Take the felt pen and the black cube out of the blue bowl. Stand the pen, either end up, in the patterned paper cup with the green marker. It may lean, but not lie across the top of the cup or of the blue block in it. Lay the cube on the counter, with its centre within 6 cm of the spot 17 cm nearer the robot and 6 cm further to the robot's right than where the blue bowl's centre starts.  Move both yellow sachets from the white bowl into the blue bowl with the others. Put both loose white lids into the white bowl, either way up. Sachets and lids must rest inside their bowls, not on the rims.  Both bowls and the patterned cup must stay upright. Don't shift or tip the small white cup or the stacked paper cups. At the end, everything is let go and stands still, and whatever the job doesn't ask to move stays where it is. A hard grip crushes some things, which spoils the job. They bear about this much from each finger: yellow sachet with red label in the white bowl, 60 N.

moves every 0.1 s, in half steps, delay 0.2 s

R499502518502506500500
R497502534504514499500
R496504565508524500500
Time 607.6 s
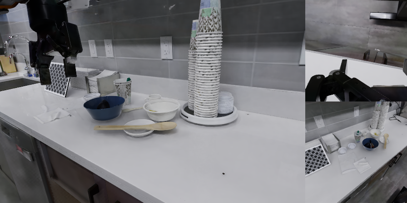C519 R450525351510594467415525546088e357436295

R495504592510532501500
R500502589508528500500
R502504596508530500500
R501504599510534501500
R501504599510536501500
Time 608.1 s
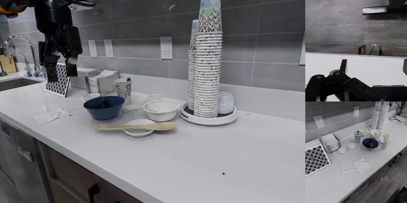C519 R448526362505595470423523559088e361435300

R502504606510536501500
R501504610512538501500
R502504606512536501500
R501504608512536501500
R501504610512538501500
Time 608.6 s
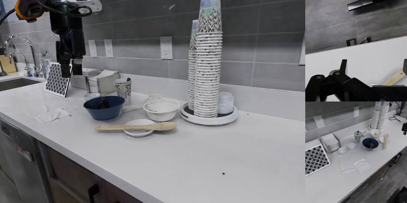C519 R446527379499597476438519576088e368435309

R501502608510536501500
R501504610510538501490
R500504612513538499490
R499504607512536501493
R499504607512538501500
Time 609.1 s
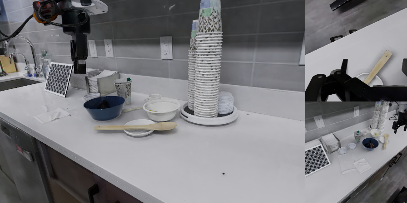C519 R445529396495598483456513589078e374436317

R499504609512538501500
R499504607512536501500
R499504609512538501500
R498504611512538501500
R499502607510536501500
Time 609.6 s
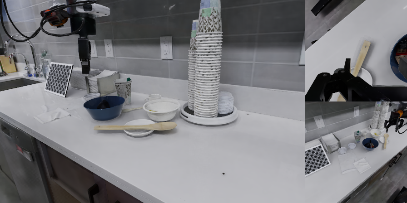C519 R444530414493599491477507597078e380438324

R499504609512538501494
R498508611512540501494
R498508603512536503495
R499520601512538503500
R498528603514542502500
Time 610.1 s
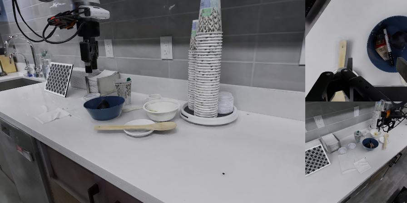C519 R443532431493600500500500600072e384441332

R498526586512536501500
R497542578512538501500
R496554571514540502500
R498550557512536503500
R497562545512534503500
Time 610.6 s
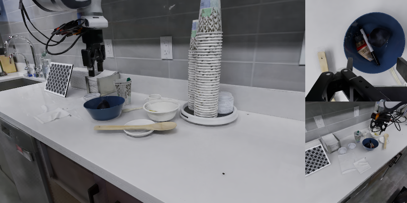C519 R443539445494599509523493597072e388444338

R498564532512532503500
R495562526510530502500
R496546515508524502500
R495538513508520502500
R495530511508518500500
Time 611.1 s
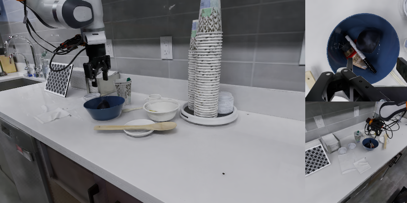C519 R443551451496599515540488591072e390447343

R495528511506516500500
R496526509506514501500
R498522510504514501500
R499516506504510501500
R500514506504510501500
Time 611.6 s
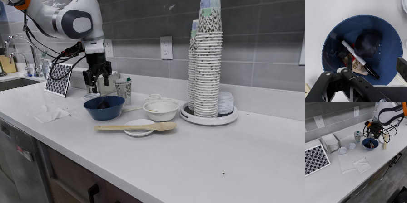C519 R442556453497598518547486587072e390448344

R499514506504510501500
R498516508504512501500
R498516508504510501500
R499510506504508501500
R499506504504506501500
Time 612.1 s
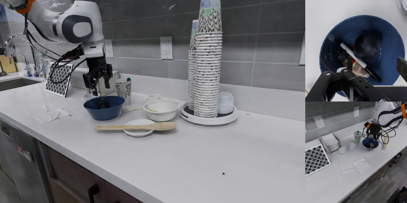C519 R442559454498598519551485585072e391448345

hold
hold
hold
hold
hold
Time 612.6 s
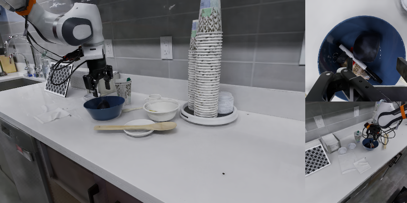C519 R442560454498598520552484584072e391449345

hold
hold
hold
hold
R496506499500504500500
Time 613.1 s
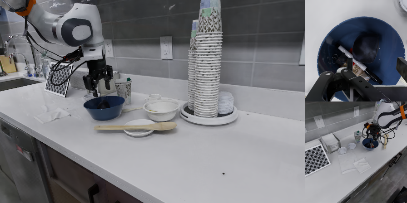C519 R442560454498598521553484583072e390449346

R491516502498510500500
R488534507500516500500
R487548511500520498500
R492558514500514498500
R498562516499508498500
R506556516
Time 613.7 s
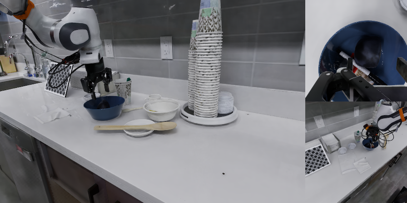C519 R439565455499598522561483578072e390450347

R511540513
R511532513
R511526513
R509524515
R509524515
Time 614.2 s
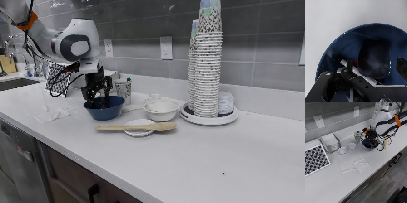C519 R439573456500598521562484576072e391452351

R509526515
R509526515
R507524512
R509518513
R509512513
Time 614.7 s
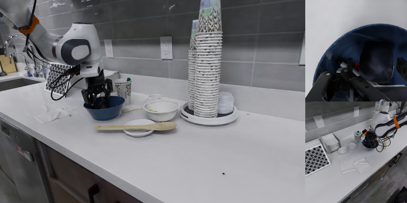C519 R439576456500598521562484576072e392453352

R509508513
R509506513
R509506513499498498460
R508506510499498498460
R506506508498498500460
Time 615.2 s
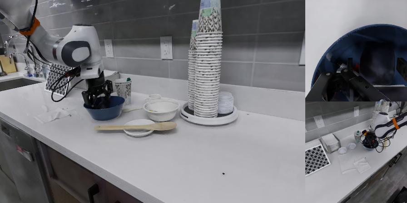C519 R439577457500598521562483576069e392454353

R503504503498500500460
R502502500498500500460
R499504498498500501460
R497502495498500501460
R497502495500500502460
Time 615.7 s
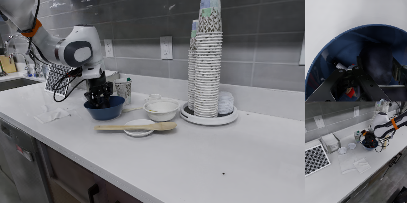C519 R440577458501598521562483577046e393455354

R497502495
R497502495
R497502495
R497502495
R497502495
R497502495
R497502495
R497502495
R497502495
R497502495
R497502495
R497502495
R499480498
R500456500
R497420489497496497490
R494384482495490495490
R490368460492482490490
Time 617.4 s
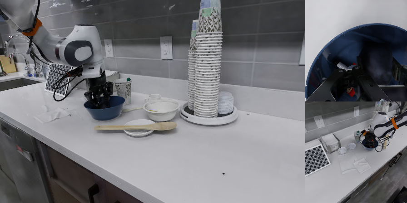C519 R440576457500598519562485577046e392454352

R486366443489478487490
R481396423489474485490
R476426407489474485490
R473450398487474484490
R479466420491480487490
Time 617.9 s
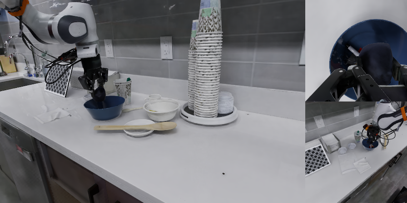C519 R437558449501599512552489585046e387447344

R477472420493480488490
R476476415493480488490
R475478405493478488490
R477476420495480488490
R476476415495480488490
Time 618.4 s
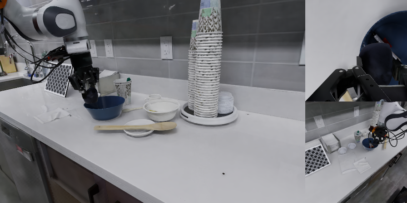C519 R434557433505600503543495590046e382441334

R475478411493478488490
R476480409493476488490
R475498411491474485490
R478516418489472485490
R482536442489472485490
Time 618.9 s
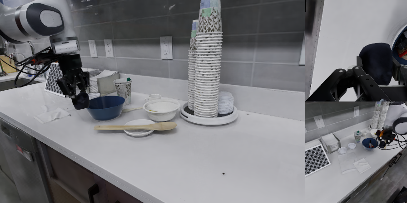C519 R430558418509600496532501595046e377438327

R488550468493474488490
R494534492501480490490
R500536508502482492490
R502534517502482492490
R503534521502484492490
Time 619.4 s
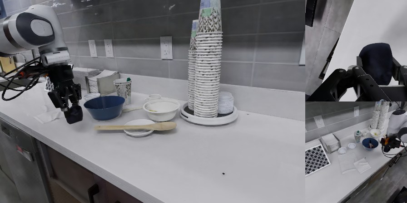C519 R427566408514598488522509597046e376437325

R502534523504486493490
R502528523506488493490
R500522523508492494490
R500516523508494494490
R500512523508494494490
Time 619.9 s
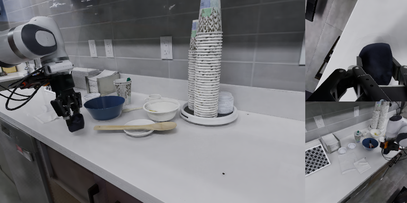C519 R427574408516598486516511598046e378439329

R500512523510496494490
R500512523510496494490
R501508521510496494490
R501502521510496494490
R501496521510496494490
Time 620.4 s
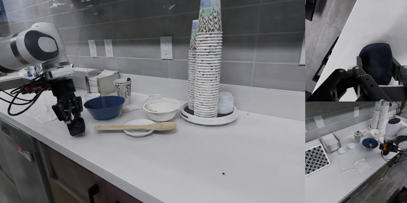C519 R427577408517598486515512598046e380440331

R501496519509496496520
R499496518509496496520
R499496518509496496520
R500496515507496496512
R498496508
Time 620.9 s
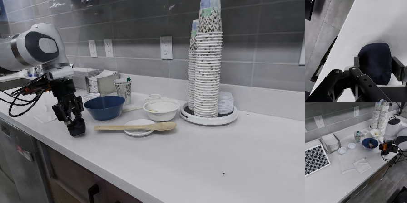C519 R428577409518598488515510598063e380440332

R499496504
R500496502
R500496498
R500496498
R500496498
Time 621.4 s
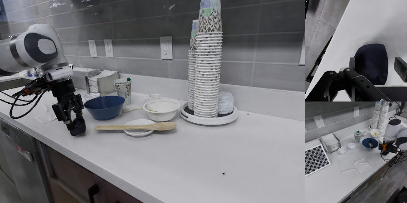C519 R427577411519598490514507599066e380440332

R500496498
R500496498
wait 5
R500480502499498504500
R501458504500494508500
R504426509498488514500
R507398512497484520500
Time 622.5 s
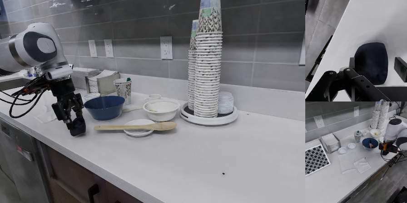C519 R428576411519598491513506599066e379439330

R522398535496482524500
R534408552495478528500
R546442570493478527488
R553474582493480527488
R555500593493482527492
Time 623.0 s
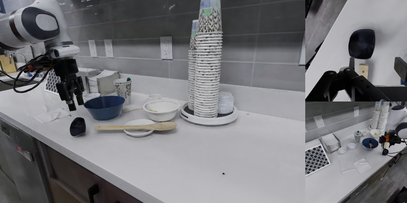C519 R432557416510599492501508600063e378438327

R544516579494486523500
R545520584494486523493
R546518586494486523493
R550512595495484526493
R543510583496486524500
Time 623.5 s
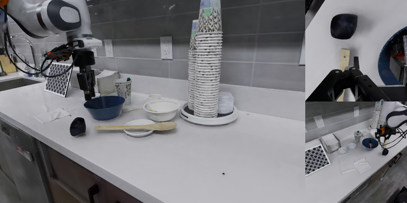C519 R441556427502599490492510599047e385443338

R544514586496486524487
R542518585496486524487
R540518587498486524491
R532518574498488522500
R526524567498490522500
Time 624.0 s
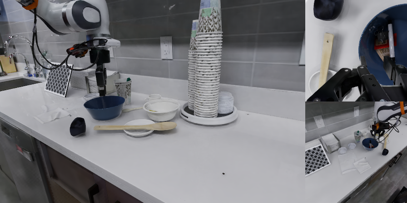C519 R449556439496599487483512598034e393452349

R520524559501490521500
R515524553501492521500
R510522548501492519500
R507520543501494519500
R503516536502494517500
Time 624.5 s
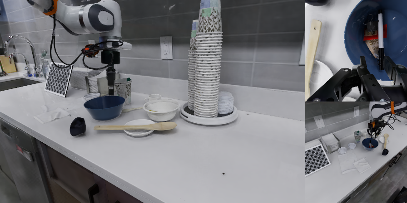C519 R455559446491598485478513597034e399462357

R500516531502496517500
R499518529502496517500
R499518529504494517500
R501520529504494516500
R498518524504496516500
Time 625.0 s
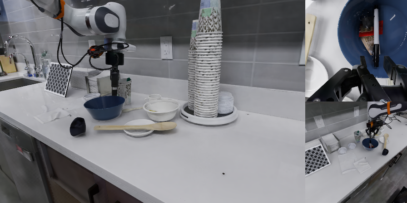C519 R456561450489598484476513596034e402467361

R495514519502498515500
R492510516502498515500
R492508516503498513500
R490508514503498513500
R490508514503498513500
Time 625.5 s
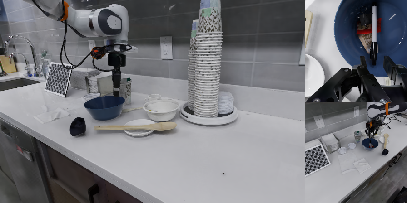C519 R458562451488598484475513596034e404470363

R495508511503498511500
R499504510502498507500
R500502506
R499498504
R498496501
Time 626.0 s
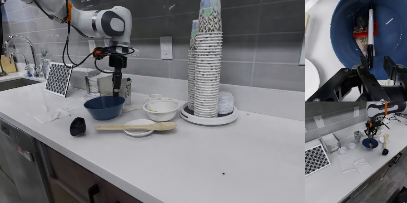C519 R457563452483597485473510596034e405472363

R498496500
hold
hold
hold
hold
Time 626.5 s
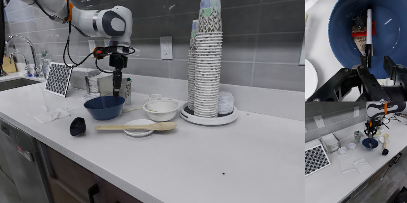C519 R456563453483597485473510596034e406473364

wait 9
R501510496499502504500
R501518496498504510500
R499536496497506512500
R498552501499506512500
R502546507499504510500
R500546508502504507500
R499540512503502505500
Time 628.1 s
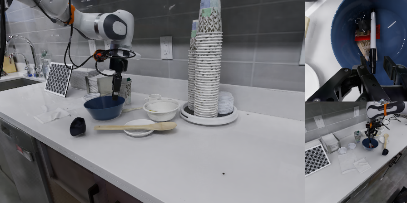C519 R455568450478596482474512596034e407475364

R500536515505502503500
R502530515506502501500
R500530515508502502500
R500528515508502502500
R499530512508502502500
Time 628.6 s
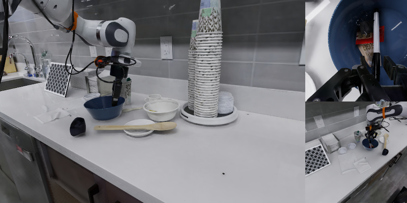C519 R454573449477595481474513596034e407477365

R501524513506502501500
R499524512506502500500
R499524512506502500500
R499522512506502500500
R501516513506502500500
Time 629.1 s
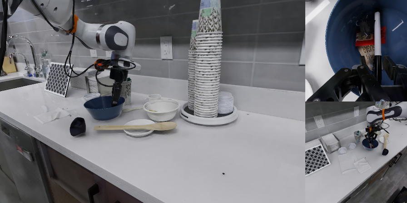C519 R453576449477595481474513596034e407477365

R501510513506502500500
R502508515506502500500
R502506515506502500500
R502506515506502500465
R501506513506502501465
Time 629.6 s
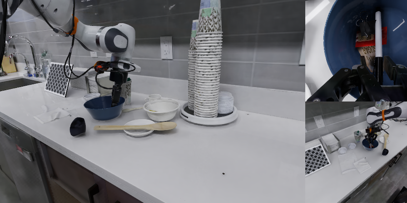C519 R453577449477595481475513596034e407477365

R500504508504502501469
R499502504503500503480
R500502502501500502486
R500502500501500502486
R500500500500500500486
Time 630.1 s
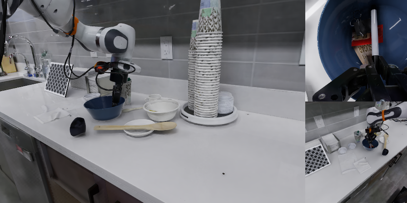C519 R453578450476596483476511596014e408477365

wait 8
R500482498
R500462498
R500440498502500492490
R500422498504500485490
R500408498505500472490
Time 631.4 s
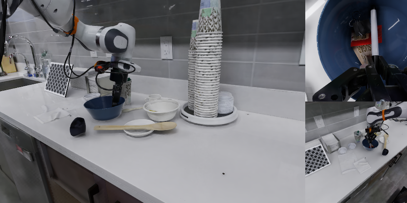C519 R453576451477596485476509597014e407475364

R500402500506498462490
R498400508506498454490
R500400515507498450490
R507402522507500448490
R511406528510500447490
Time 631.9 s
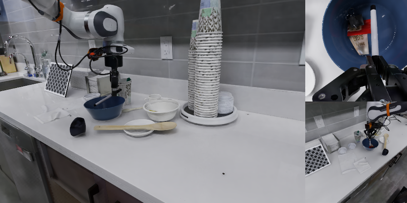C519 R455559456498600491475508597014e400465360

R517408531510500447490
R520408534510500447490
R521408538511500449490
R523408541511500449490
R523410545511500449490
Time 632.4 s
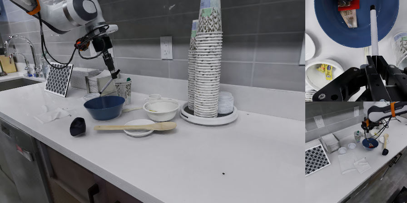C519 R457542466530595499476509597014e390457358

R525414548512500447490
R525422556512500447490
R527428563513500448490
R529446565512500452490
R529464565510500459490
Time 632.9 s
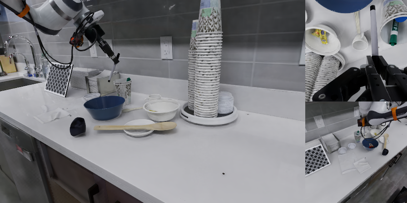C519 R459527476559581506476509597014e384456359

R530480561509500465490
R527488548506502475490
R526490544505502479490
R524486541505502481490
R523484539505502481490
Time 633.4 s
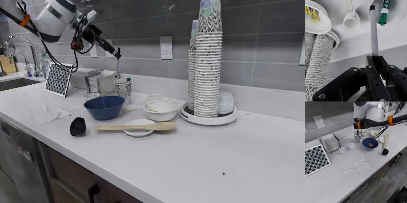C519 R461525483572569510477509597014e381459363

R519486538504500483490
R518486536504500483490
R518486534506500483490
R518486534506502483490
R517486531504502485490
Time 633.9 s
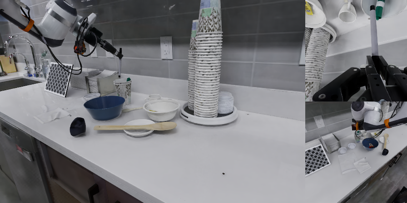C519 R463525488576564512477509597014e380462366

R514486526503502488490
R513484522502500490490
R513482516502502490490
R513482514502502490490
R511482513502502490490
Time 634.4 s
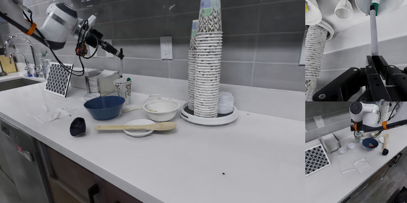C519 R463526490578561513478509597014e380464368

R511484513502502492490
R508488510501500494490
R506492508
R503496503
hold
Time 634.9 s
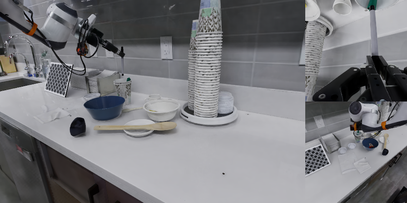C519 R464524491580559513478508597014e380465369

hold
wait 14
R494518499499500498490
R490536499498500493490
R486554498498500491490
R484568500498500491490
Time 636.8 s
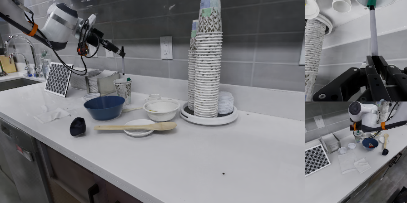C519 R465524492581557513478509597014e379466370

R488572499498498493490
R494570500
R500566500
R502564500
R502560500
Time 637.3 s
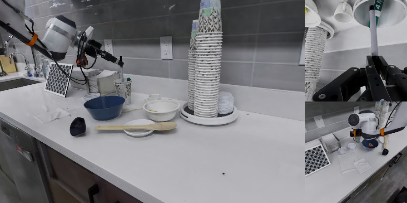C519 R462537490583555511479512597014e378468372

R500556500
R500544502
R499538504
R499532504
R499528506
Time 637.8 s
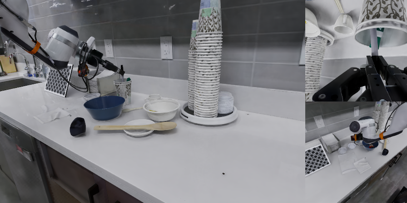C519 R462546489583555511479512597014e378471373

R499524506
R499524506
R500524506
R501526504
R500520506
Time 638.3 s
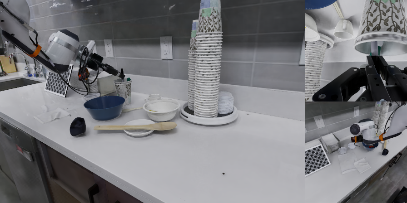C519 R462550488583555511479512597014e378472374

R500514506
R498510508
R498506508502498499514
R500506508502498499514
R500506506502498499514
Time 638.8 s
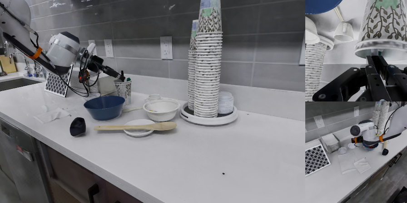C519 R462552488583555511479512597014e378472375

R500508506502498500505
R501506504
hold
hold
hold
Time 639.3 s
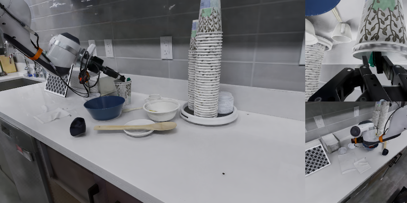C519 R462553489583554512478511597028e378473375

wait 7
R488482497
R476466496
R457438491
R442414483
R441410472
R441416464493504502500
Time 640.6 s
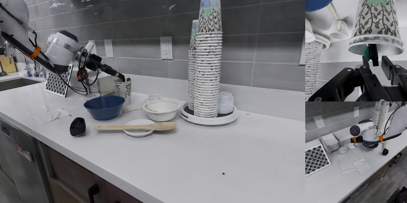C519 R458547491583553515477509597028e376470373

R467442452492504508500
R490464442491504512500
R525490428491506518500
R548506419492506525500
R547512430492504523500
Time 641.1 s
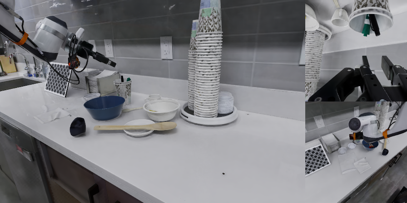C519 R454534488583554514478508597028e374463368

R550514432494502525500
R548516434495500528500
R550518432494500530500
R537512445495498526500
R537512444495498526500
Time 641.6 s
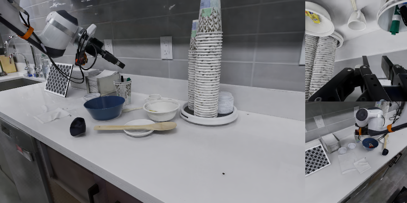C519 R468536477576564509482508598028e380459363

R539512444497498526500
R545514437497500528500
R534512447498498524500
R538512448498498524511
R539512446497498526511
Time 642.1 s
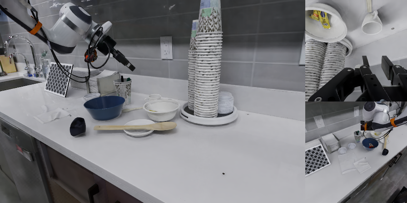C519 R480538467567574507483506598028e387457359

R546514442497500528508
R535510453498498524500
R539508454498498522500
R543510455498498524500
R549510453499498527500
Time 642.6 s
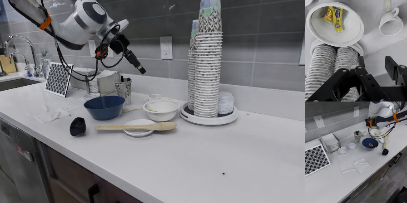C519 R491540457558582505484505599039e393457356

R541508463498498522500
R542518463498500524500
R542532463497500528500
R547544461496502532500
R538536473495500526500
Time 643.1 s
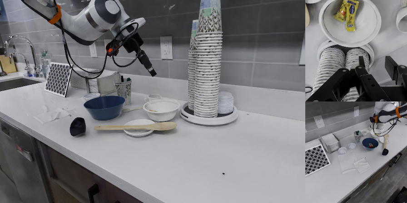C519 R501542448547588505485502599039e399458353

R532552479495500526500
R520562487497500526500
R513568491497500526500
R507552496498498522500
R504544499497498520500
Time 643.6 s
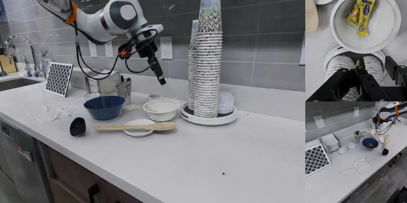C519 R509551441535594504488501599039e406463353

R498538501497498518500
R495536503497498518500
R495534503500498516500
R495530503500498516500
R493522502498498514500
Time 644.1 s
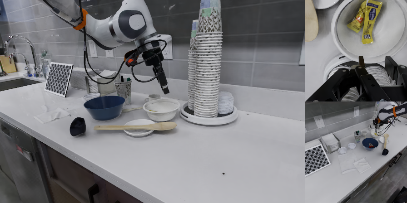C519 R511558440529596503488501599039e411467354

R493518502499498512500
R491518504499498512500
R491520502498498514500
R491520502498498514500
R491516502499498512500
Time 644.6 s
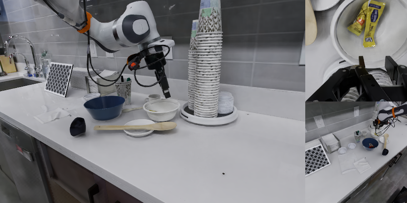C519 R512562439526596502489501599039e413470355

R491510504499498510500
R488506505499498510500
R486502505499496510500
R486502505499496510500
R487502503499496510500
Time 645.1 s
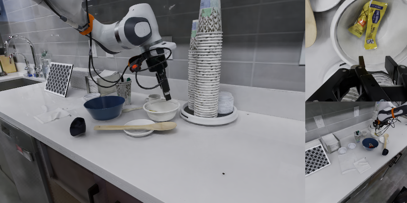C519 R513564439525597502489501599039e414471355

R491502502500498508500
R496502501
hold
hold
hold
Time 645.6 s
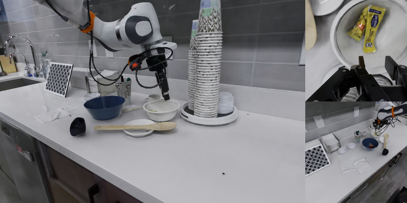C519 R511564439521598502488500599039e415472355

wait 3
R504514499
R506528500
R512548501
R517558504500498498500
R518546509
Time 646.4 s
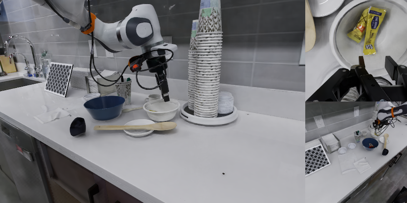C519 R511567439520598501488501599039e416474356

R520542511503498495500
R520536511505498495500
R520532511505498495500
R518524509503498495500
R516522510503498495500
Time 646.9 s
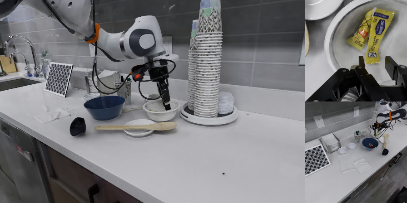C519 R512576439519598501487501599039e417478357

R514520510503498495500
R514520508503498495500
R513516507503498495500
R513516505503498495500
R513516505503498495500
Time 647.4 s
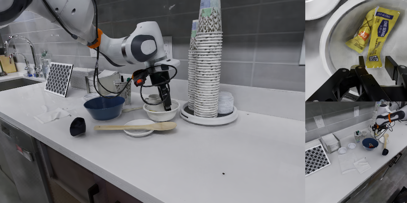C519 R513579439519598501487501599039e418480358

R513512505503498495500
R513508505503498495500
R513504505503498495500
R511502507503500495500
R511502507503500495500
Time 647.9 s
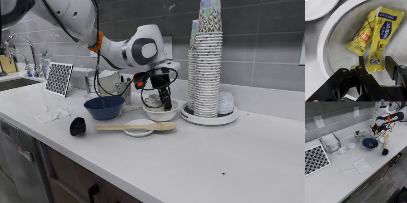C519 R513582439519598501486501599039e419481358

R511502507503500495461
R509502504503500497461
R506502500500500498465
R504500499500500498475
R500502498500500500485
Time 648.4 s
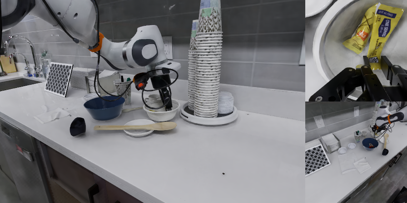C519 R514581440520598503486500599015e419482358

R499504498500500500495
R497506497
R497504497
R497504497
R497504497
R497504497
R497504497
R497504497
R497504497
R497504497
R497504497
R497504497
R497504497
R497504497
R497504497
R497504497
R493488496498502500514
R489472495498504500513
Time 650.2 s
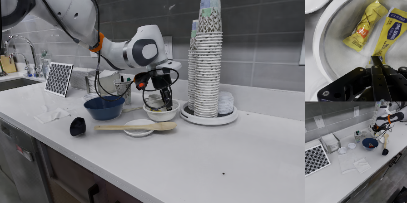C519 R515581440521598503486499599000e419482358

R485456494498510500527
R483440494498516500517
R481434493498518501525
R478434488498518501516
R481448487497514503506
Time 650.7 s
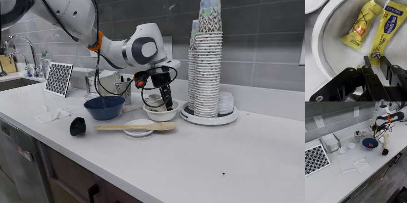C519 R515578441522597503490499600033e418481358

R483462485497510503500
R483474485497508503500
R485478486497508503500
R485478488497506503500
R484476490497506503500
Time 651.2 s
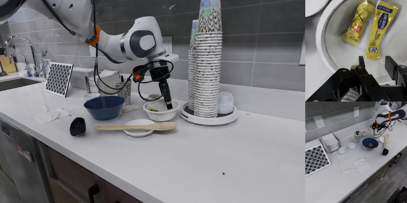C519 R514574441522597503494499600039e417478358

R486478492
R489482493
R493492496
hold
R500506498
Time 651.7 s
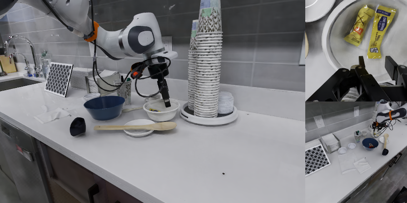C519 R512571440521598501497500600039e416476358

R502506500
R503504503
R505500505
R505500505
R505500505
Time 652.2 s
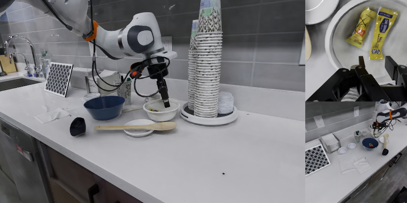C519 R512571439521598500497500600039e416476357

R505500505
R505500505
R505500505
R505500505
R505500505
R503502503
R503502503
R503504503
R503504503
R501504502
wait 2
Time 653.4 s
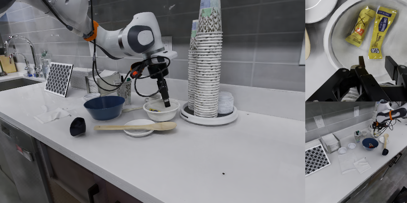C519 R512571440521598501497500600039e416476357

hold
hold
R491506504501504504500
R482514508500508508500
R474522512499510512500
R467528514498512516500
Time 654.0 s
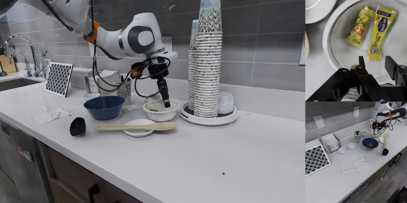C519 R512572440520598501498499600039e416477358

R471530515498512516500
R476530514498512514500
R485530509499508510500
R491528504498506508500
R494518500499504506500
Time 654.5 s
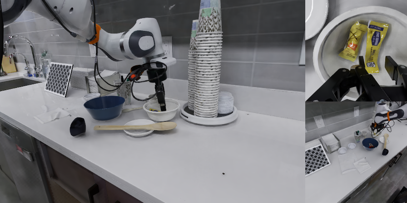C519 R508578443513599500503499600039e417481360

R494514499499504504500
R495512497
R495512497
R497514497
R497516497
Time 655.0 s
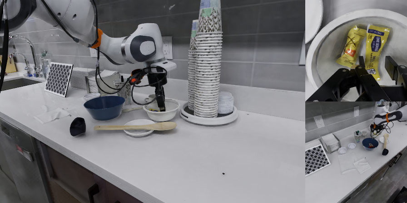C519 R507581443512599500504500600039e418484361

R498514500
R500510500
R500506500
hold
hold
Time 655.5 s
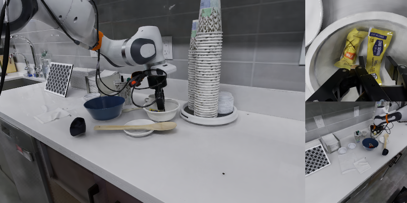C519 R507583442511599499504501600039e418484361

R500500500501502502461
R500500500501502502461
R500500502501502502465
R500502502501502502475
R500502502500502500478
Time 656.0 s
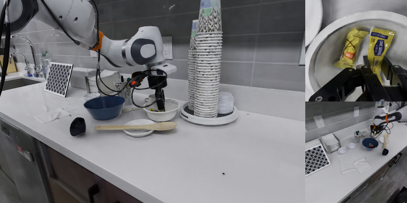C519 R507584442511599499504500600023e418485361

R498500500500500500478
R498500500500500500478
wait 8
R494482500
R489462501500498500490
R478422505500496500490
R468386502500494502490
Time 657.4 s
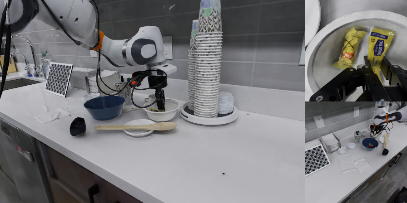C519 R507583443511599500505499600023e418483360

R444366500497492503490
R424362499495490503490
R405396498495490505490
R394430495493490504490
R393460491493492504490
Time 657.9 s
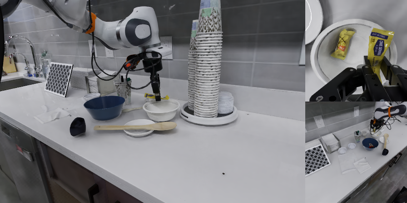C519 R500563448510599503502497600023e414475359

R391480489493494502490
R393488489495494503490
R395492492496496501490
R421490488
R422490490499498498490
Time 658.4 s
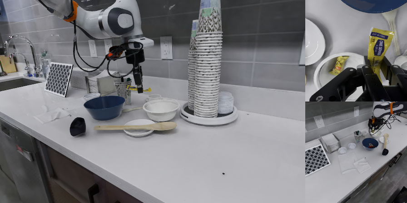C519 R481559452507600501497499600023e406466357

R420490492499496496490
R412490496499496496490
R428490492499496496490
R425490493499496496490
R423492493499496496490
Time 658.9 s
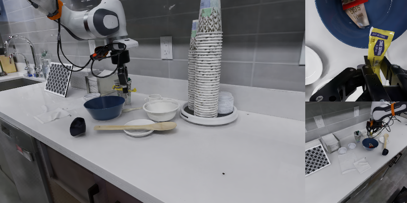C519 R465559455505600501494499600023e400460356

R417494495499496496490
R414508496497494495490
R416522497499494496490
R442542491499494496490
R467558485499496496490
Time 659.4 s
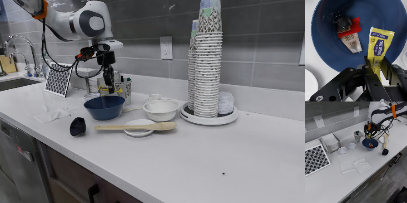C519 R449560458504600501491499600023e395457355

R490544481
R504544485
R509542490499498496490
R510540492
R512540493
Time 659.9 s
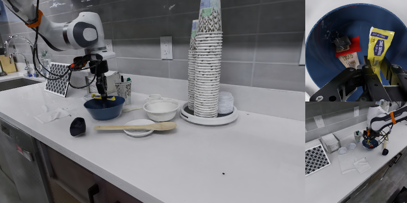C519 R443569457504600501489499599023e394457356

R512534493
R512528493500498494490
R512522493500498494490
R512520493
R512518493
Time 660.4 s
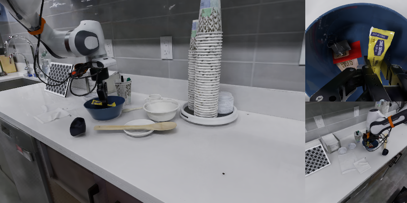C519 R443576457503600501489500599023e395460358

R512518493
R512514493
R512510493
R513506491
R513502491501498496519
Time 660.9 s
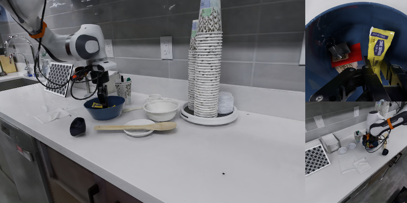C519 R443579457503600501488500599023e396461359

R510500492501500496519
R510498492501500496519
R510498492499500496510
R506498491
R503498495
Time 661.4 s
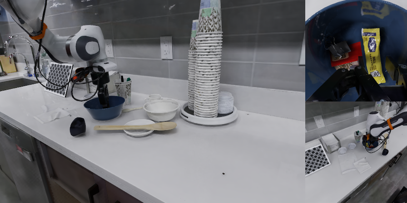C519 R444580457505600501488499599042e396461359

R499496498
R497496497
R496496499
R499496498
R499496498
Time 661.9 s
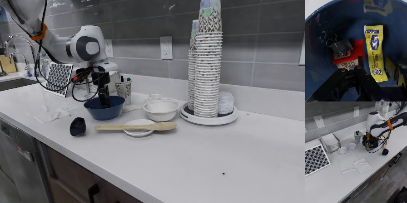C519 R445580456506600501488500599041e395461359

hold
hold
hold
hold
hold
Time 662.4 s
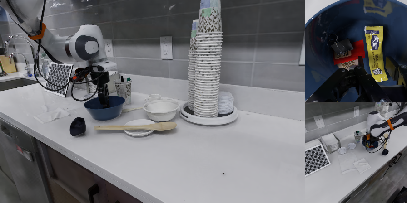C519 R445579456506600501488500599041e395459358

R507482498500502502500
R512464495500506502500
R523430491498514501500
R531402485495518505500
R551392480494522507500
R566394478494526509500
R576426476495524511500
R583458476497522512500
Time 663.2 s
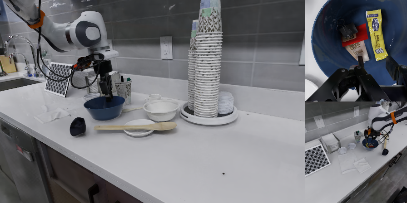C519 R453563452508600499499502600041e395457355

R582482478497522512500
R556500492497514512500
R557508496497514512500
R563512498497514512500
R576510493497516512500
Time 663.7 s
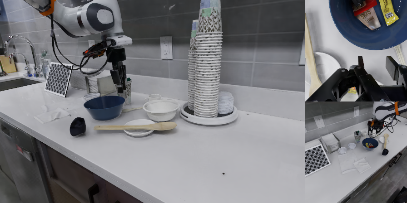C519 R468556445506600496511503599041e398457353

R563510498499512510500
R566510499499512510500
R569510497499514512500
R578510493499514512500
R562512499499512512500
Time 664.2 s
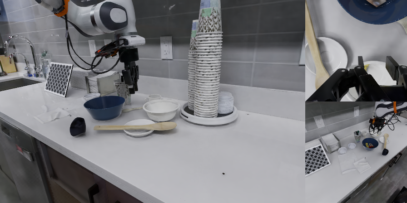C519 R481556441505600494520505598041e404462354

R565516498499512510500
R562520501501512511500
R560520501501512511500
R547518504501508511500
R537524508501508511500
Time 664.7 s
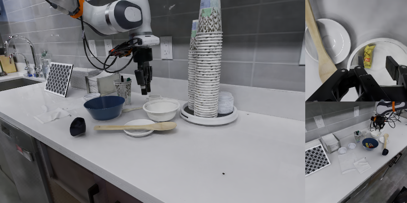C519 R494557436503600492529507596041e410468356

R529526509501506511500
R524528510501506511500
R520528509501506511500
R518524509502506509500
R516524510502506509500
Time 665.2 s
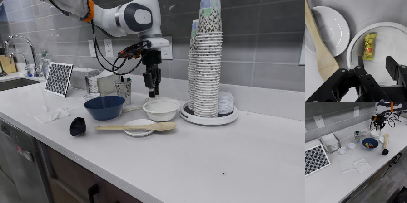C519 R500560435501600491533508594041e414474358

R512522509504504509500
R510522509504504509500
R508522508504504509500
R506518510504504509500
R501514511504502509500
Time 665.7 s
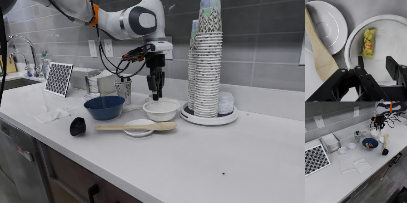C519 R503563434501600490535509593041e416477358

R499512510502502509500
R498510510502502509500
R498510510502500509500
R498510510502500509500
R501506511504500507500
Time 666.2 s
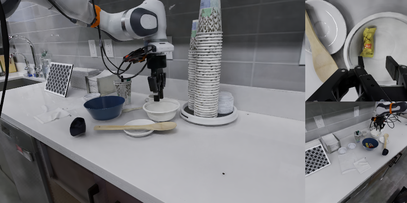C519 R503564434500600490536509593041e417479359

R506500510
R506494508
R505490505
R501492504
R497494503
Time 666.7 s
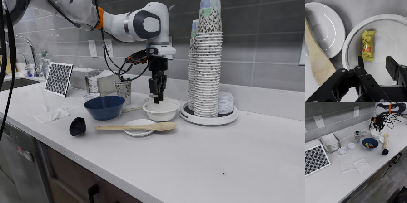C519 R503565435497600492536509593041e418482359

hold
R496502499
R496502499
hold
hold
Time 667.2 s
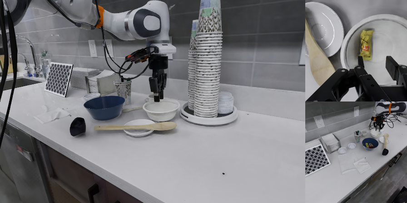C519 R503564436497600492535508593041e418482359

R499502496
R499502496
hold
hold
hold
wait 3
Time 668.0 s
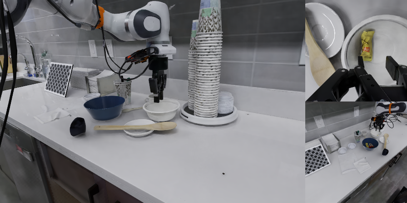C519 R503565435496600492535509593041e419483359

R503514497499504498500
R504532493499508498500
R506550491500510498500
R508560492500510498500
R509550496500510498500
R508546500501508496500
R509540504501506496500
R507538506501506496500
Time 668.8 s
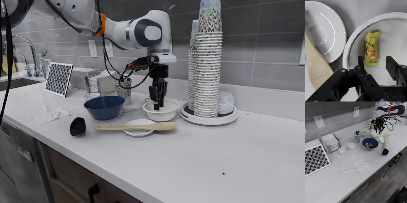C519 R503574433495600491538510592041e419483359

R507530506501506496500
R507526506501506496500
R507524506
R507524506
R505526505
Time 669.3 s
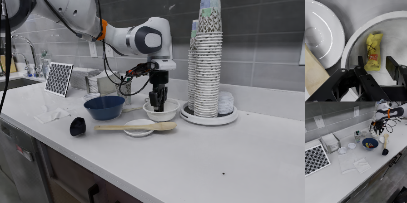C519 R503578433496600491539510592041e419484359

R505528503
R505522505
R507516506
R506512508
R506508508
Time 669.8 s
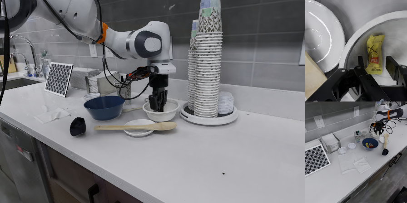C519 R502581432496600491539510592041e419484359

R506508508
R506508508500504498460
R507508506500502498460
R505506505500502498462
R505504505500502498473
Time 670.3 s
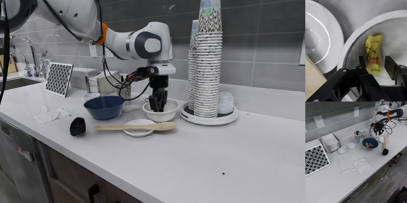C519 R503582432496600491540509591027e419484360

R505502505500500498476
R503504503500500500477
R504504501500500500477
R504504501
hold
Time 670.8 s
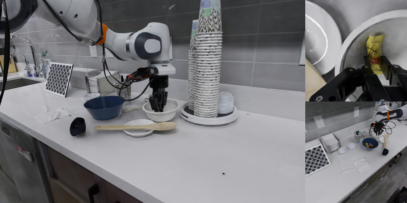C519 R503582433497600492541509591024e419485360

hold
hold
hold
R499502498
R499502498
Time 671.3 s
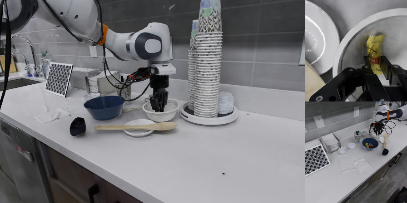C519 R503582434497600492541508591024e419485360

R497502497
R497502497
R497502497
R497502497
R497502497
R494482500
R491460504500500500490
R480420507
R469382507
R447354507500502500490
R429340504
R410370504
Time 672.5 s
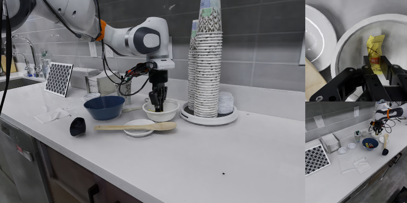C519 R502573437499600494540506591023e417482360

R397406500
R394438495497500503490
R390464492
R388476492
R389480496
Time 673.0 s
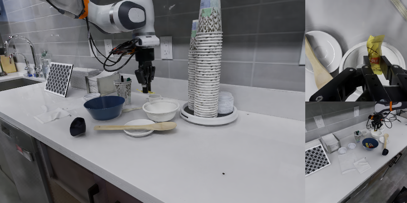C519 R488556444499600495540505591023e409471359

R409482493
R408480495
R405480498
R396480502
R412480498
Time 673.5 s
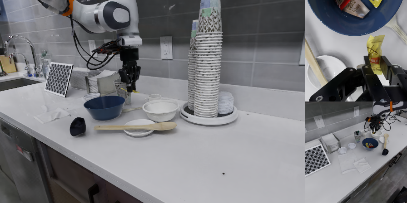C519 R473556447498600494541507591023e402464358

R410482497502500499490
R407484499
R403486500
R403506498
R410522497
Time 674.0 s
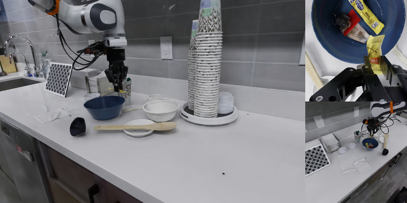C519 R458557452497600495541506591023e397461358

R435542489501498496490
R457554483
R474536479
R485534480
R487530484
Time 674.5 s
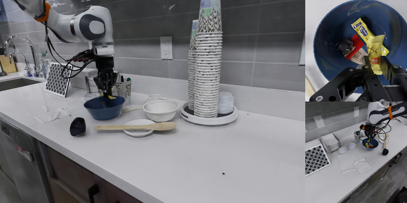C519 R447566454497600495542505591023e394459359

R489530487
R491528487
R490524489
R490516489
R490512489
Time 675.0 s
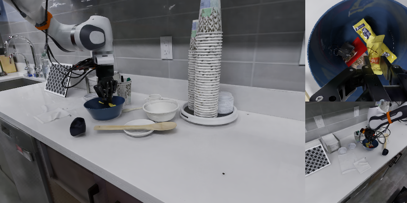C519 R447573453497600495542505591023e394461360

R490508489
R490508489
R490508489
R490504489
R490498489
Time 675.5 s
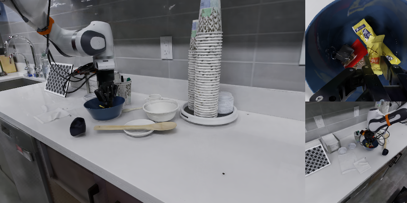C519 R447577453497600495542505591023e395462361

R490494489
R490490489501498496518
R490488489501498496518
R490488489500498498518
R492486490500500500510
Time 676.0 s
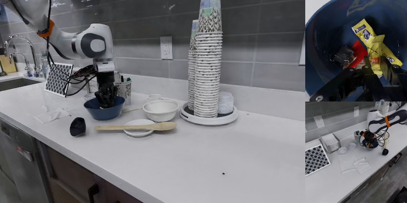C519 R447579453499600496541505591031e395462361

R496490491
R500496494
hold
hold
R501504504
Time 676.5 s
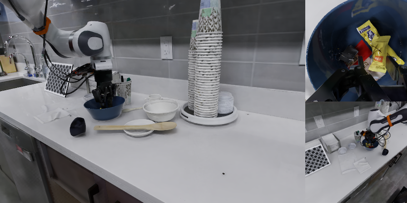C519 R446577452499600496541504591041e394460359

R501502504
R501502504
R503502505
R503502505
R503502505
R503502505
R503502505
R503502505
R503502505
R503502505
R501502504
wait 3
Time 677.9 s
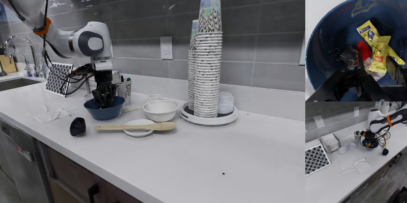C519 R446577452499600496541504591041e394461359

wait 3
R498482500502498499500
R498464501
R497432505507496498500
R492404506509494496500
R481396516511492497500
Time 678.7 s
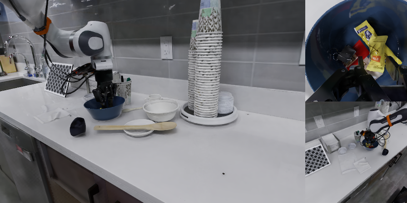C519 R447575454500600497541502591041e394460359

R469398525511490497500
R457426540511490497500
R449452553509490498500
R451472555507492498500
R454488565507494498500
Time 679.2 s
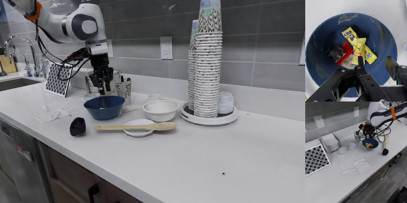C519 R442559462503600507537493592041e391456356

R458500574509494496500
R463508581509494496500
R466520582509494496500
R472526577509496496500
R476528568509496496500
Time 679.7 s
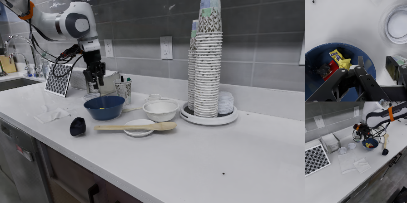C519 R433557475504599512533487593041e388458360

R488520548507498496500
R493522535507498496500
R497522526505498497500
R498524522
R497522520505498497500
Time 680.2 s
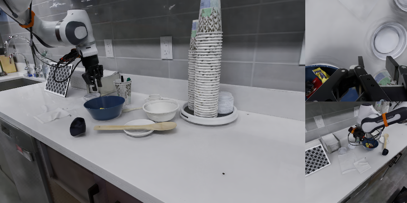C519 R429562484506598517531483593041e388463365

R497520518
R496518515
R497516514
R497514514502498499500
R499512512
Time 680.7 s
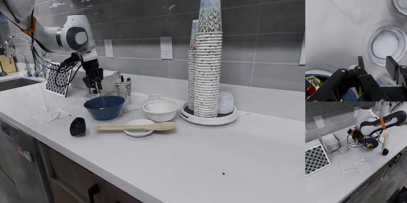C519 R428566486506598518531481593041e388465366

R499508510
R500504508
R500502506
R500500506
R501500504
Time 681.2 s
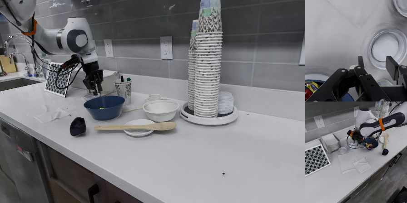C519 R428568487506598518530481593041e388466367

hold
hold
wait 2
R501518502
R502534507
R503548511
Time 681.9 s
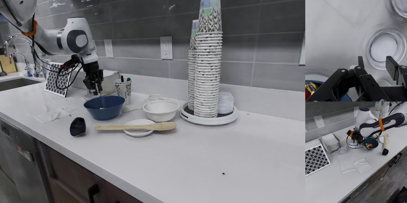C519 R428568488507598519530480593041e388467368

R505552512
R505548512
R506532510
R504524509
R504518507
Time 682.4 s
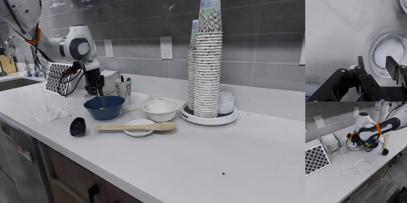C519 R428577489506598519530480593041e389471371

R503516505
R503516503
R503518503
R501518502
R502516500
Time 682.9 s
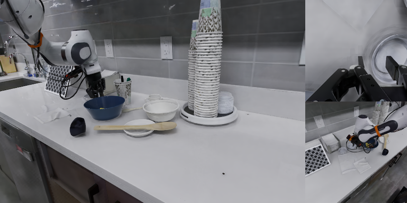C519 R428581490506598519530480593041e390473372

R502510500
R502504500
hold
hold
R502498500502500499460
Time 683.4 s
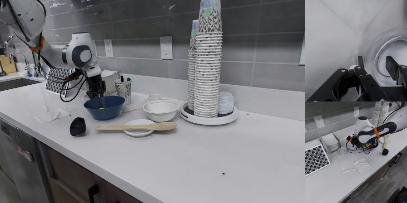C519 R428583490506598519530480593041e390474373

R502498499502500499460
R501500496500500498462
R501502494500500500473
R500502494500502500483
R500502494498502500490
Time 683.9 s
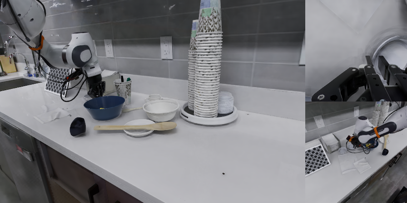C519 R429582491507598520530479593011e390475373

R500502492498502500490
R500502492498500500491
R500502492
R500502492
R500502492
R498502491
R498502493
R498502493
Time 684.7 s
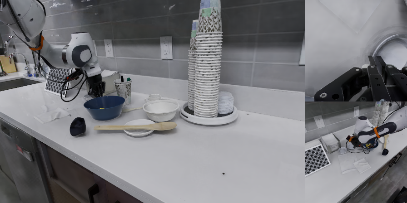C519 R429582491507598520530478593009e390474373

R497502495
R497502495
hold
hold
hold
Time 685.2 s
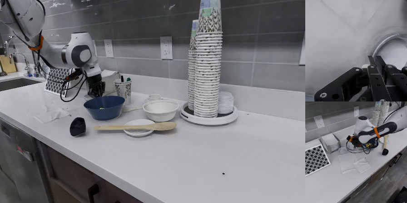C519 R429582490507598520530479593009e390474372

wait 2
R498482500
R497460497
R492420492
R488382489
R486346484
R483324479
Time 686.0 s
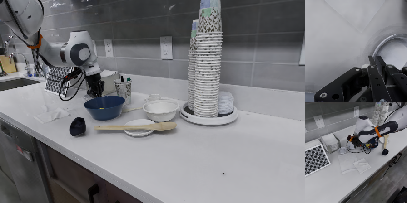C519 R428578489507598520530479593009e388470370

R484320473
R486324467
R499352454
R511376443
R528416431
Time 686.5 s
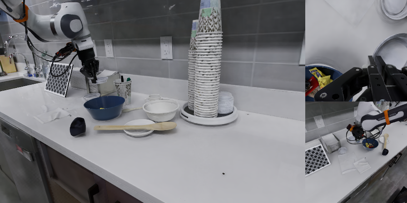C519 R426548485508598520529479593009e385458361

R541444422499500504491
R545462421
R548472419
R547474423501496504491
R546476425503496505491
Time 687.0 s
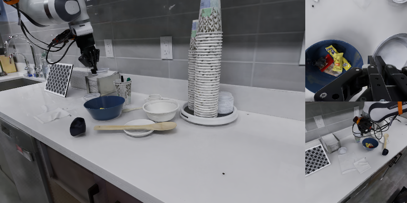C519 R434540471509598517531481593009e384450351

R532474448505496503491
R537476454507496504491
R543478455508496502491
R554480452508496502491
R546480466510496502491
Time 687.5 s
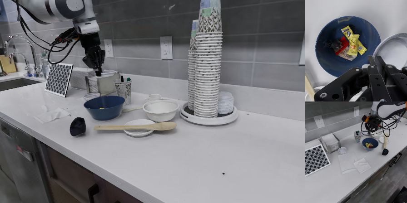C519 R443540457508599514532484594009e385446344

R551482470510496502491
R559484472510496502491
R570488468508496502491
R558484482508496500491
R564488485510496501491
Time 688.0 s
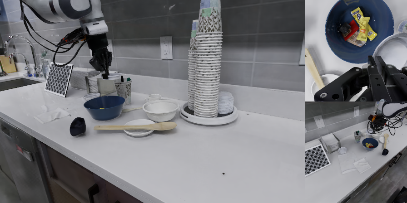C519 R453542446507599514532485594009e386444340

R568490491510496501491
R579496489508496500491
R568494499508496500491
R577500507508496500491
R583504515508494500491
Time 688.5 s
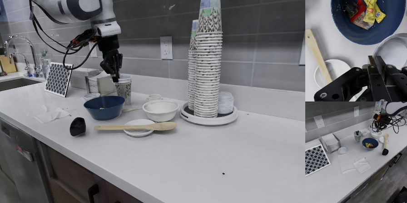C519 R465544437507599514532485593009e390445339

R597506517508494500491
R585502522508496500491
R591502523508496500491
R594504526508496500491
R603506524508496500491
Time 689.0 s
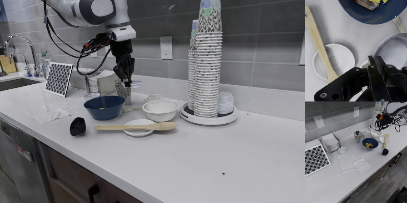C519 R477548433506599514532485594009e395448341

R589502525508496500491
R589508523506496500491
R591514523506496501491
R593516522506494501491
R586534520506494501491
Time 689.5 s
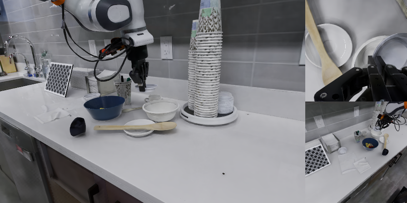C519 R491553431507599514532484593009e402453344

R576552519506496501491
R552560522506496501491
R538560528506496501491
R529554532508496500491
R525542533509496498491
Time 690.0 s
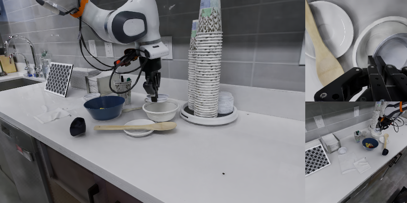C519 R500565428505599512532487594009e408460348

R525530533511496499491
R521520530511496499491
R519514530511496499491
R520508528511496499491
R518504525511496499491
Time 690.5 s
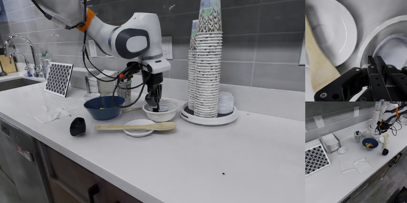C519 R500574428505599512532487594009e411464350

R516504525511498499491
R514504524509498498491
R512506524509498498491
R514502524509496498491
R514496526511496499491
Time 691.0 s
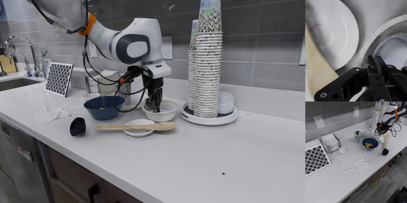C519 R500578428505599512532487594009e412465351

R514492526511496499491
R514488526511498499491
R514486526511498499491
R514486526511498499491
R512488524508498500491
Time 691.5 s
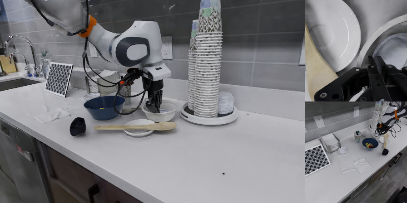C519 R501579428505599513531486594009e412466351

R512490518504498499514
R509494513502498499512
R506498508502500500512
R503504505
R501506502
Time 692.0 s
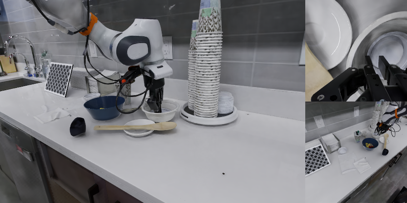C519 R502577431506598517530482594021e413466351

R500504500
hold
hold
hold
hold
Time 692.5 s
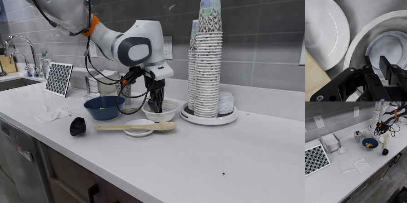C519 R502578431505598517530482594021e413466351

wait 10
R498478500
R498458500
R478424496
R457398489
R428390490
R402394487
R393424497
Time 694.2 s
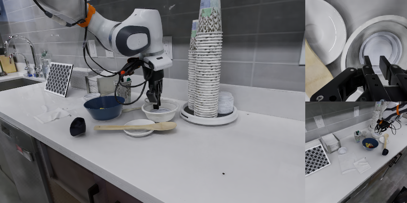C519 R499565432505598518530481594021e409461348

R394452504497502497500
R400474509495502495500
R432492501495502495500
R438500509497502495500
R439504519498502493500
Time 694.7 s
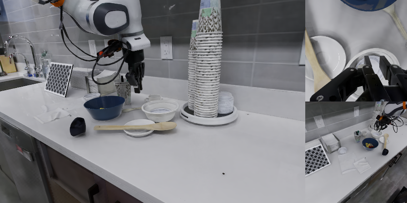C519 R480553437503598519530481594021e399452344

R434506533500502492500
R445504529500502492500
R442504533500502492500
R442502535500504492500
R436502539500504492500
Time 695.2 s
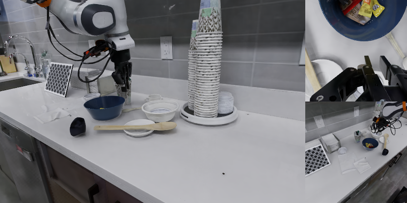C519 R468553443502598518529482594021e394450345

R448502532500504492500
R447504536502502492510
R446506540502502490510
R440508547502502490507
R451508539502502492500
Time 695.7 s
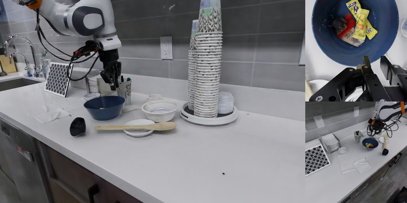C519 R456554452502598518530482594031e391449346

R450510543502502492500
R452514550502502492500
R448518559502502492500
R461518554502502492500
R462520560502502490500
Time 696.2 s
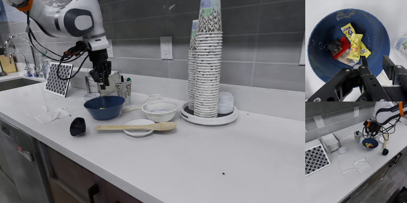C519 R443554459502598518530482594031e388450349

R464522569502502490500
R457524578502502492500
R467522570502502492500
R467524572504502493506
R466526576502502492506
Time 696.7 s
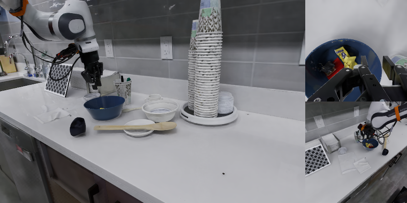C519 R432556469503598518529482594031e386452354

R460526583502502492500
R469524573502502492500
R468526574501502494500
R468528576501502494500
R462530583501502494500
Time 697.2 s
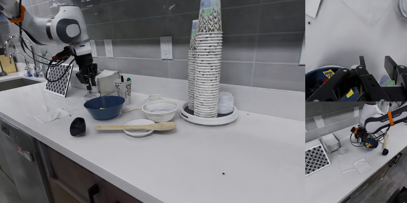C519 R422559480504598519529481594037e384457360

R469528571500502494500
R466528574500502494500
R466528574500502494500
R466528574500502494500
R475524564500502494500
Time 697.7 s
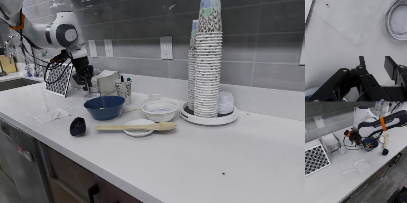C519 R414563491504598520529480593037e382464367

R479524557500502494500
R485520550500502494500
R488518546500502494500
R491516541500502494500
R492516537500502494500
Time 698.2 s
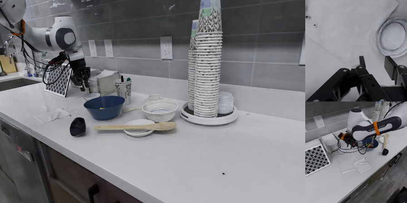C519 R407565499504598519529480594037e380471373

R498514531501502494500
R499514529501502494500
R497512526500502494500
R495512526500502494500
R493512527500502494500
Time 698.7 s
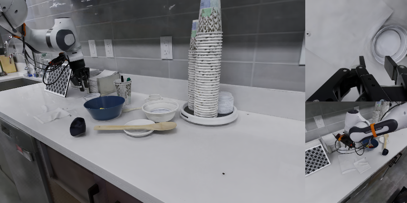C519 R405567503504598520530480593037e380475376

R498512522500502494500
R501512519500502494500
R507512514500502494500
R507510512500502494500
R508508510501502494500
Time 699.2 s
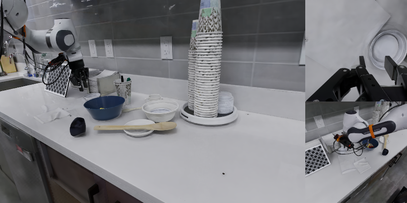C519 R403567505504598519530480593037e379477377

R508508510501502494500
R506508510
R502506509
R500504506
R501500504
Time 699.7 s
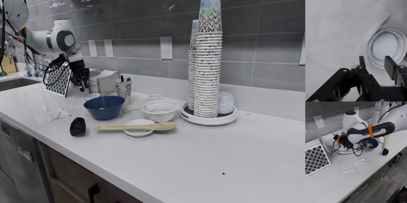C519 R404568506506598519530480593037e379478378

hold
hold
hold
hold
hold
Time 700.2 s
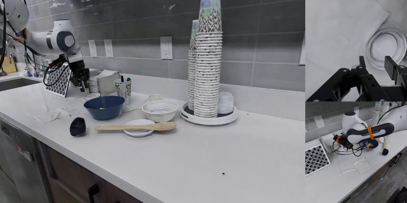C519 R404568507506598519530480593037e379479378

hold
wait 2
R502520500
R501538504
R502552509
R501554513
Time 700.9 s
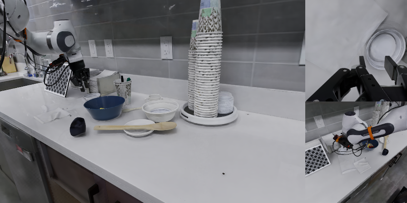C519 R404569507507598520530479593037e379480379

R502548515
R502530515
R504522516
R503516513
R503516513
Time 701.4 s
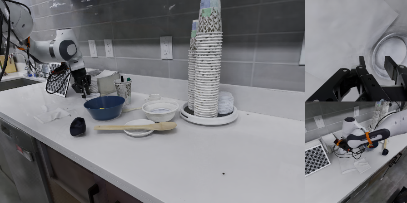C519 R405578508506598519530480593037e380484381

R503516511
R501518511
R502518509
R502516509
R502510509
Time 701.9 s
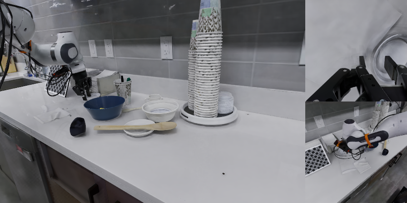C519 R405582508506598519530480593037e380486382

R502504507
R502500507
R502498507
R502498507500500500463
R502498507500500500463
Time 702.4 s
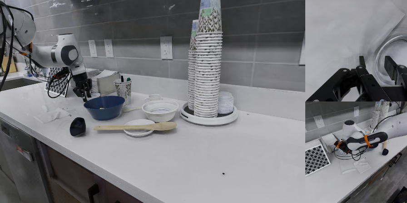C519 R405583508507598520530479593037e380488382

R501500504500500500467
R500502502498500500477
R500502500498500500487
R499502498498500500491
R499502496498500500491
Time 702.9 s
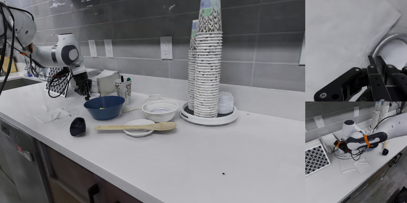C519 R405583510507598521530478593009e380488382

R498502493498500500491
R498502493
R498502493
R498502493
R498502493
R498502493
R498502493
R498502493
R500502494
R500502494
R499502496
R499502496
R499502496
R499502496
R499502496
R501484490
R501466482
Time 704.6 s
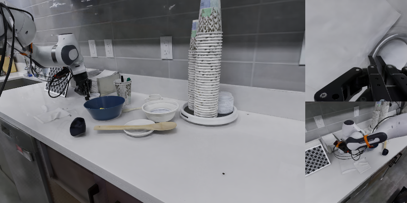C519 R405583510507598520530479593009e380487382

R501432465
R502400453
R509372434
R515358417
R524380405
R532410399
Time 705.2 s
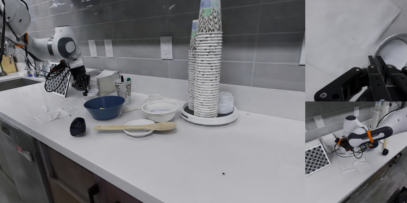C519 R406570502508598518531480593009e379476376

R536436402
R540460407504496501491
R542472416508494500491
R545478421510494501491
R532478446510494501491
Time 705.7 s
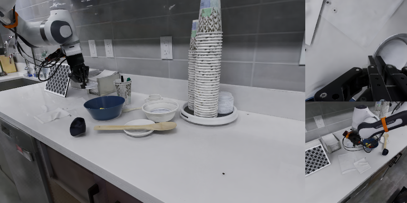C519 R413560483508599514532484593009e380459364

R532476448512496501491
R534474449512496501491
R540476442512496501491
R531474459514496502491
R537474460514496502491
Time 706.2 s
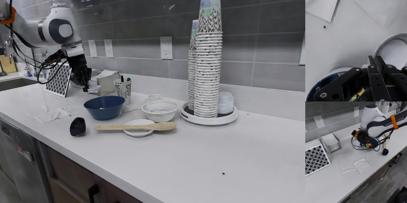C519 R421561469508599513532486594009e381452355

R542474459514494502491
R552474451514494502491
R543474468514496502491
R549474469515496500491
R555474471515496500491
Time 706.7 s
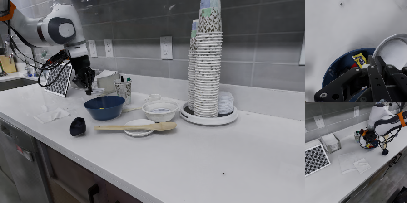C519 R429560456507599512532486594009e382448348

R564474467515496500491
R554474481515496500491
R562474483513496499491
R568474484513496499491
R579476483513496499491
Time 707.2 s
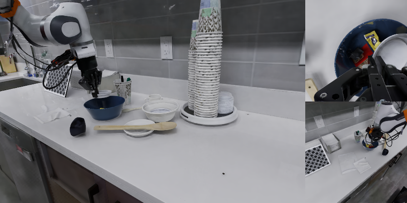C519 R439560446506599512532486594009e384445343

R564476492513496499491
R570476493513496499491
R575476497513496499491
R588476496511496497491
R573476504511496497491
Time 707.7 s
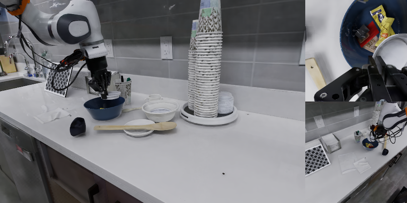C519 R451560439505599513532486594009e387445341

R581476513511496499491
R588478519511496499491
R602480520511496499491
R587484522509496498491
R591486523508496500491
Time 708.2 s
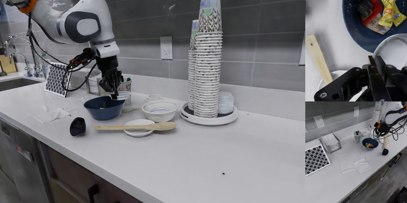C519 R464559434506599514532485594009e390446341

R597486525508496500491
R609484526508496500491
R592484528507496498491
R596484527507496498491
R598486527509494498491
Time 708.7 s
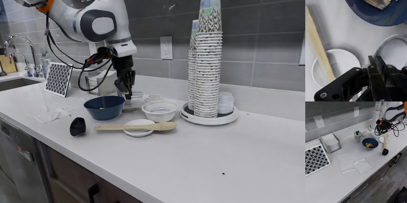C519 R478559431506599514532485594009e396450343

R609484526509494498491
R619494520509496498491
R621504519509496498491
R595504524509496498491
R573520529509496498491
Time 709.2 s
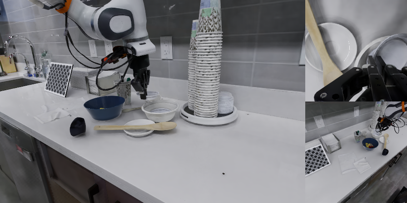C519 R493559428505599513532486594009e403455346

R554532530509496498491
R540540531509494498491
R533540531509494498491
R531532531509496496491
R533522533512496493491
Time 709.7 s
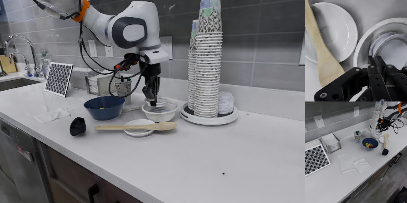C519 R498568427503599511532488594009e408461349

R533514533512496493491
R531510533514496493491
R529506530514498493491
R527504530514498493491
R526504527514498493491
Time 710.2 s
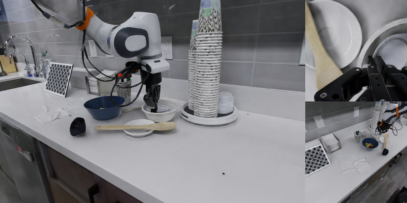C519 R498574427503599511532489594009e410463351

R525506525512496493491
R525502525512496493491
R524498527512496493491
R524494527512498493491
R524494527512498495491
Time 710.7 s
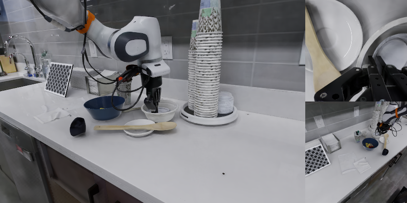C519 R499576427503599511532489594009e411464351

R522494526512498495491
R519494523512498495491
R516494519509498496491
R510494511504498499514
R505496505502500500512
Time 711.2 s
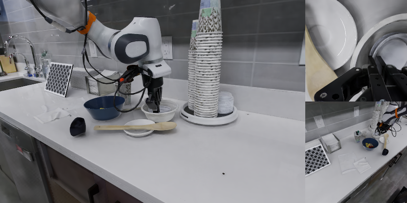C519 R501576429506599516531483594009e411464351

R503496505500500500512
R501498504
hold
hold
hold
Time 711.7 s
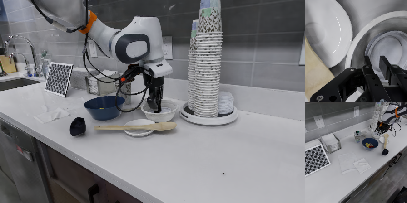C519 R502575430506598517530482594021e412465351

hold
hold
hold
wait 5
R500480498
R500464500
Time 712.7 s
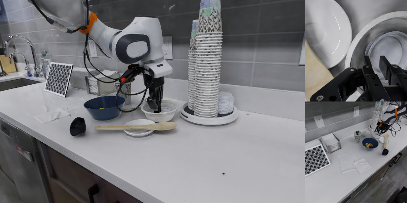C519 R502576430506598517530482594021e411465351

R493430494
R485404486
R468386473
R454382461
R446398453
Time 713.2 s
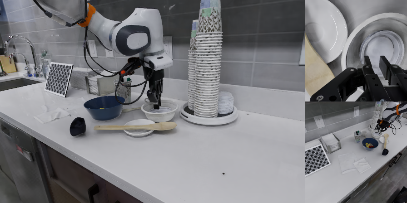C519 R501565431505598518530482594021e409461349

R441418448
R448444452
R456462456
R468480465
R476492471
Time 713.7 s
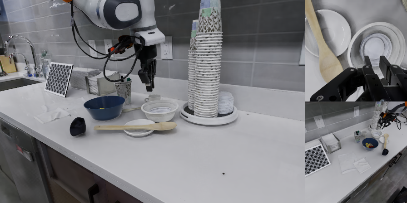C519 R495549427505598518530481594021e403453343

R484500475
R487502478
R488500481
R489498485
R494496492
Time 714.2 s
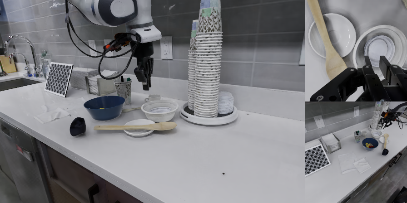C519 R493548425505599516530483594021e400450341

R499496498
hold
R505502503
R505504503
R505504503
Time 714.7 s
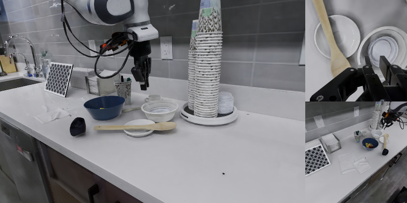C519 R491547423505599516530483594021e399449339

R503502503
R503500503
R503502503
R503502503
hold
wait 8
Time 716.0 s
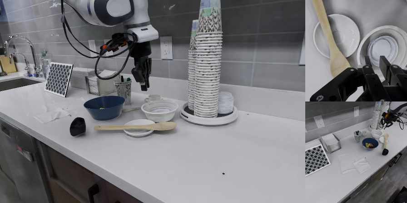C519 R492548423506599516530483594021e399449340

hold
hold
hold
hold
hold
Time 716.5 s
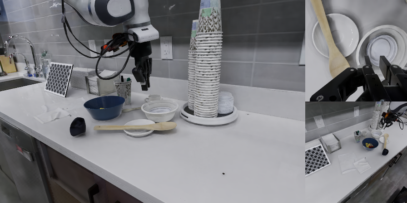C519 R492548424506598516530483594021e399449340

hold
hold
hold
hold
hold
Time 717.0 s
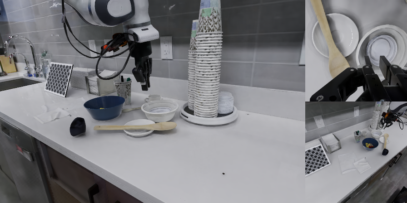C519 R492548424506598516530483594021e399449340

hold
hold
hold
hold
hold
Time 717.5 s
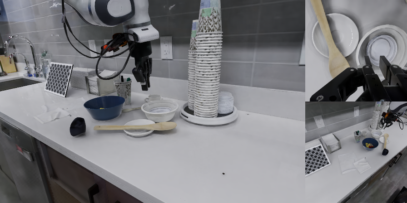C519 R492548424506598516530483594021e399449340

done
